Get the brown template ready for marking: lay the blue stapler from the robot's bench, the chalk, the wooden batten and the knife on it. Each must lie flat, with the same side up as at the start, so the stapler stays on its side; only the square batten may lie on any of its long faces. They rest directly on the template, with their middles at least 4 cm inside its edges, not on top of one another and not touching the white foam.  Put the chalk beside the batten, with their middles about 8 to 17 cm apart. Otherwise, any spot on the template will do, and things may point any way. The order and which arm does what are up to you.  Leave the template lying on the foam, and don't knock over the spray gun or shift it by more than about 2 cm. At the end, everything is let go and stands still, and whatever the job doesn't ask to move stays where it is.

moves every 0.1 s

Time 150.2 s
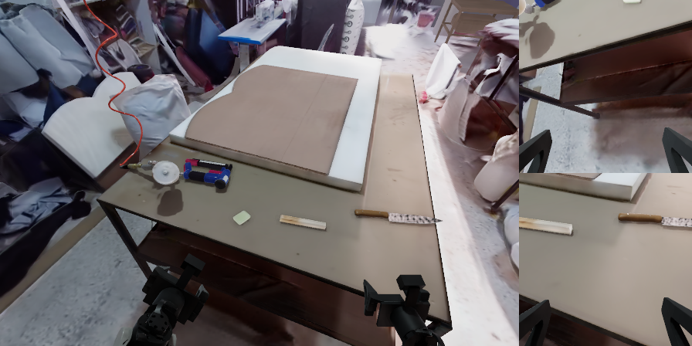C542 R578660324501538593600499500089e571645166 L454658325500562578585541468089e446648178 E500542

B505498497
B509496491
B514494487
B517493485
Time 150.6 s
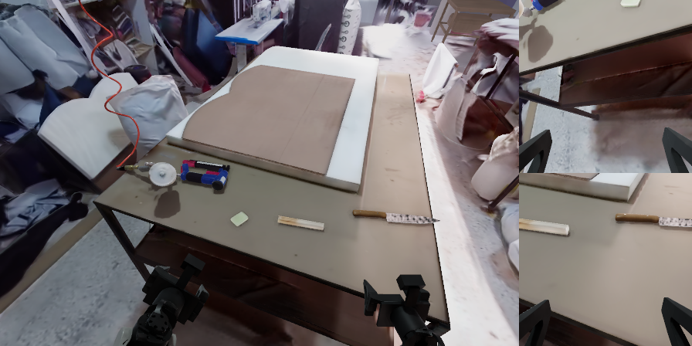C542 R579659326501538593600499499089e571643167 L454656327500562578585541468089e446647179 E500542

B518492484
B519492484
B519491484
B519491485
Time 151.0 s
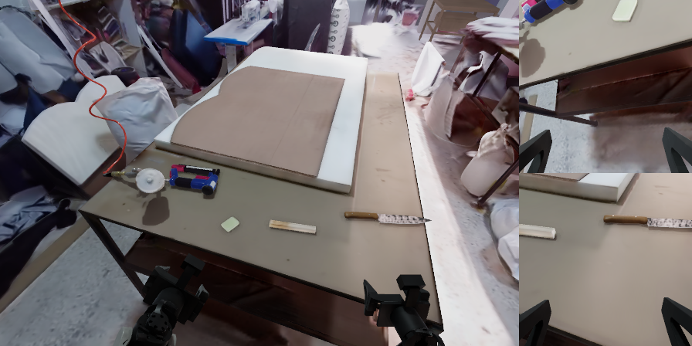C543 R580661325501538593600499499089e572646166 L456659326500562578585541467089e447649178 E500542

B519491485
B518492485
B518492484
B518492484
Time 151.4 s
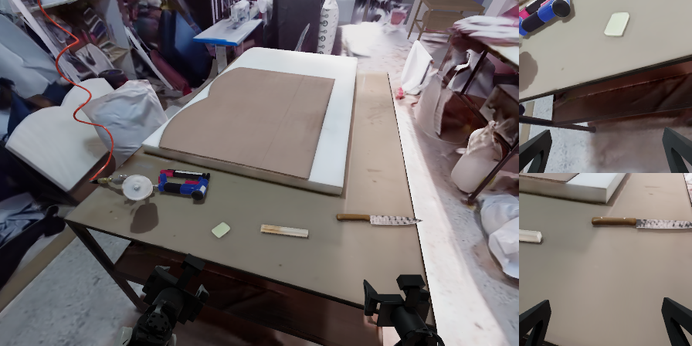C542 R578659325502538593600499499089e569644166 L453657327500562578585541467089e444648179 E500542

B519492484
B519491484
B519491485
B519491485
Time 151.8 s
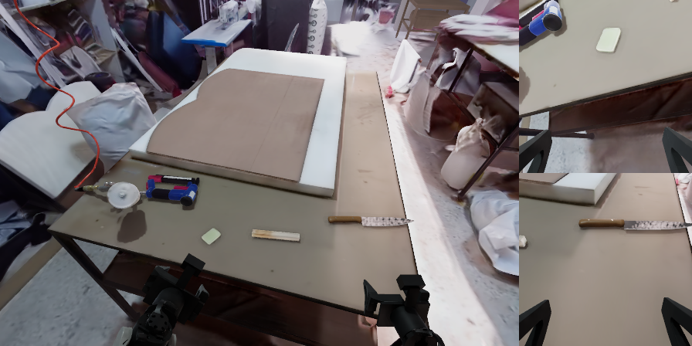C542 R578661325501538593600499499089e570645167 L454658327500562578585541467089e445649179 E500542

B519492485
B519492485
B519492484
B519492484
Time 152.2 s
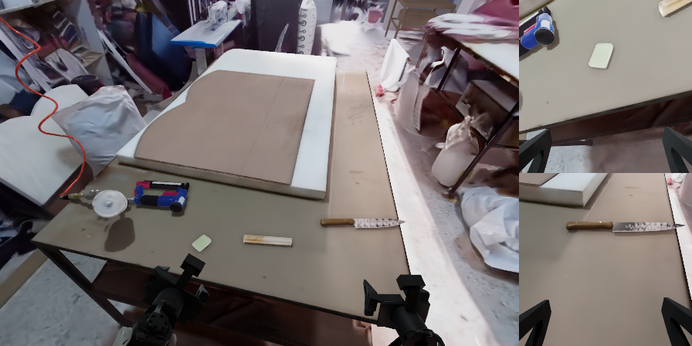C543 R579660323501538593600499499089e572644164 L455657324500562578585541468089e447648176 E500542

B518492484
B518492484
B518491485
B519491485
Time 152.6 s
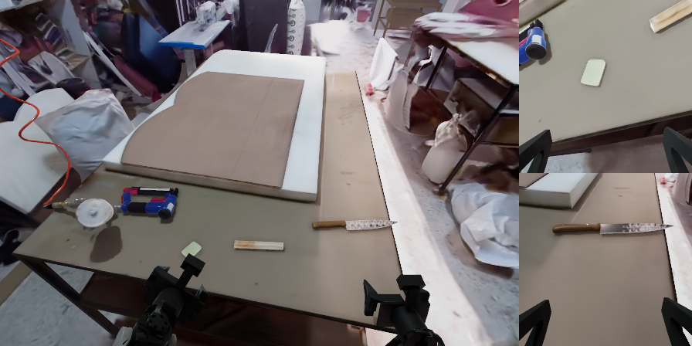C542 R580659322502538593600499498089e570643164 L455656325501562578585541467089e446647177 E500542

B519491485
B519492485
B519492484
B519492484
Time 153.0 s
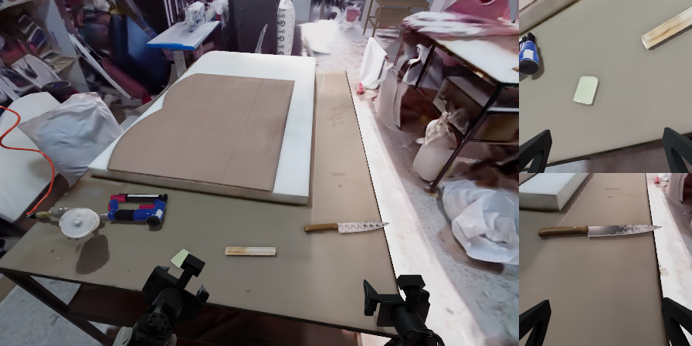C542 R584656324501538593600499499089e575640166 L459653326500562578585541467089e451644178 E500542

B519492484
B519492484
B519492485
B519492485
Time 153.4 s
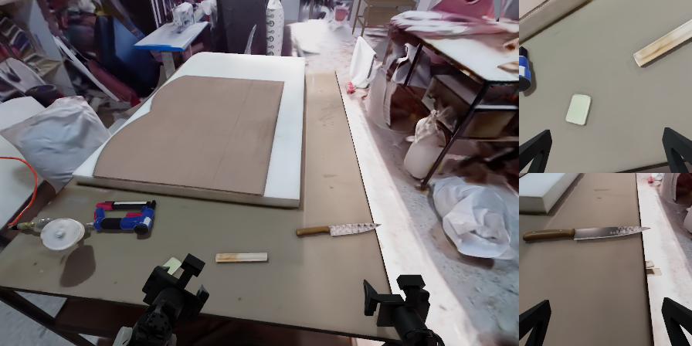C542 R580660323502538593600499498089e570644165 L455657326501562578585541467089e445648178 E500542

B519492485
B519492484
B519492484
B519492484
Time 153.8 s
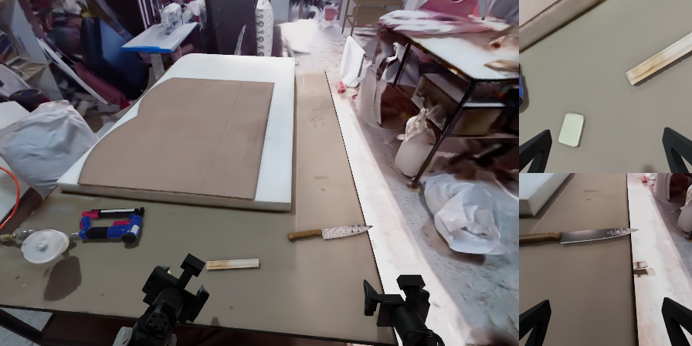C542 R579658324502538593600499499089e570643166 L455656326500562578585541467089e446647178 E500542

B519492484
B519492485
B518492485
B518492485
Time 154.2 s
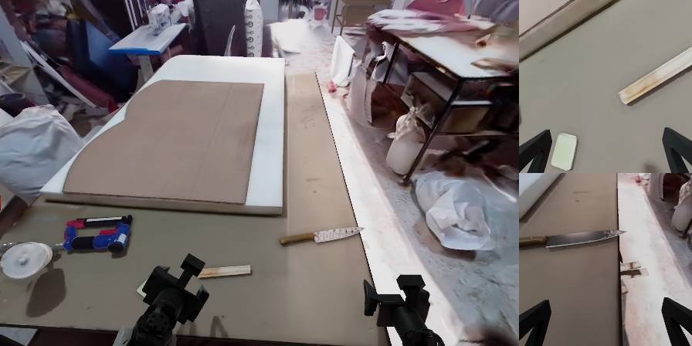C543 R576660322501538593600499500089e569645163 L452658323500562578585541468089e444648175 E500542

B518492485
B519492484
B519492484
B519492484
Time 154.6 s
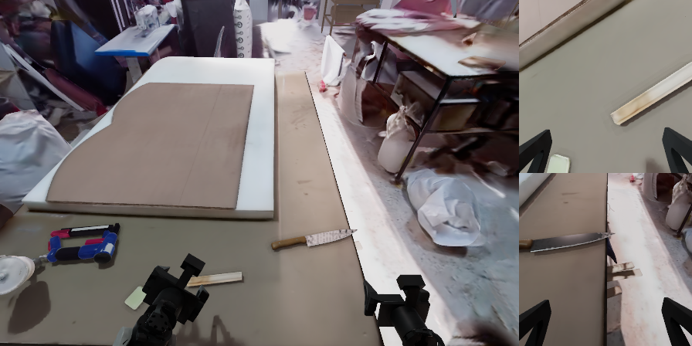C542 R579660323500538593600499500089e572645165 L454658324499562578586541468089e448649175 E500542

B519492484
B519492485
B519492485
B519492485
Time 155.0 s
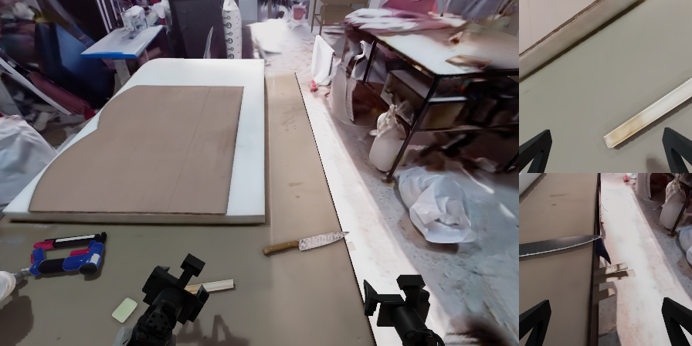C542 R581661326501538593600499500089e573646168 L457659328500562578585541468089e449649180 E500542

B519492484
B519492484
B519492484
B519492485
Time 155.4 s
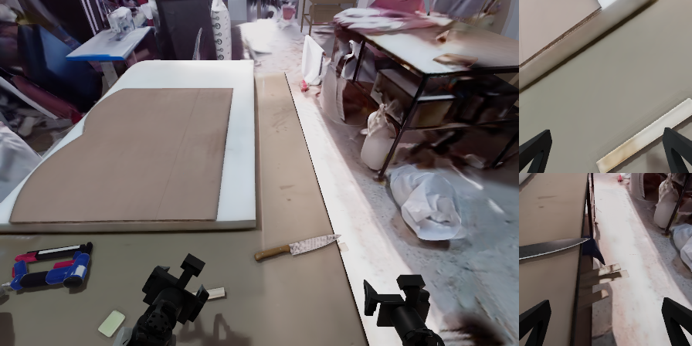C543 R576659323501538593600499500089e569644164 L452657324500562578585541468089e444648176 E500542

B519492485
B519492485
B519492484
B519492484
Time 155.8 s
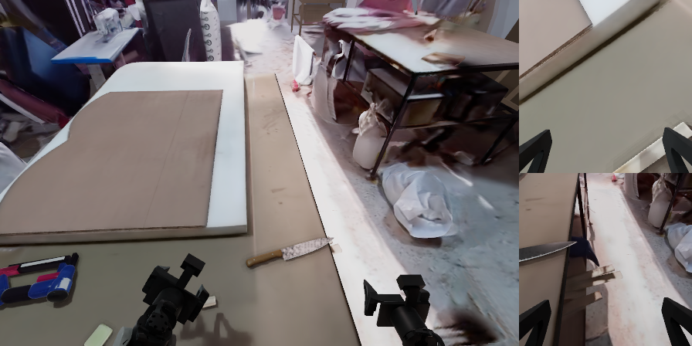C542 R581659326501538593600499499089e573643167 L456656327500562578585541467089e448647179 E500542

B519492484
B519492484
B519492485
B519492485
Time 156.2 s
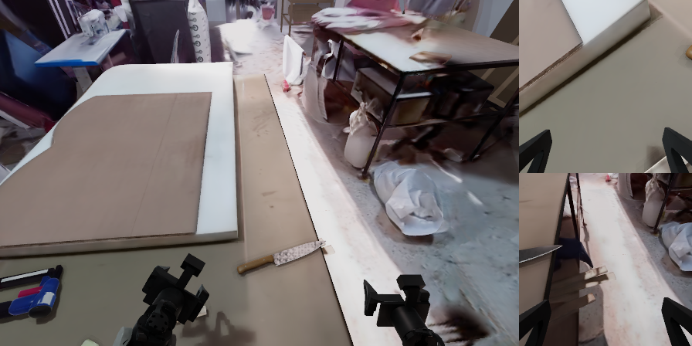C542 R578660321501538593600499499089e570644162 L454657323500562578585541467089e445648175 E500542

B519493485
B519493484
B519493484
B519492484
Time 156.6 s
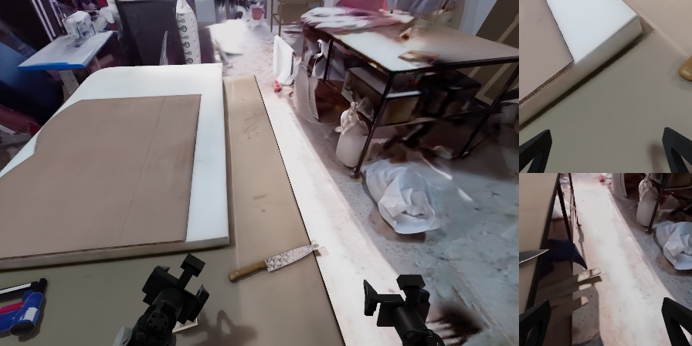C543 R579661323501538593600499500089e571645164 L454659324500562578585541468089e446649176 E500542

B519492485
B519492485
B519492485
B519492484
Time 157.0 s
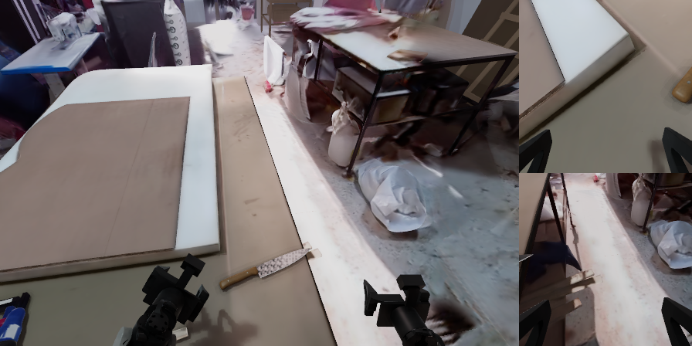C543 R579660325501538593600499499089e570645167 L454658327500562578585541467089e446649179 E500542

B519492484
B519493484
B514495489
B510497494
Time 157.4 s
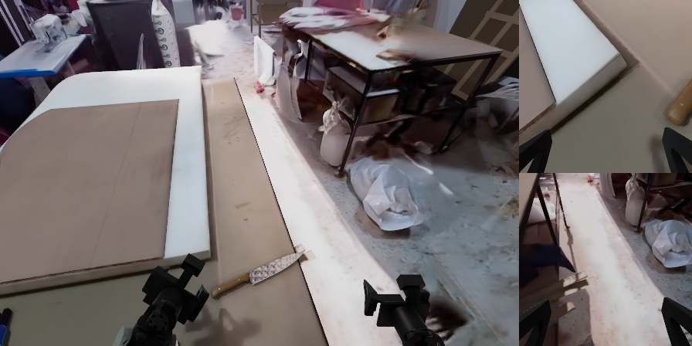C543 R578659320501538593600499499089e570643161 L454657322500562578585541467089e446647173 E500542

B505498498
hold
hold
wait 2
L507502502498504499500
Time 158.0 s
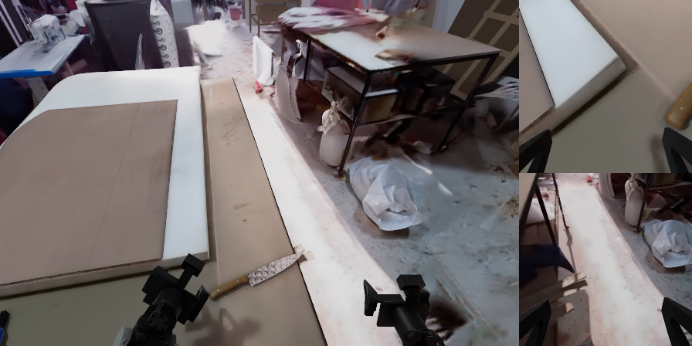C543 R578659320501538593600499499089e570643161 L454657321501563578585540467089e445647174 E500542

L514502504496507498500
L517502506492513497488
L517502508490517496488e474504530
L515503510490519497485e472503536
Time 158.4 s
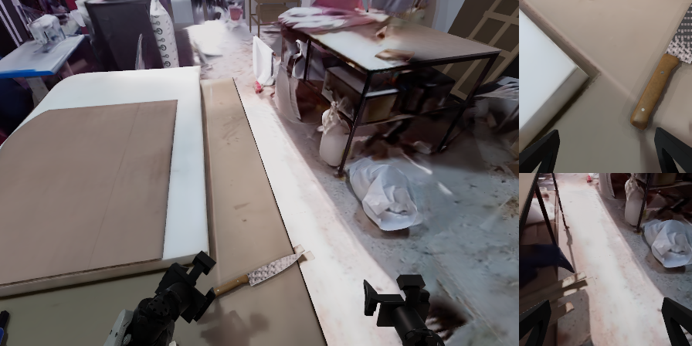C543 R578659320501538593600499499089e570643161 L462659322520572567579529445075e435648182 E500542

L515504512490518497491
L519507510489521495489
L514509511489521496494e469497544
L511511511489520497500e478497543
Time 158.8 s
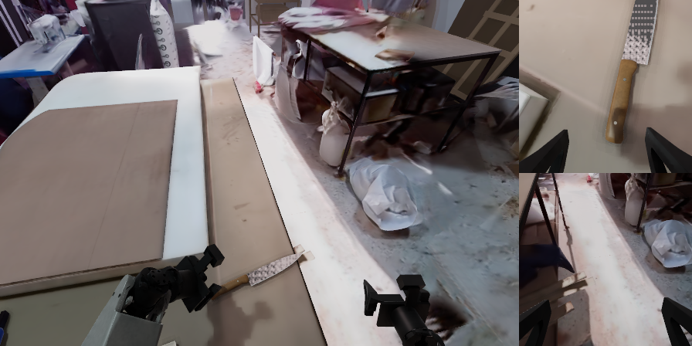C543 R578659320501538593600499499089e570643161 L470663324542579544560511421062e424647197 E500542

L511513511489519496500
L512515509492515497500
L505516510495509499500
L502510506498504500500e505502510
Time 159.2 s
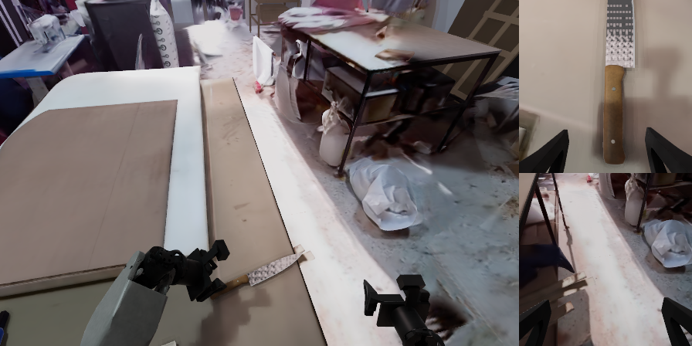C543 R578659320501538593600499499089e570643161 L474669327552581527545500411062e420646209 E500542

L502503502e506502503
L502500500
hold
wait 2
L506506501
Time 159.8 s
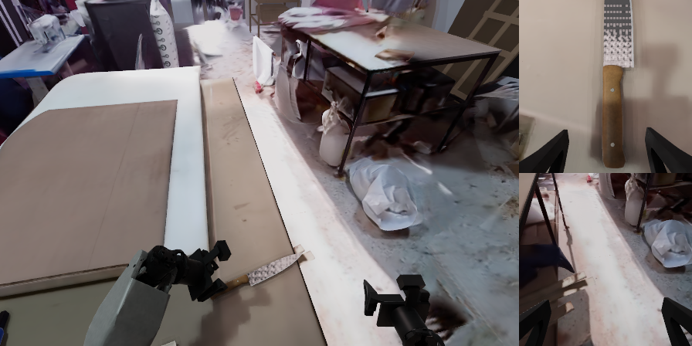C543 R578659320501538593600499499089e570643161 L475670327552581526544500410062e422647210 E500542

L512512501
L518520504
L523526505
L520524507e526508503
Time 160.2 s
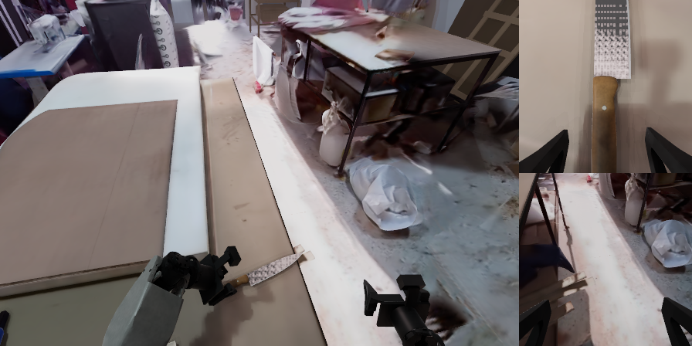C543 R578659320501538593600499499089e570643161 L481679328552581525544500410062e427649210 E500542

L516519509e525507504
L512513507
L507508506
L502503504500500500460
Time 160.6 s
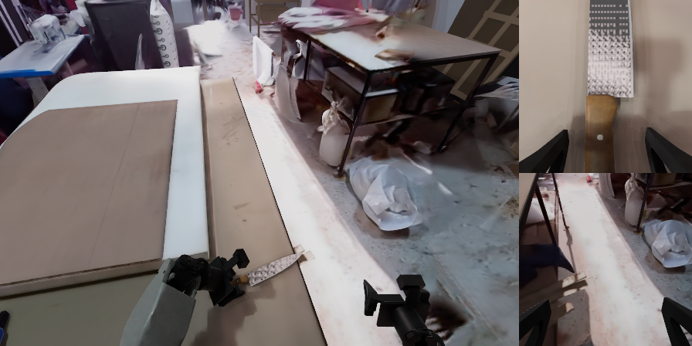C543 R578659320501538593600499499089e570643161 L486684329553581525544499410054e433651210 E500542

L500500503500500500460
L499499503501500500460
L500499502501500500473
L501500501500500500476
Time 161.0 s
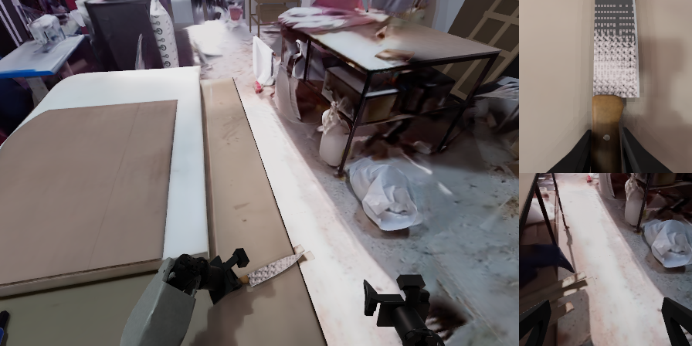C543 R578659320501538593600499499089e570643161 L485684330553581525544499410024e433651211 E500542

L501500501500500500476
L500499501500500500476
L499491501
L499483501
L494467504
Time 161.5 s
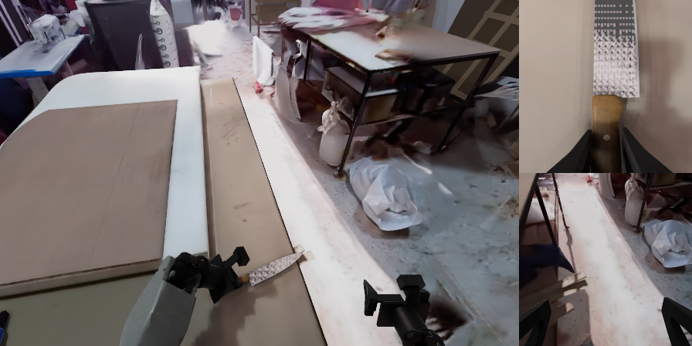C543 R578659320501538593600499499089e570643161 L486681330553581525544498410024e433650212 E500542

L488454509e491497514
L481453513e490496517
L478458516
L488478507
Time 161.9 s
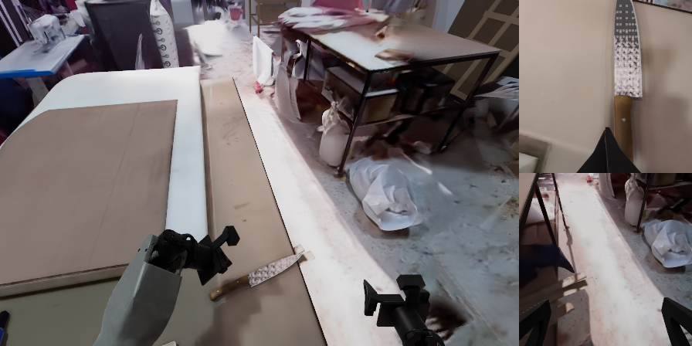C543 R578659320501538593600499499089e570643161 L480663334553580526544500410000e429649217 E500542

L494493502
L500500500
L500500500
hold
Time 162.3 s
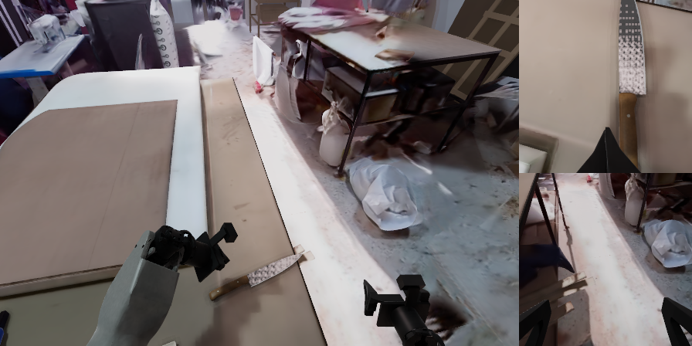C543 R578659320501538593600499499089e570643161 L479662335553581526544500410000e428648219 E500542

hold
hold
L499500500500500500540
L499500500501500500540
L500500500500500500540
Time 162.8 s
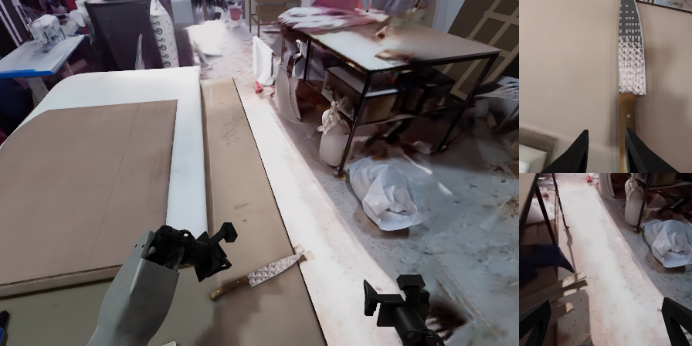C543 R578659320501538593600499499089e570643161 L479662335553581526544500410036e428648219 E500542

L501501499500500500532
L499500500500500500519
L500500499500500500508
hold
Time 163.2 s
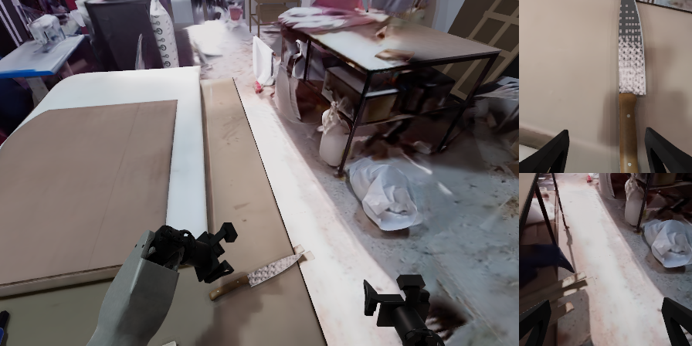C543 R578659320501538593600499499089e570643161 L479662335553581526544500410061e428648218 E500542

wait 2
L500508496
L501515492
L503525485
L504531481
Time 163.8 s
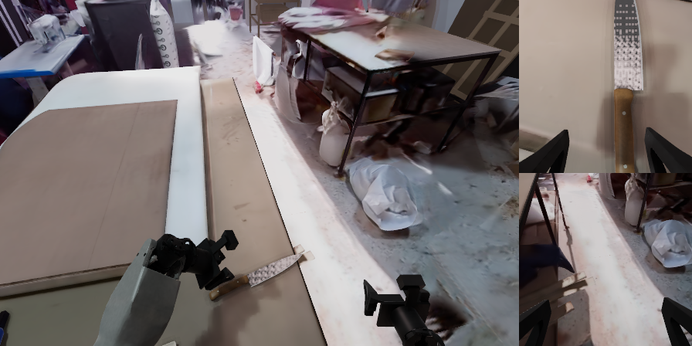C543 R578659320501538593600499499089e570643161 L479668332552581527544501410061e430649214 E500542

L508535484e521507477
L511536489e524507482
L516530497
L516523501
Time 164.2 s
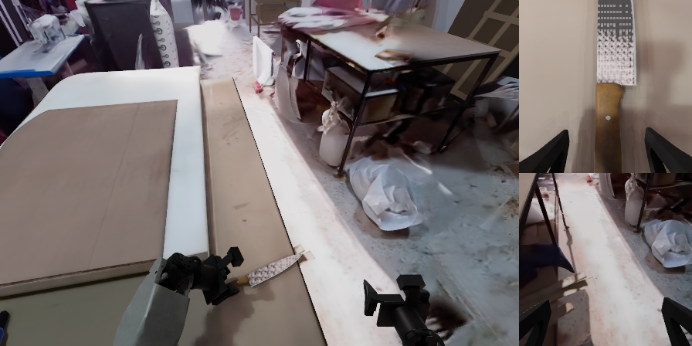C543 R578659320501538593600499499089e570643161 L482680329552581526544500410061e436651209 E500542

L511515504
L507509504
L503503504501500501460
L502500503501500501460
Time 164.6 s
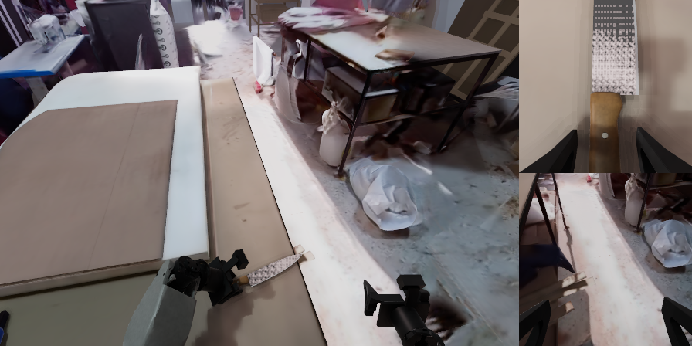C543 R578659320501538593600499499089e570643161 L485684329552581526544500410037e439652209 E500542

L502499501500500500460
L501499501500500500473
L501499501500500500476
L501499501500500500476
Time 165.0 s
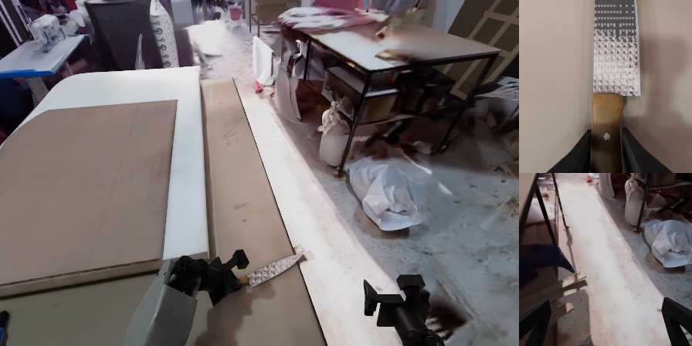C543 R578659320501538593600499499089e570643161 L485685330552581526544500410024e438652209 E500542

L501499501500500500476
L500491501
L499483501
L493466504
L488455508e491498514
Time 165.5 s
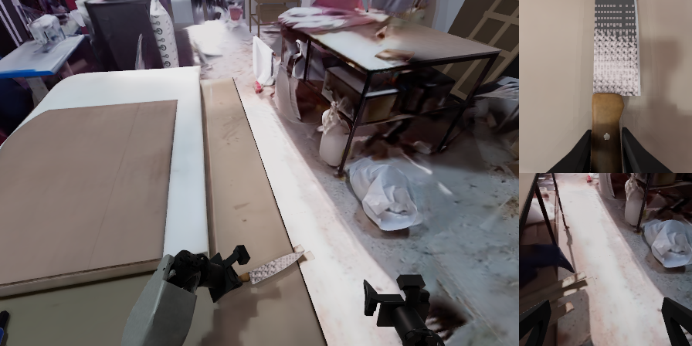C543 R578659320501538593600499499089e570643161 L486677329553581524544498410024e437651211 E500542

L481454512e489497517
L479458515
L488477508
L494491503
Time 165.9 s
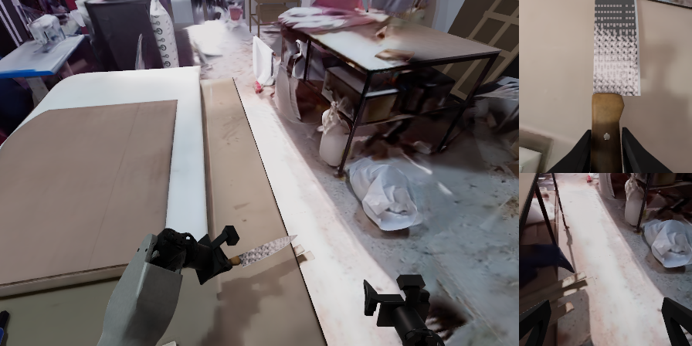C543 R578659320501538593600499499089e570643161 L479664334552581526544501410024e434650217 E500542

hold
hold
hold
L500501498
hold
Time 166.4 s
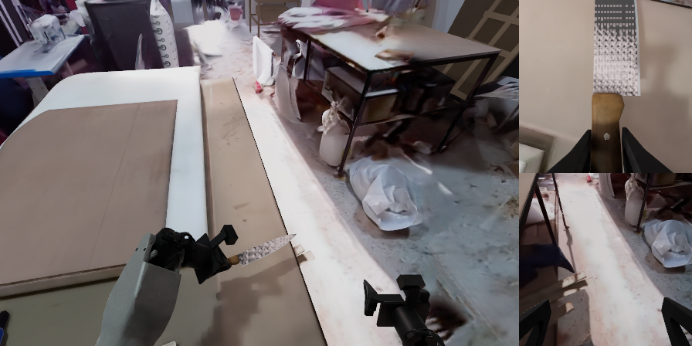C543 R578659320501538593600499499089e570643161 L479663334552581526544501410024e433650217 E500542

hold
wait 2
L491499505
L481499510
L464498519501496500490
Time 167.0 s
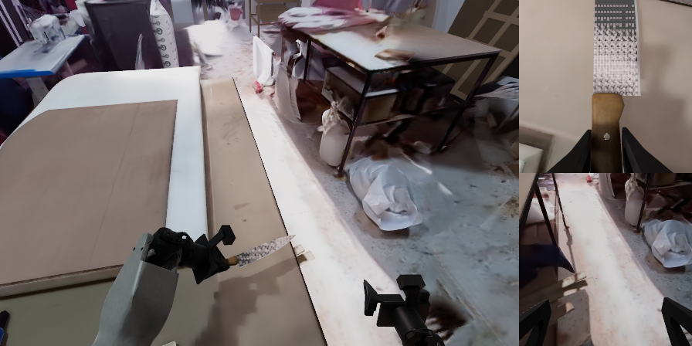C543 R578659320501538593600499499089e570643161 L478664334553581525543499410024e432650218 E500542

L450495528501492501490
L444495531501489501490
L445494532501488501490
L444495532501487500490
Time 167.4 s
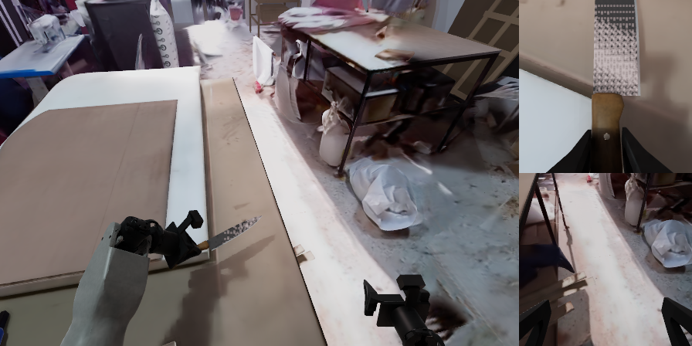C543 R578659320501538593600499499089e570643161 L454663346548581533558500418024e428648224 E500542

L444496532500487500490
L443496532500487500490
L443496532501487501490
L443495532501487501490
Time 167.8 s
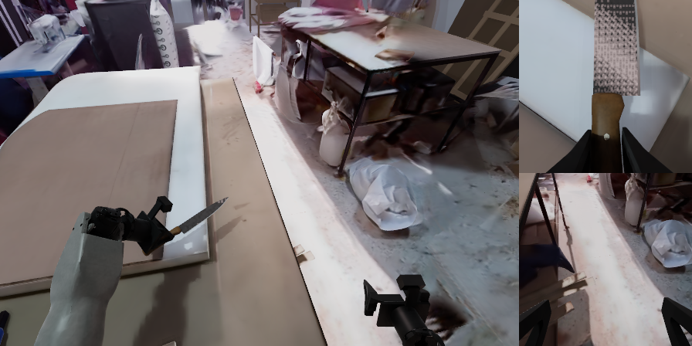C543 R578659320501538593600499499089e570643161 L434663356542581541570500429024e426646230 E500542

L444496532500487500490
L443496533500487500490
L443495533501487500490
L443494533501487500490e499487534
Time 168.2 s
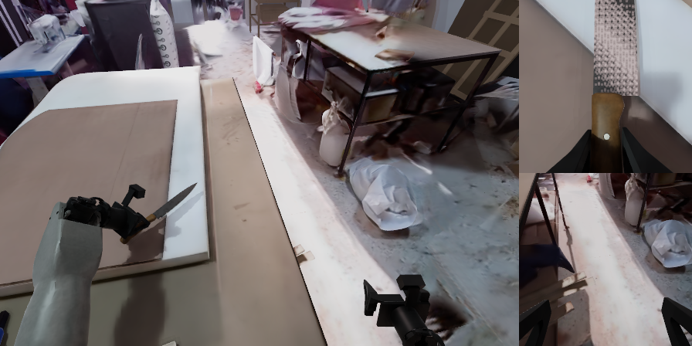C543 R578659320501538593600499499089e570643161 L409663369533581548583499445024e423641242 E500542

L443495533501487500490e500485537
L443495534501487501490
L448494533501488500490
L447496532501490500490
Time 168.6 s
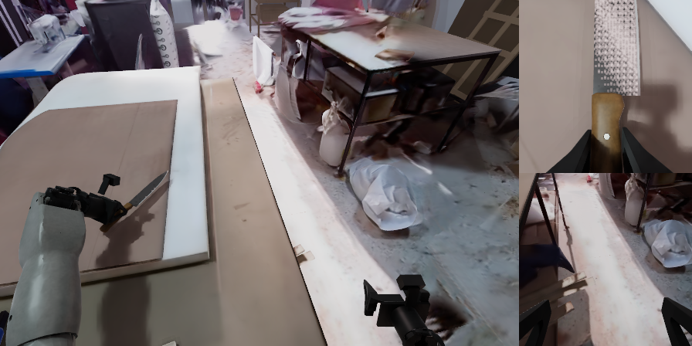C543 R578659320501538593600499499089e570643161 L388664381524581553592499460024e421634256 E500542

L445497532501491500490
L454504524501493501490
L469513517501497501490
L488515509
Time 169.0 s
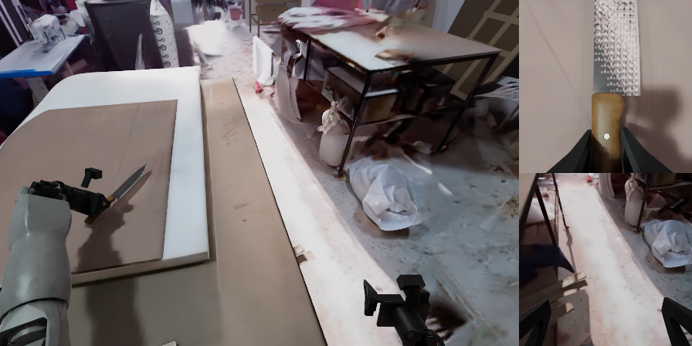C543 R578659320501538593600499499089e570643161 L370667389518581556595501468024e418625266 E500542

L498516503
L501506502500500499524
L502501502500500499524
L501498502500500500521
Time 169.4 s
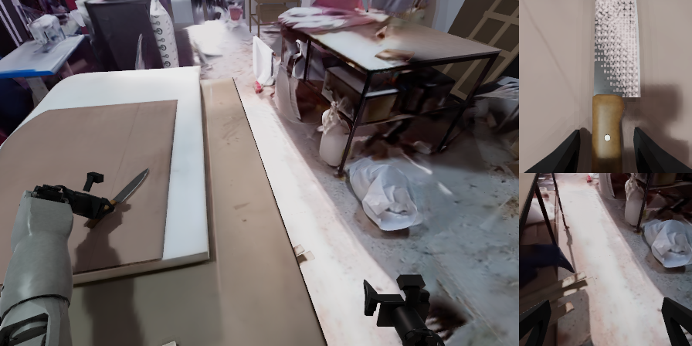C543 R578659320501538593600499499089e570643161 L370670389519581555595500468045e418625267 E500542

L501499502
hold
hold
hold
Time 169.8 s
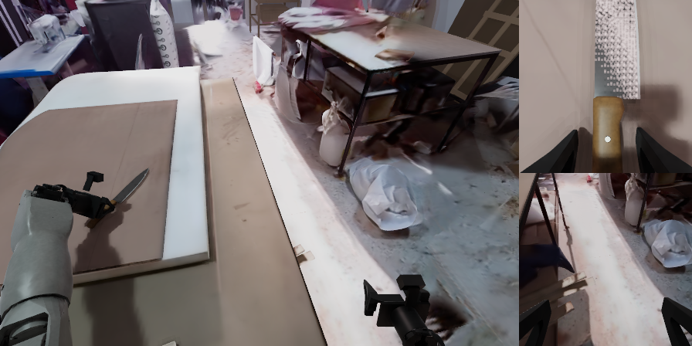C543 R578659320501538593600499499089e570643161 L371670390519581556595500468046e418624267 E500542

hold
hold
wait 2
L499491494
L498481489
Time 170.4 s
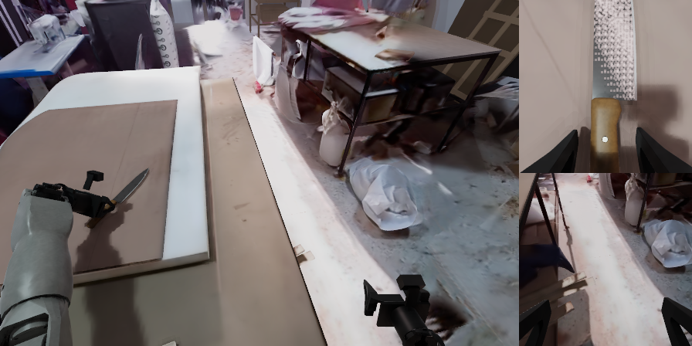C543 R578659320501538593600499499089e570643161 L372667389519581556595500468046e418626266 E500542

L497477471
L496480455
L496491436498499502506
L498501426496499502506
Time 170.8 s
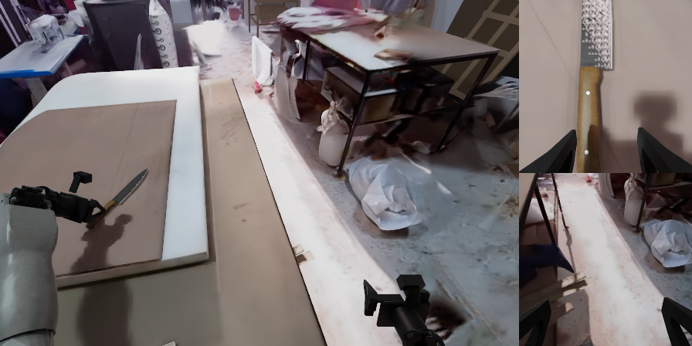C543 R578659320501538593600499499089e570643161 L372659375519581556595501468050e416633253 E500542

L502504418495499502510e498530429
L505504411494499502507e501529424
L505503406493498503510e503526419
L507505401493498503507e504523415
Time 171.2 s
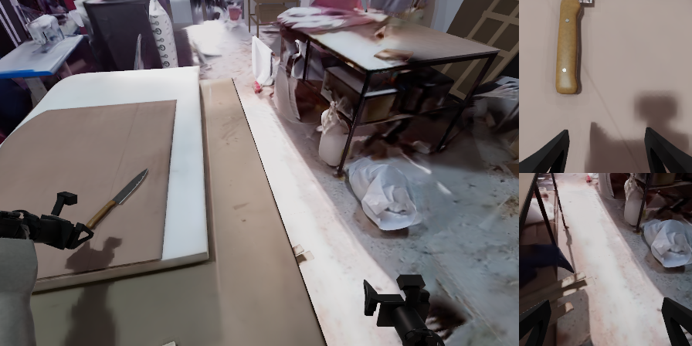C543 R578659320501538593600499499089e570643161 L372659353517583553595500469062e416640234 E500542

L509506396492499502510e505519410
L509506391492499503507e506515405
L508504387492498503510e507510401
L508503383491498503507e509505397
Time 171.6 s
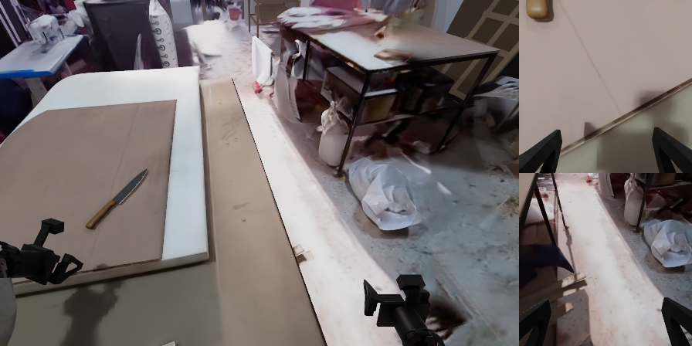C543 R578659320501538593600499499089e570643161 L374660330515586548595500470074e417644214 E500542

L510503379491498503507e512500394
L510503375491498503500e516495390
L510502372490498503500e519490387
L511501368490498503500e523484385
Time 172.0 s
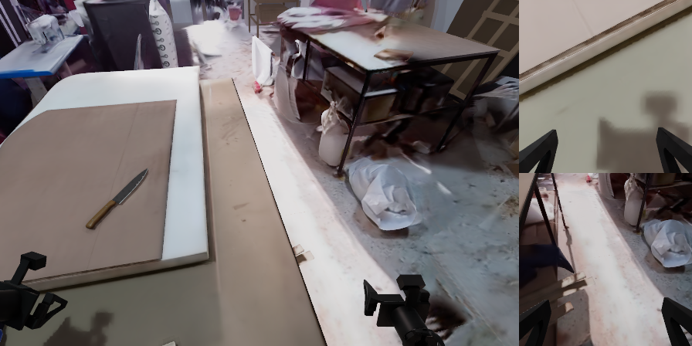C543 R578659320501538593600499499089e570643161 L375660306513589544596500472079e420645193 E500542

L511501365490498503500e528478382
L512500362490498503500e533471381
L513504361490498503500e541468383
L514508361490499503500e550464386
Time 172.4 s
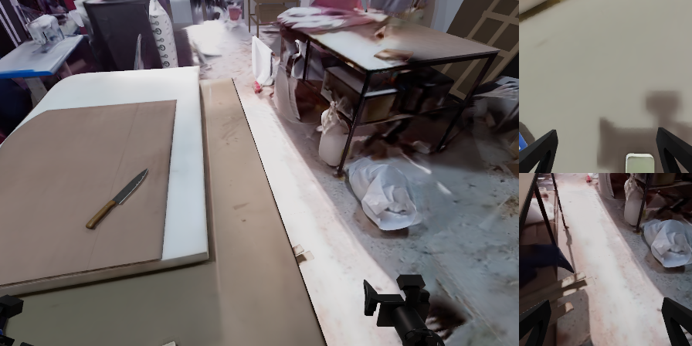C543 R578659320501538593600499499089e570643161 L377662282510591539596501473079e426642172 E500542

L513518383492499502500e551470407
L513528405493499502500e551477428
L511524432495499501500e539483450
L508516460496499500500e524489471
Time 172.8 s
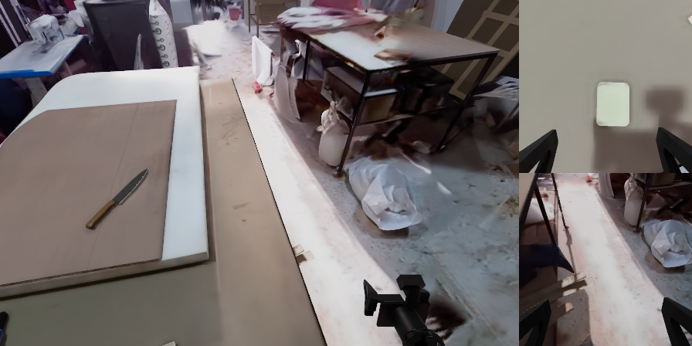C543 R578659320501538593600499500089e570643161 L380669255509594533597500475079e438636153 E500542

L504505486
L499497502
L499497503
L499498502
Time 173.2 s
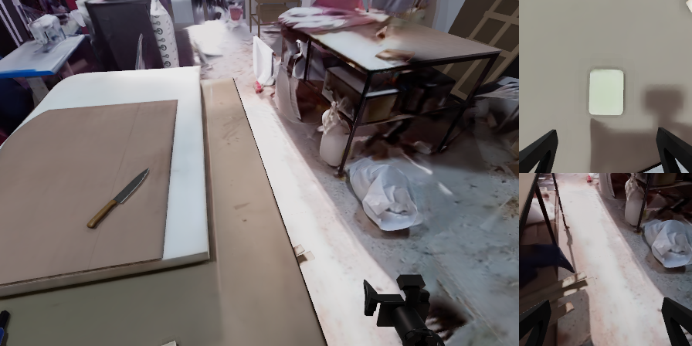C543 R578659320501538593600499499089e570643161 L381669254509594533597500475079e440635151 E500542

hold
hold
hold
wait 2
L501507503
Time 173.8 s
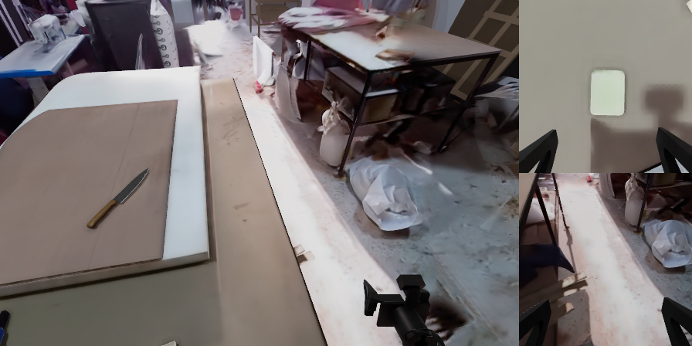C543 R578659320501538593600499499089e570643161 L381669254509594533597500474079e440636151 E500542

L502515507500501500500
L503524511
L503530512500501500500
L502528510
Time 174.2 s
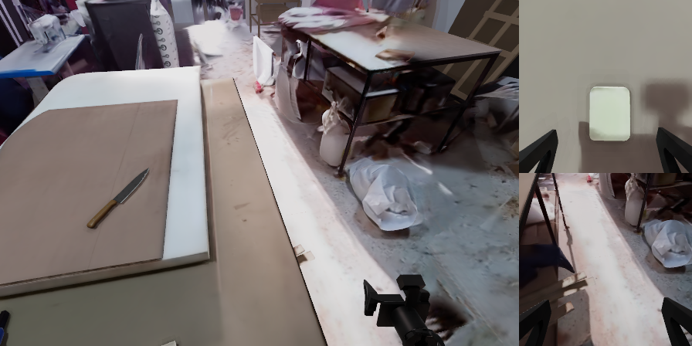C543 R578659320501538593600499499089e570643161 L382678259509594533596501472079e440638154 E500542

L503526507
L502518504
L501513503
L501507501500500500460
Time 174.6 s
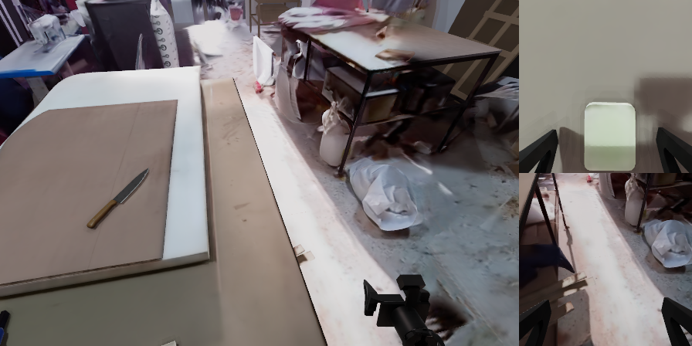C543 R578659320501538593600499499089e570643161 L382684261509594533596500473079e442640157 E500542

L501503500500500500460e507504504
L500502498500499500460e506503503
L501501499500499499460
L501501498500500499461
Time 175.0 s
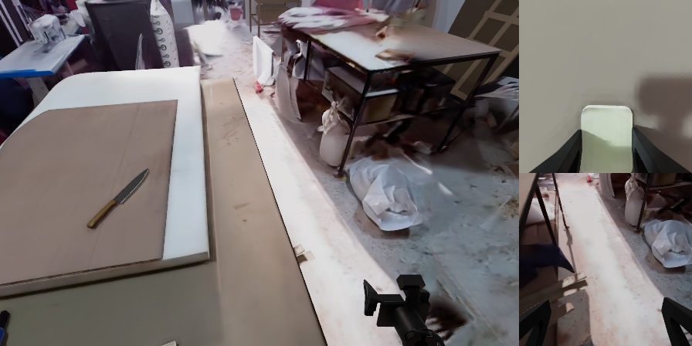C543 R578659320501538593600499499089e570643161 L382685262508594533596501472039e444641158 E500542

L500501498500500500462
L500501498500500499462
L500493499
L500485500
L501468507
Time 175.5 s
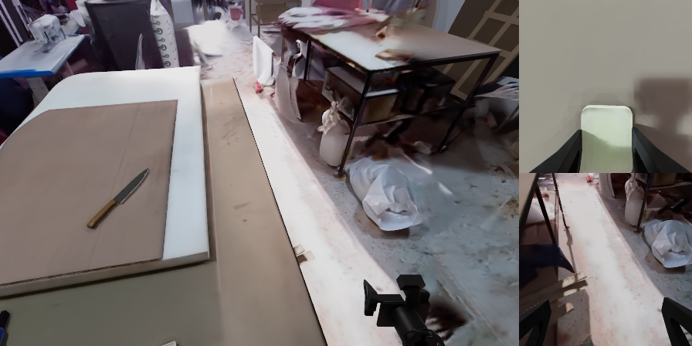C543 R578659320501538593600499499089e570643161 L383682261511594533596499473039e442640158 E500542

L502455513
L501453519
L501459521
L500477514
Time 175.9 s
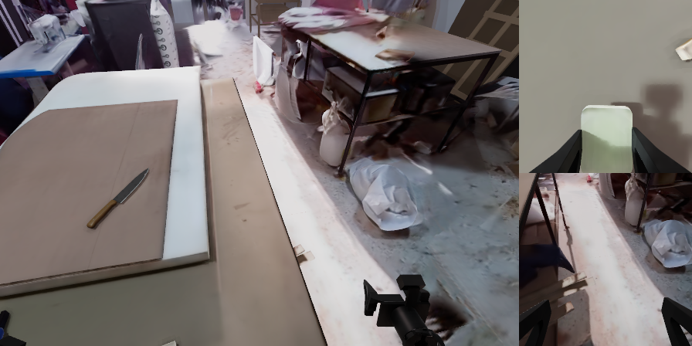C543 R578659320501538593600499499089e570643161 L384665267510594533596499473039e434639159 E500542

L498490506
L499498501
hold
hold
L503499510
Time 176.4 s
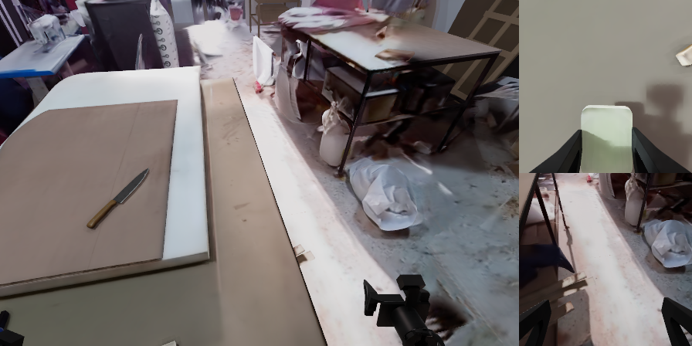C543 R578659320501538593600499499089e570643161 L384664269509594533596500473039e431639160 E500542

L505498521
L510496539500504500490
L510492552501507501490
L510490561501510502490
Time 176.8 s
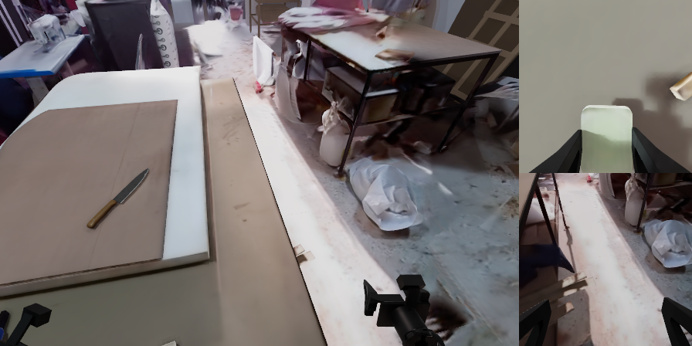C543 R578659320501538593600499499089e570643161 L389664283512594532594499467039e424640170 E500542

L510490563501511501490
L510491564501511501490
L508492565502510502490
L509493565502511501490
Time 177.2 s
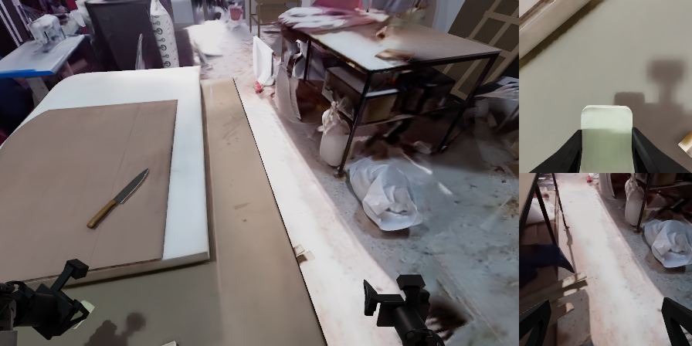C543 R578659320501538593600499499089e570643161 L395664307517594530588499453039e413641190 E500542

L510493565501511501490e474494558
L511492566501511501490e475491561
L510491568502511501490
L510491571502512501490e487489568
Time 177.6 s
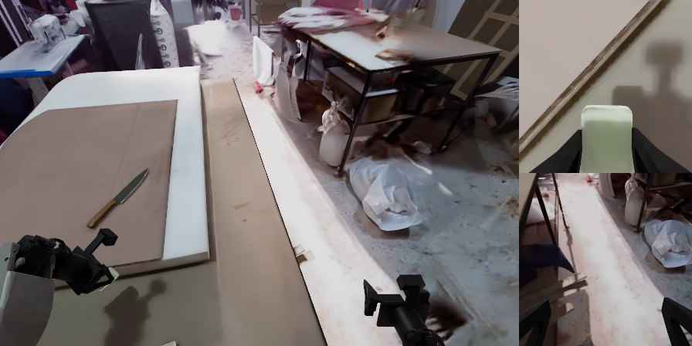C543 R578659320501538593600499499089e570643161 L401664328521594526580499441039e407639210 E500542

L512493574501512500490e490487572
L514495578501512500490e494484577
L515496583502512501490e500482581
L512505573502510501490e506486570
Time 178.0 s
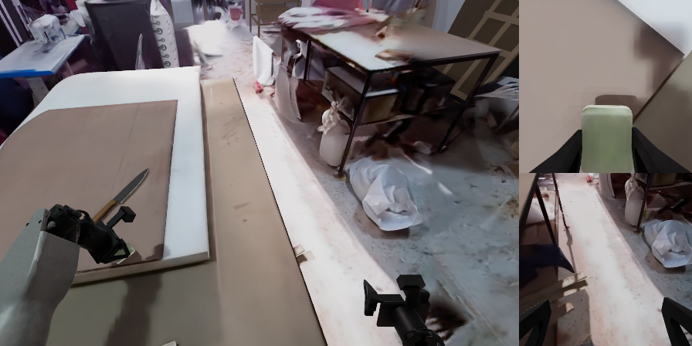C543 R578659320501538593600499499089e570643161 L405665346523594524573499432039e406636228 E500542

L510515562501507500490e511489559
L507517543501504500490e511494540
L504515524e509498521
L503507507500501499528
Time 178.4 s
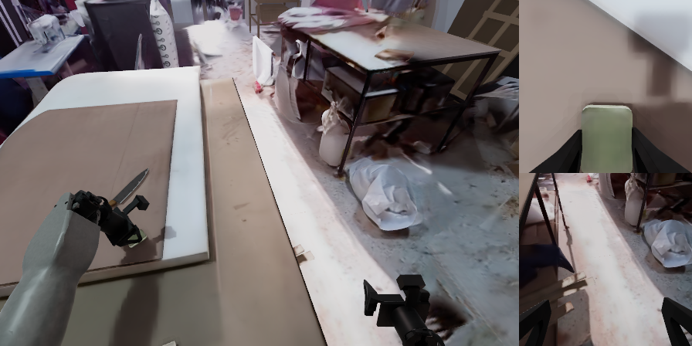C543 R578659320501538593600499499089e570643161 L406671360523594524570501429039e408634241 E500542

L501503500500500499528
L500500500500500500525
L500500500500500500506
hold
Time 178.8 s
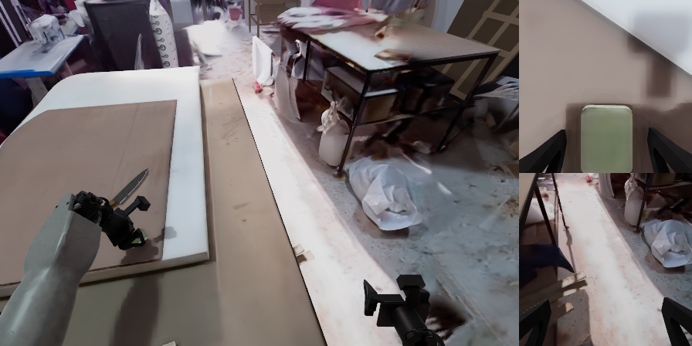C543 R578659320501538593600499499089e570643161 L406671360524594524570501428065e408634240 E500542

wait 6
L500489496
L499479492
L502475474500501500500
L503475458500502501500
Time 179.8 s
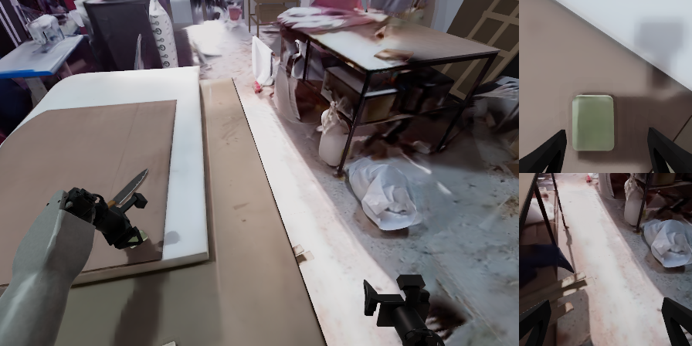C543 R578659320501538593600499499089e570643161 L408662354525594525569501428065e405634235 E500542

L510489441498506503500
L514501435497510504500e471492442
L518506431497512504500e470488439
L516505427497513505500e470484437
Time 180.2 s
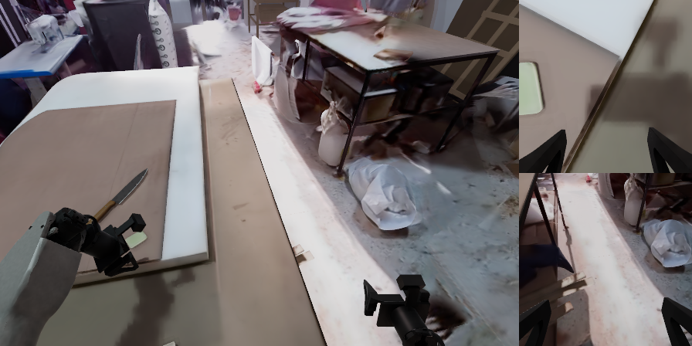C543 R578659320501538593600499499089e570643161 L414661333525595520561500421065e397632217 E500542

L517503423497514506494e472481435
L520501418497515505494e473477433
L522502412496516505500e474472429
L524503406496517505500e475467426
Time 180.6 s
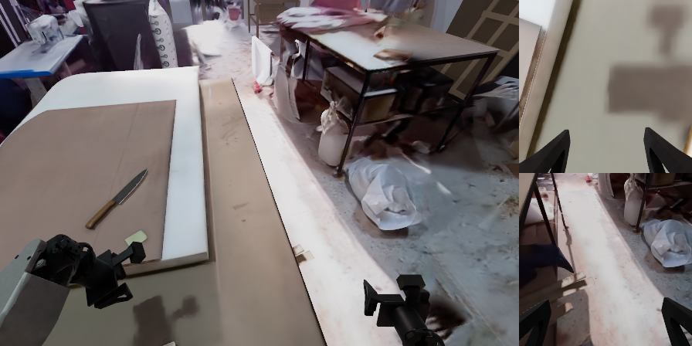C543 R578659320501538593600499499089e570643161 L418661314523596515551501414059e390627201 E500542

L526505403496517506500e478465424
L529507399496518506500e481462421
L528515411496515504500e488468430
L527522422496512503500e494474439
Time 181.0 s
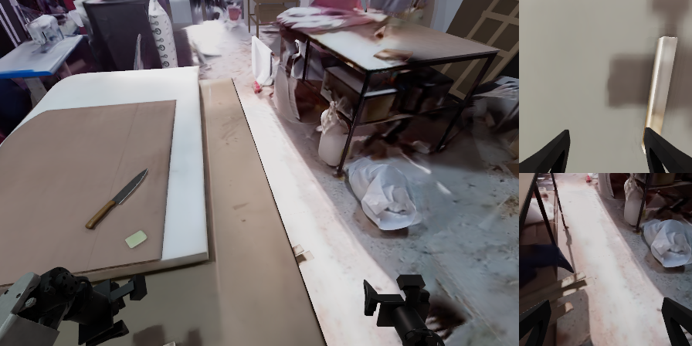C543 R578659320501538593600499499089e570643161 L423663296520597511541502409059e387622186 E500542

L522519440497509502500e497480453
L515513458497506501500e498486468
L508507476498503501500e499492483
L501501494
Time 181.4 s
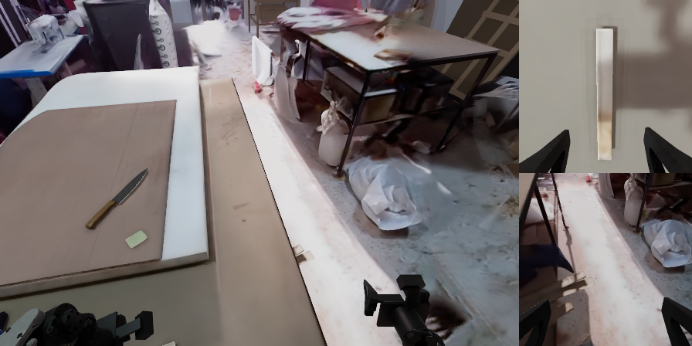C543 R578659320501538593600499499089e570643161 L429667283520598506535499406059e387618176 E500542

L498499502
L498499501
L498499501
hold
hold
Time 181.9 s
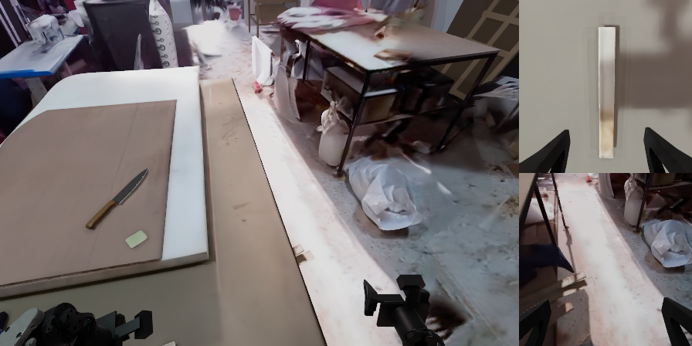C543 R578659320501538593600499499089e570643161 L428667283520598507535499406059e387618176 E500542

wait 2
L501508501
L502516501
L504526501
L507532501
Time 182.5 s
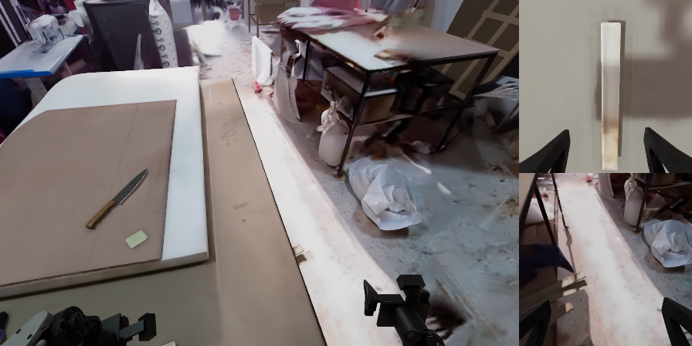C543 R578659320501538593600499499089e570643161 L428674284518598507535500406059e388619176 E500542

L507530502
L506525503
L504516503
L503510502e512510499
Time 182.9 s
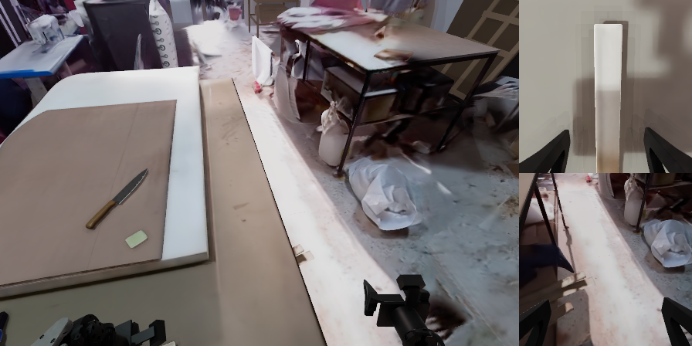C543 R578659320501538593600499499089e570643161 L430683284519598507535500406059e391622176 E500542

L502505501500500499460e509507498
L503502501500500499460
L502501500500500499460
L501500501500500499475
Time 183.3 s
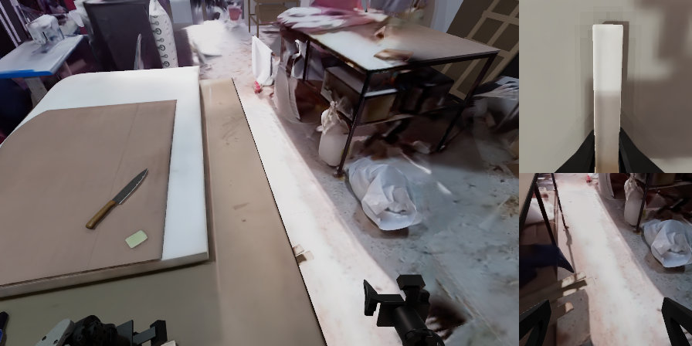C543 R578659320501538593600499499089e570643161 L430684285519598508535501406017e393624176 E500542

L502500500500500499483
L501500500500500500483
L501500500500500500483
L500491500
L500483501
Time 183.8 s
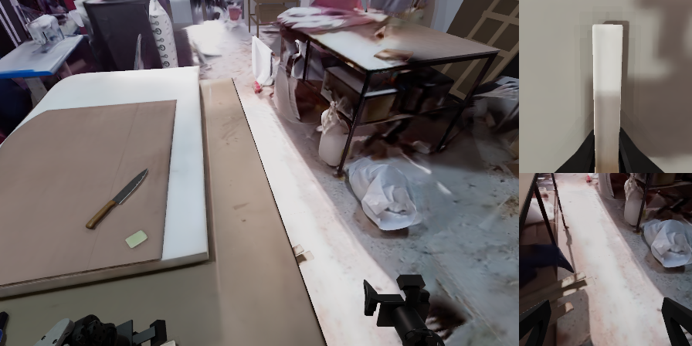C543 R578659320501538593600499499089e570643161 L430683285519598507535500406017e393624176 E500542

L497468507
L493457511
L489455517
L487459520
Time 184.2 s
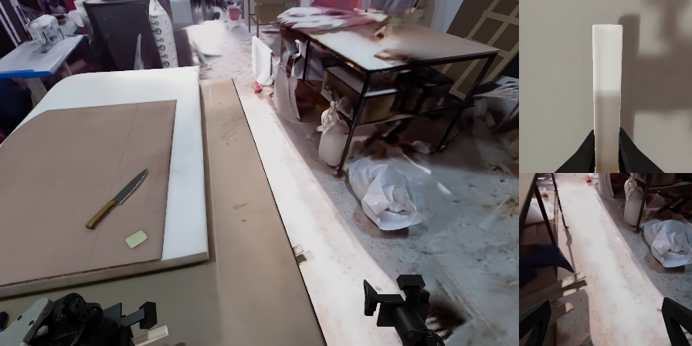C543 R578659320501538593600499499089e570643161 L428667289519598507535500406017e388621181 E500542

L493478512
L498493504
hold
L502502498
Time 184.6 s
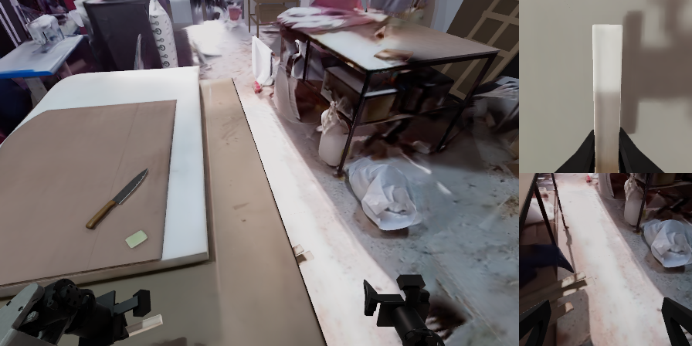C543 R578659320501538593600499499089e570643161 L425663292518598508535502406017e385619184 E500542

L502502498
L501501498
hold
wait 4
L495500509
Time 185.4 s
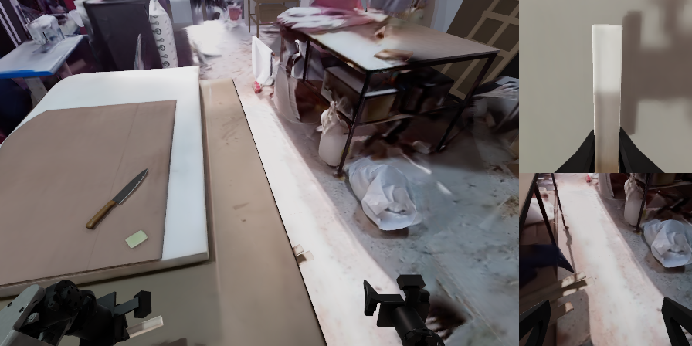C543 R578659320501538593600499499089e570643161 L426663291519598508535501406017e385619185 E500542

L489499518500499500490
L478496534501495500490
L471493545501492501490e487495537
L465491555501489501490e485493544
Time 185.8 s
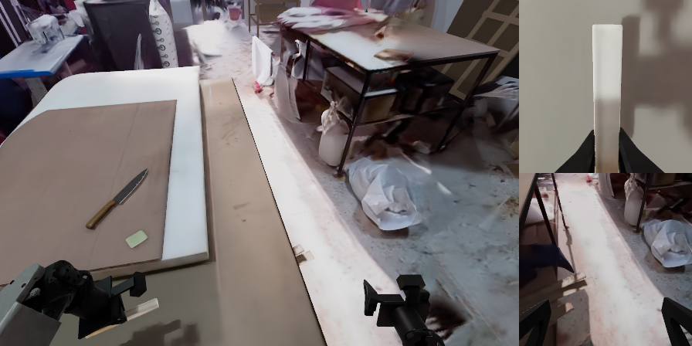C543 R578659320501538593600499499089e570643161 L419664303520598507542498409017e384620193 E500542

L460490558501488502490
L460491560502487501490
L461493562502486500490
L461495563501486500490e500498552
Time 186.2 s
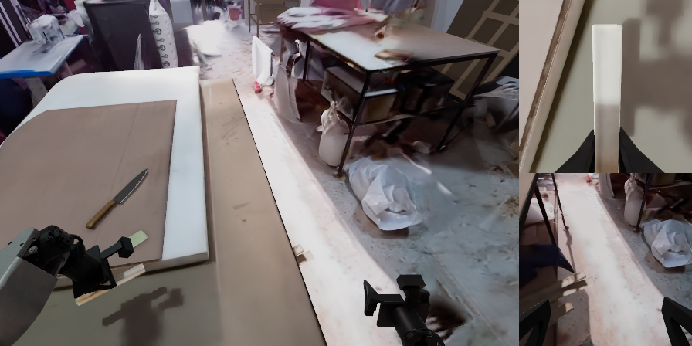C543 R578659320501538593600499499089e570643161 L406662322517598511556500417017e382619209 E500542

L459495566501485500490e501496555
L456493570501484501490e504495560
L451492575502483501490e508495565
L449493579502482501490e513495570
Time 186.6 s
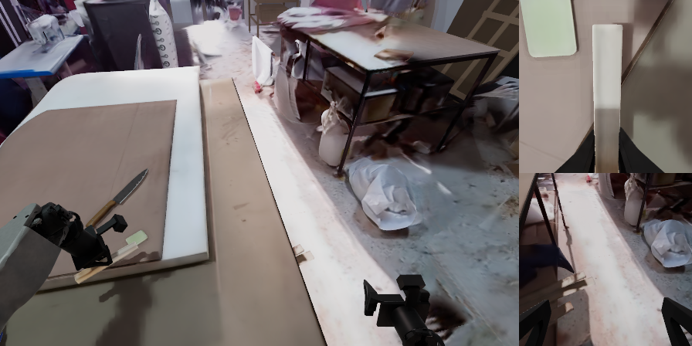C543 R578659320501538593600499499089e570643161 L395663338516598512567499426017e383619223 E500542

L448496582502482500490e518494575
L454506573502485500490e522498568
L462517562501489500490e525501561
L474520546501493500490e523503546
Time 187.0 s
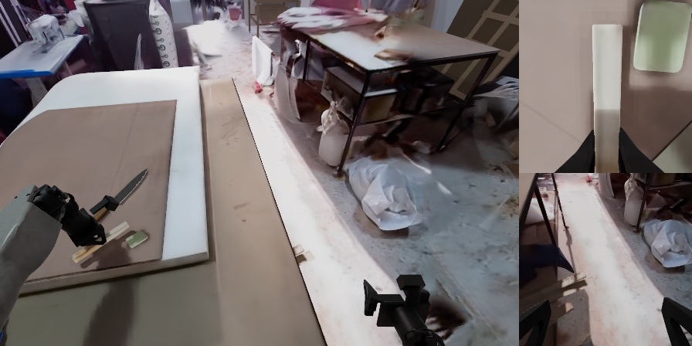C543 R578659320501538593600499499089e570643161 L383666354513598516576500435017e388619237 E500542

L486519529501496500490e518504530
L498508513501498499528
L503500502500500499528
L499499501500500500523
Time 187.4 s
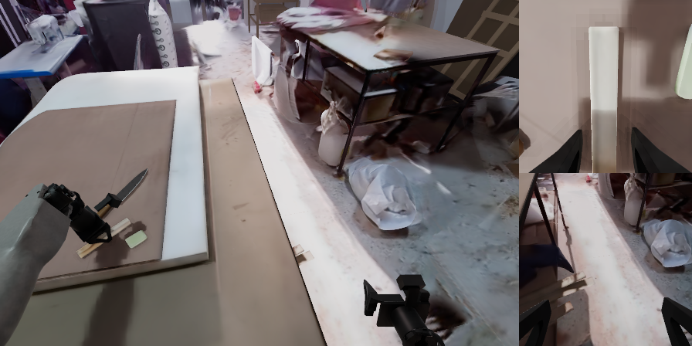C543 R578659320501538593600499499089e570643161 L382671360513598516577500437041e392620244 E500542

L497498501
L498498501
L498499500
L498499500
L498499500
L498499500
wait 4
L497489497
L495478494
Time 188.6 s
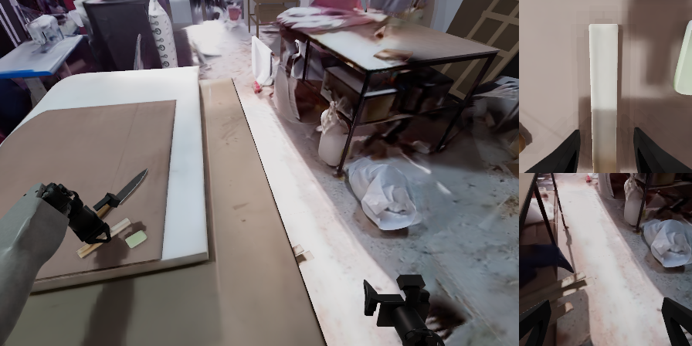C543 R578659320501538593600499499089e570643161 L381668359513598516577500437043e390619242 E500542

L481473477500501501500
L469475462500502501500
L460491446497506503515
L457504440495509505515
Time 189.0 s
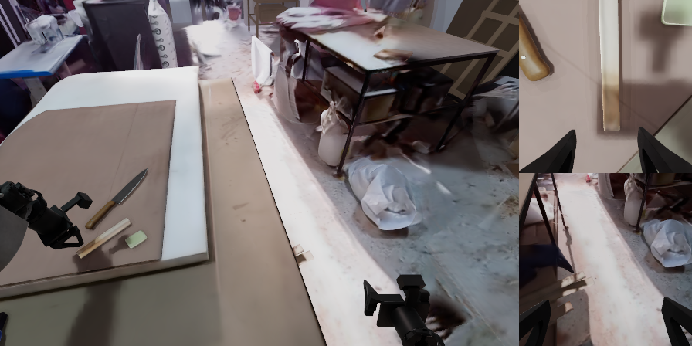C543 R578659320501538593600499499089e570643161 L369658347512598517574503433053e381614231 E500542

L460508438495511504520
L459507435495512504513e470473446
L456507431495514504519e470467443
L449505425495515505513e470462440
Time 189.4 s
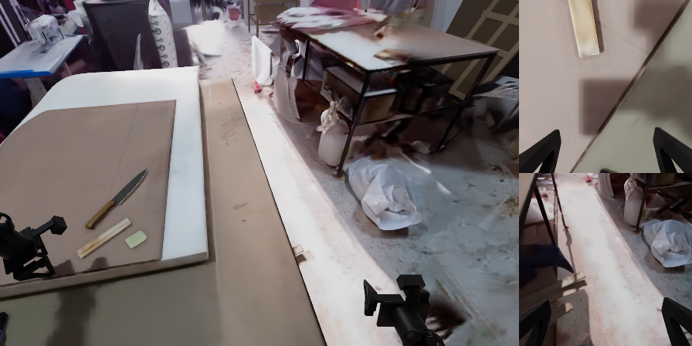C543 R578659320501538593600499499089e570643161 L359660330511599511566501425077e374608217 E500542

L442502419496516506514e473460436
L439503412495518506508e476460433
L435504403494521506500e480461428
L429504394493523507500e484462424
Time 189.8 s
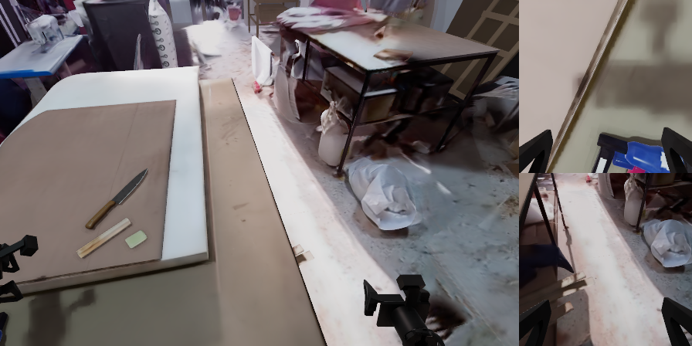C543 R578659320501538593600499499089e570643161 L348660316508599509559502419088e369603207 E500542

L424505387493523507500e488464422
L420507381493524507500e493468421
L426516389494522506500e496474429
L432524397494519506500e500480437
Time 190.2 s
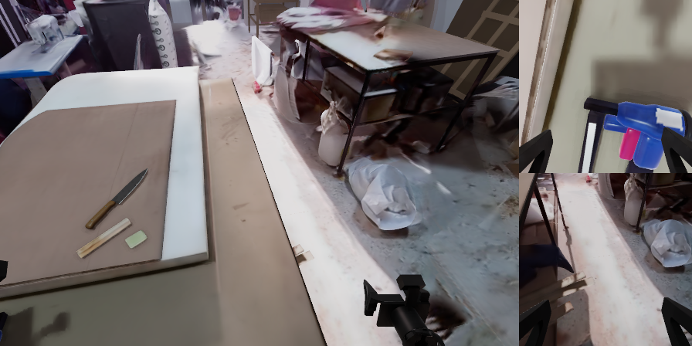C543 R578659320501538593600499499089e570643161 L338661303506600506550502413088e368599196 E500542

L443522411495516505500e501484447
L455519426495512504500e501487457
L467516442495508502500e501490468
L480513459496505501500e501493478
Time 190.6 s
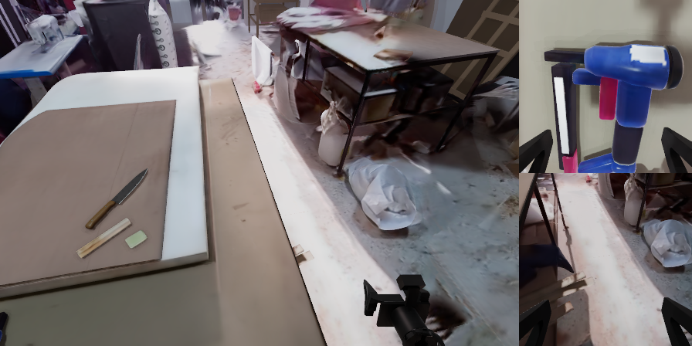C543 R578659320501538593600499499089e570643161 L326664286503600503540501408088e368596187 E500542

L492509478497502500500
L501505494
L502502499
L501502499
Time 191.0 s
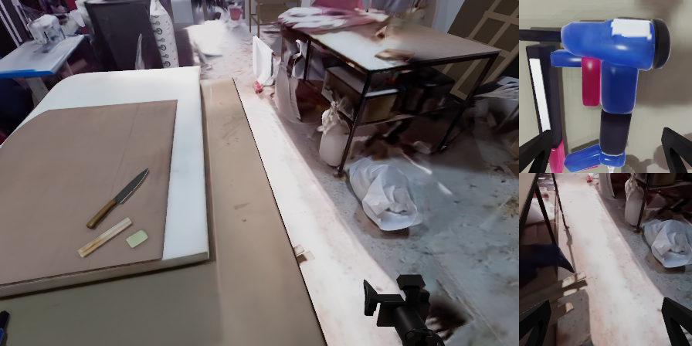C543 R578659320501538593600499499089e570643161 L324666282503600501539500408088e368595185 E500542

L501502499
L501502499
L501502499
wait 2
L501508500
L502517500
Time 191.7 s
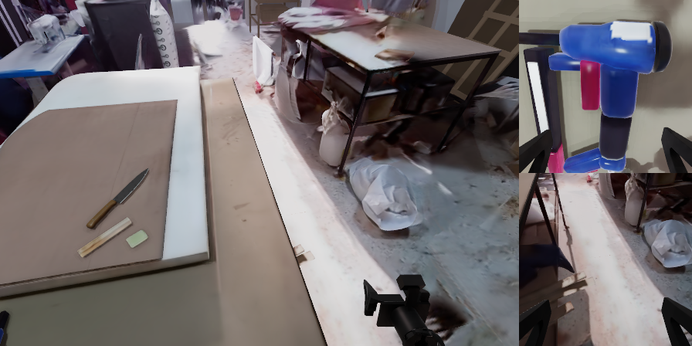C543 R578659320501538593600499499089e570643161 L325668283503600501538500408088e368595185 E500542

L503528500500501500500
L502532500
L501530500
L499526501
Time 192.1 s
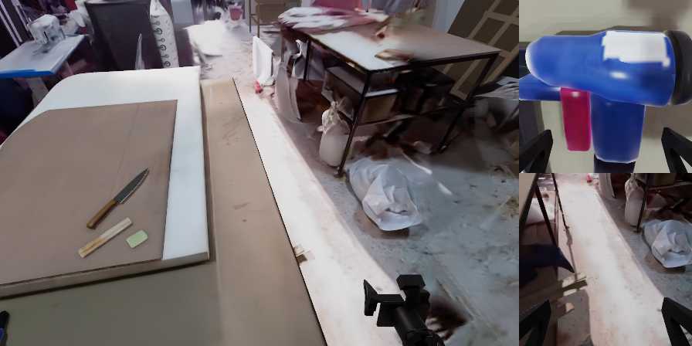C543 R578659320501538593600499499089e570643161 L326681282504600501537499407088e369598187 E500542

L499517502
L499510502
L499505501501500501460
L499501502501500501460
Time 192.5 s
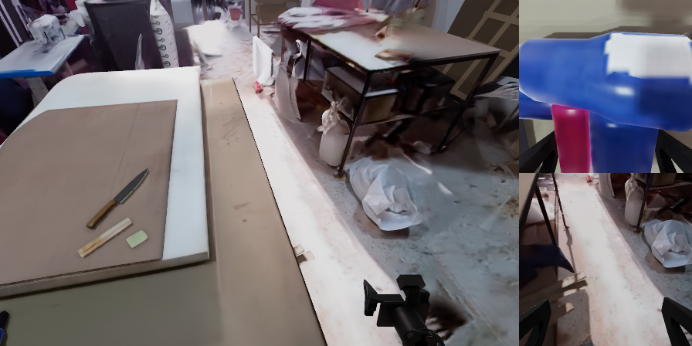C543 R578659320501538593600499499089e570643161 L326685283503600501537500407067e370600188 E500542

L499500500500500500460
L500501499500500500460
L500500500500500500460
L500500500500500500460
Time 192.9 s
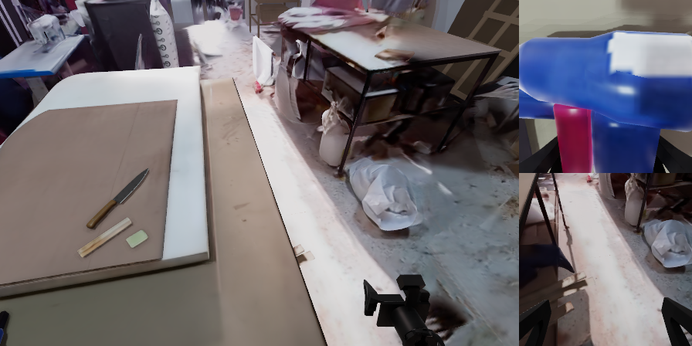C543 R578659320501538593600499499089e570643161 L326685283503600502537500407060e370600188 E500542

L500491500
L500481501
L500462507
L498444517
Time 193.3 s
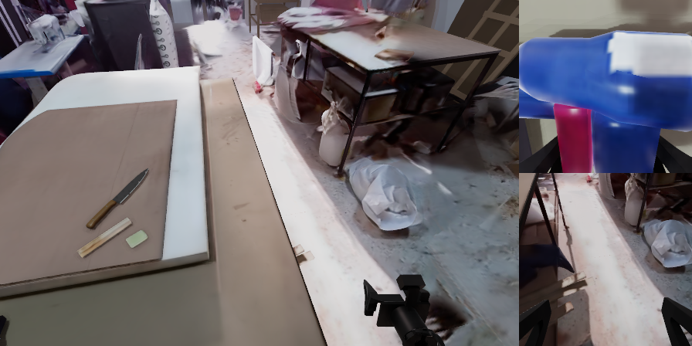C543 R578659320501538593600499499089e570643161 L328682279505600498538497407060e370599186 E500542

L496437530503500502490
L495440536504501503490
L497461525502501502490
L498479515
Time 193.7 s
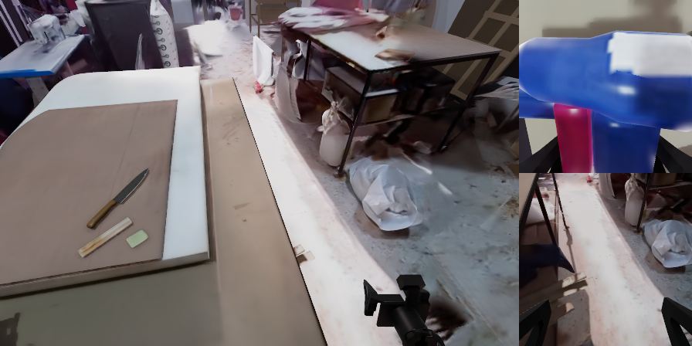C543 R578659320501538593600499499089e570643161 L328664287504600500538498407060e366594189 E500542

L497489508
L497491507
L496489508
L496488509503500502490
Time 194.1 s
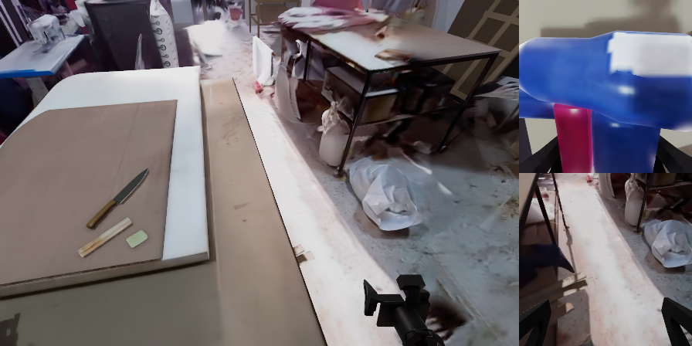C543 R578659320501538593600499499089e570643161 L328665287504600499538497408060e366594189 E500542

L497489508
L498493506
L499498502
hold
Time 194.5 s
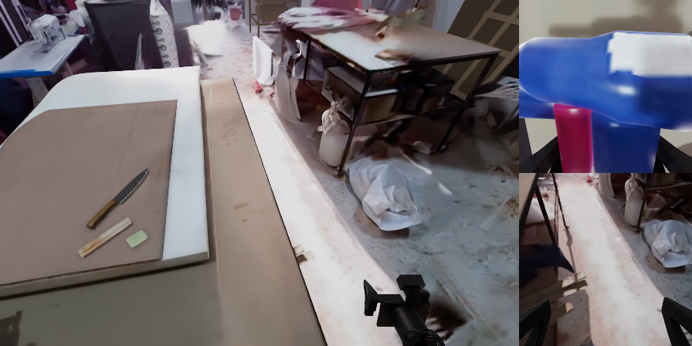C543 R578659320501538593600499499089e570643161 L327662289503600501538499407060e366593190 E500542

hold
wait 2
L500498510
L500497519500501500490
L499494534500504500490
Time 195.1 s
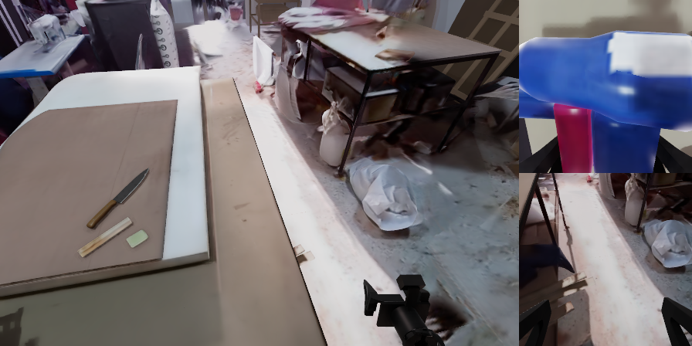C543 R578659320501538593600499499089e570643161 L328664292503600498537497407060e365592193 E500542

L498489545502505500490
L496486549503506501490
L496485550503506501490e492484544
L496488548502506500490e496491545
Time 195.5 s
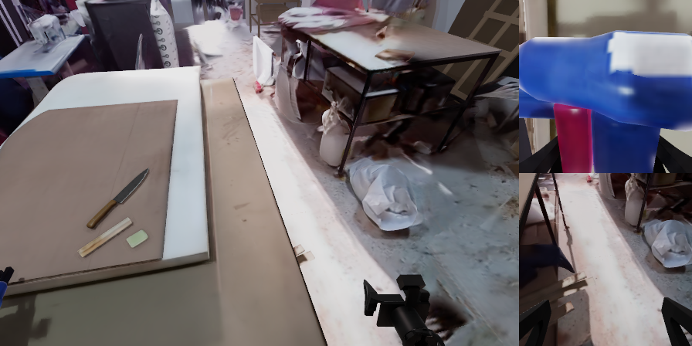C543 R578659320501538593600499499089e570643161 L328663304503600499531498405060e362589204 E500542

L497490549501506500490e501499547
L497490553501506500490e506508552
L497489560501507500490e511514559
L497489569501508500490e516519569
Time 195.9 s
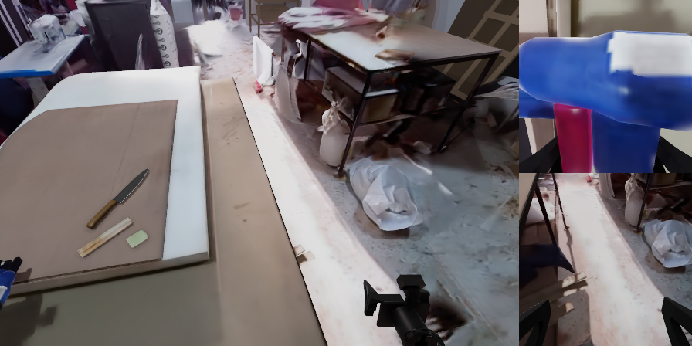C543 R578659320501538593600499499089e570643161 L327662311504600499528498404060e363590212 E500542

L498490578502510500490e522523580
L500492587501511500490e529525593
L502493597501513500490e537524607
L503496607501514500490e544522621
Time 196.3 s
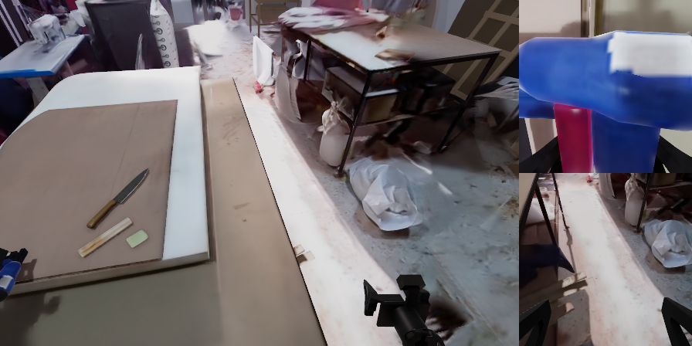C543 R578659320501538593600499499089e570643161 L326663318504600499526498403060e365593220 E500542

L505499616501515500490e553517636
L507508611501515500490e554515632
L509517604501514500490e555512628
L512518596500513500490e552509619
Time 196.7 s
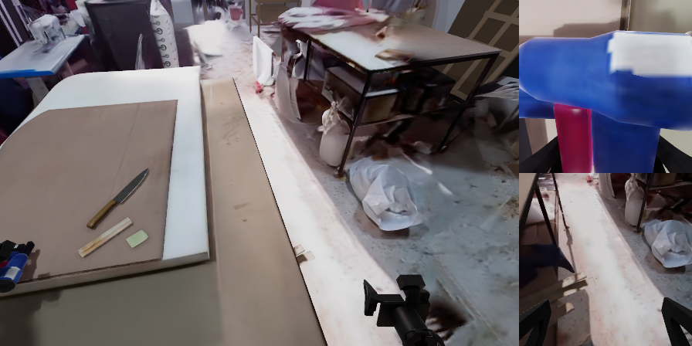C543 R578659320501538593600499499089e570643161 L323667326504600500523499403060e369597231 E500542

L514517588500513501490e548505609
L515515581501512501490e544502598
L516513572501511501490e540500587
L515507563501509500528e534497574
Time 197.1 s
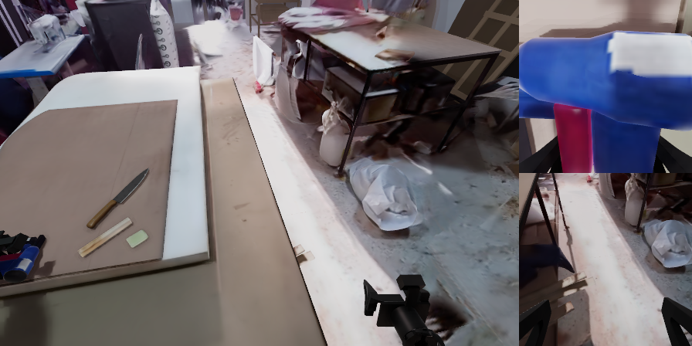C543 R578659320501538593600499499089e570643161 L323671335503600500519499402061e375600243 E500542

L516505552501508500528e529496561
L516504541500507500524e523496547
L516506529500505499505e517498532
L516507520501503499500e511501518
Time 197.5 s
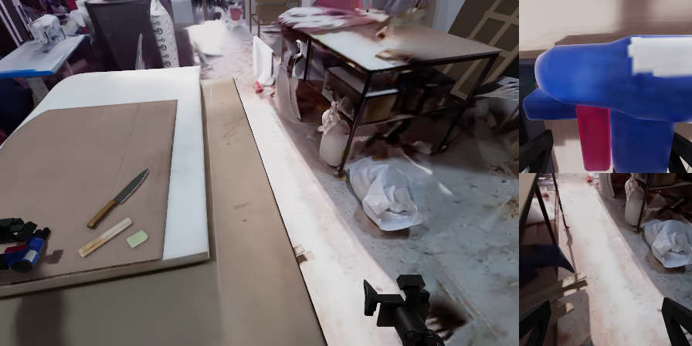C543 R578659320501538593600499499089e570643161 L323669345502600500514499401087e380598255 E500542

L514507511
L510510502
L509511500
L509511500
L509511500
L508509500
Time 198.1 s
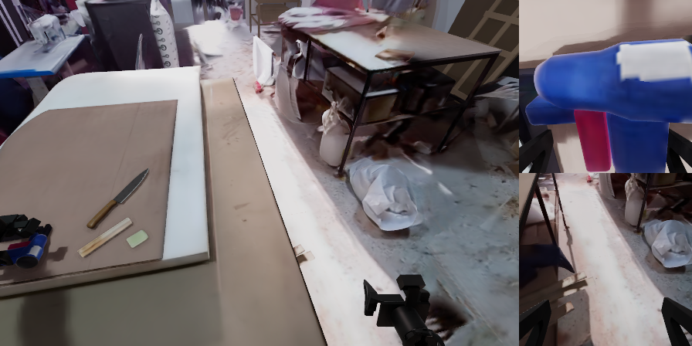C543 R578659320501538593600499499089e570643161 L324669347502600501513500401087e380598256 E500542

L507507501
L505506500
L503503500
hold
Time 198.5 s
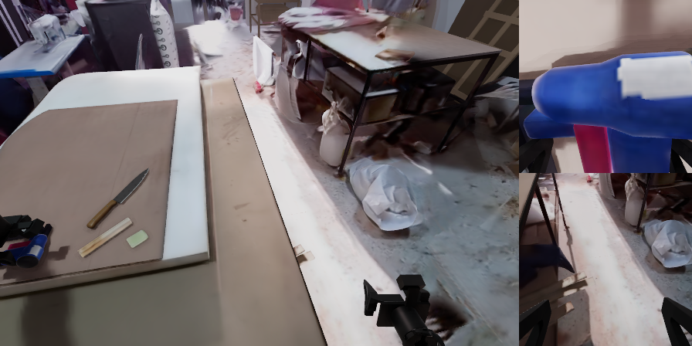C543 R578659320501538593600499499089e570643161 L325670347502600501513500401087e381598256 E500542

hold
L500490499
L500480499
L498460498
L493446496
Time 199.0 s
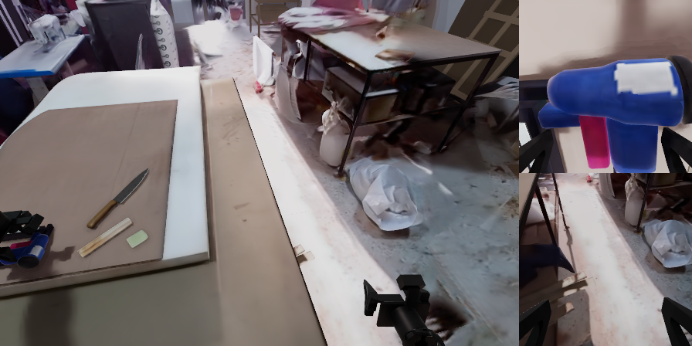C543 R578659320501538593600499499089e570643161 L329663348504600500512500401087e378597253 E500542

L478447483
L465456467
L463475459498499502500
L467488463497499502500
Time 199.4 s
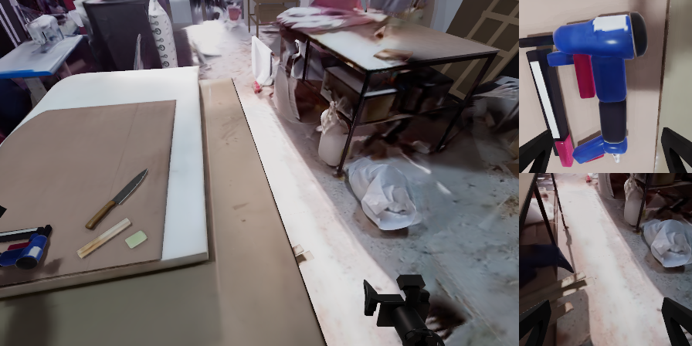C543 R578659320501538593600499500089e570643161 L319647339504600503512502401087e370591244 E500542

L481496478e488488485
L493499490e493492493
L495496496
L495493500
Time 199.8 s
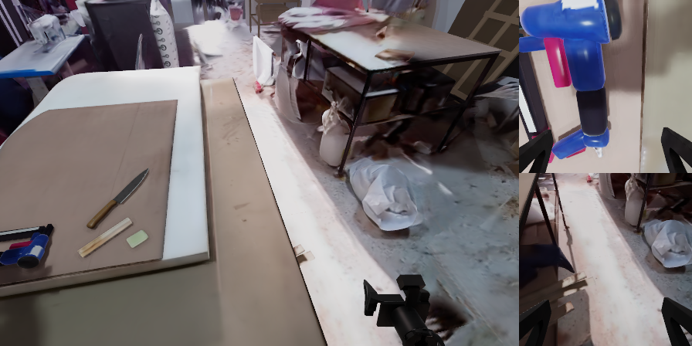C543 R578659320501538593600499499089e570643161 L317648335504600500512499401087e368589241 E500542

L495495499
L495496498
L496497499
L497497499
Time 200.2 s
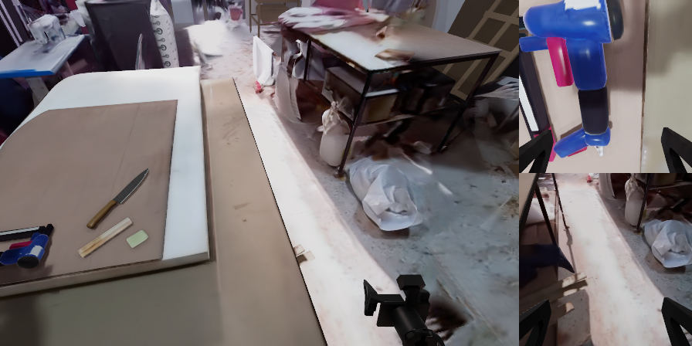C543 R578659320501538593600499499089e570643161 L317648335504600500512500401087e368588241 E500542

L498498499
L498499499
hold
hold
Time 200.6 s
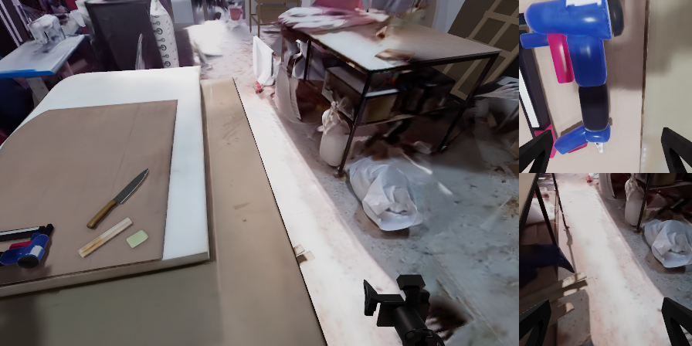C543 R578659320501538593600499499089e570643161 L317647335504600500512500401087e368588241 E500542

hold
hold
hold
hold
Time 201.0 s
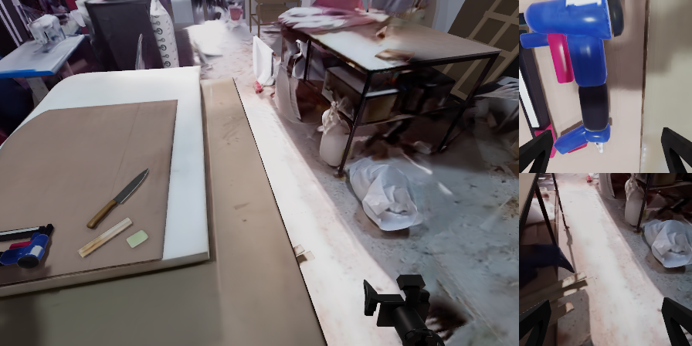C543 R578659320501538593600499499089e570643161 L317647335504600500512500401087e368588241 E500542

hold
hold
hold
hold
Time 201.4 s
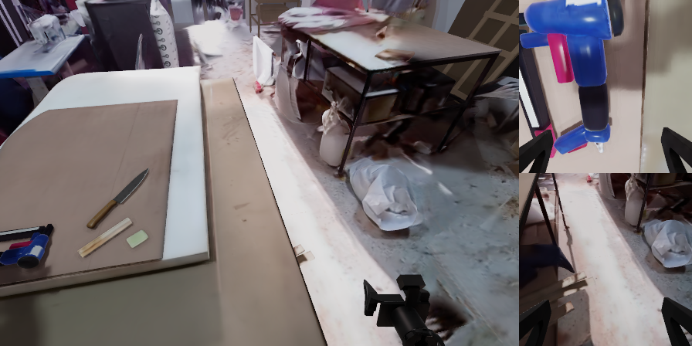C543 R578659320501538593600499499089e570643161 L317647335504600500512500401087e368588241 E500542

hold
hold
hold
hold
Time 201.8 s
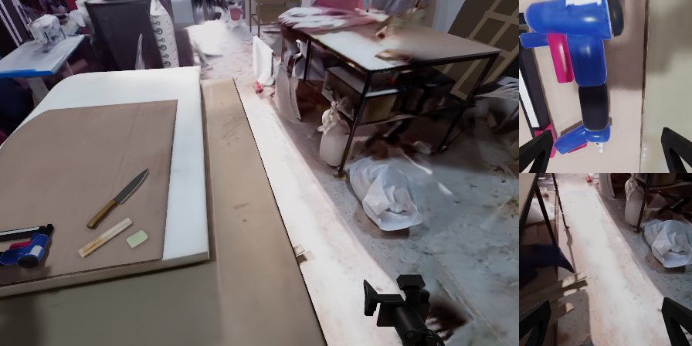C543 R578659320501538593600499499089e570643161 L317647335504600500512500401087e368588241 E500542

done
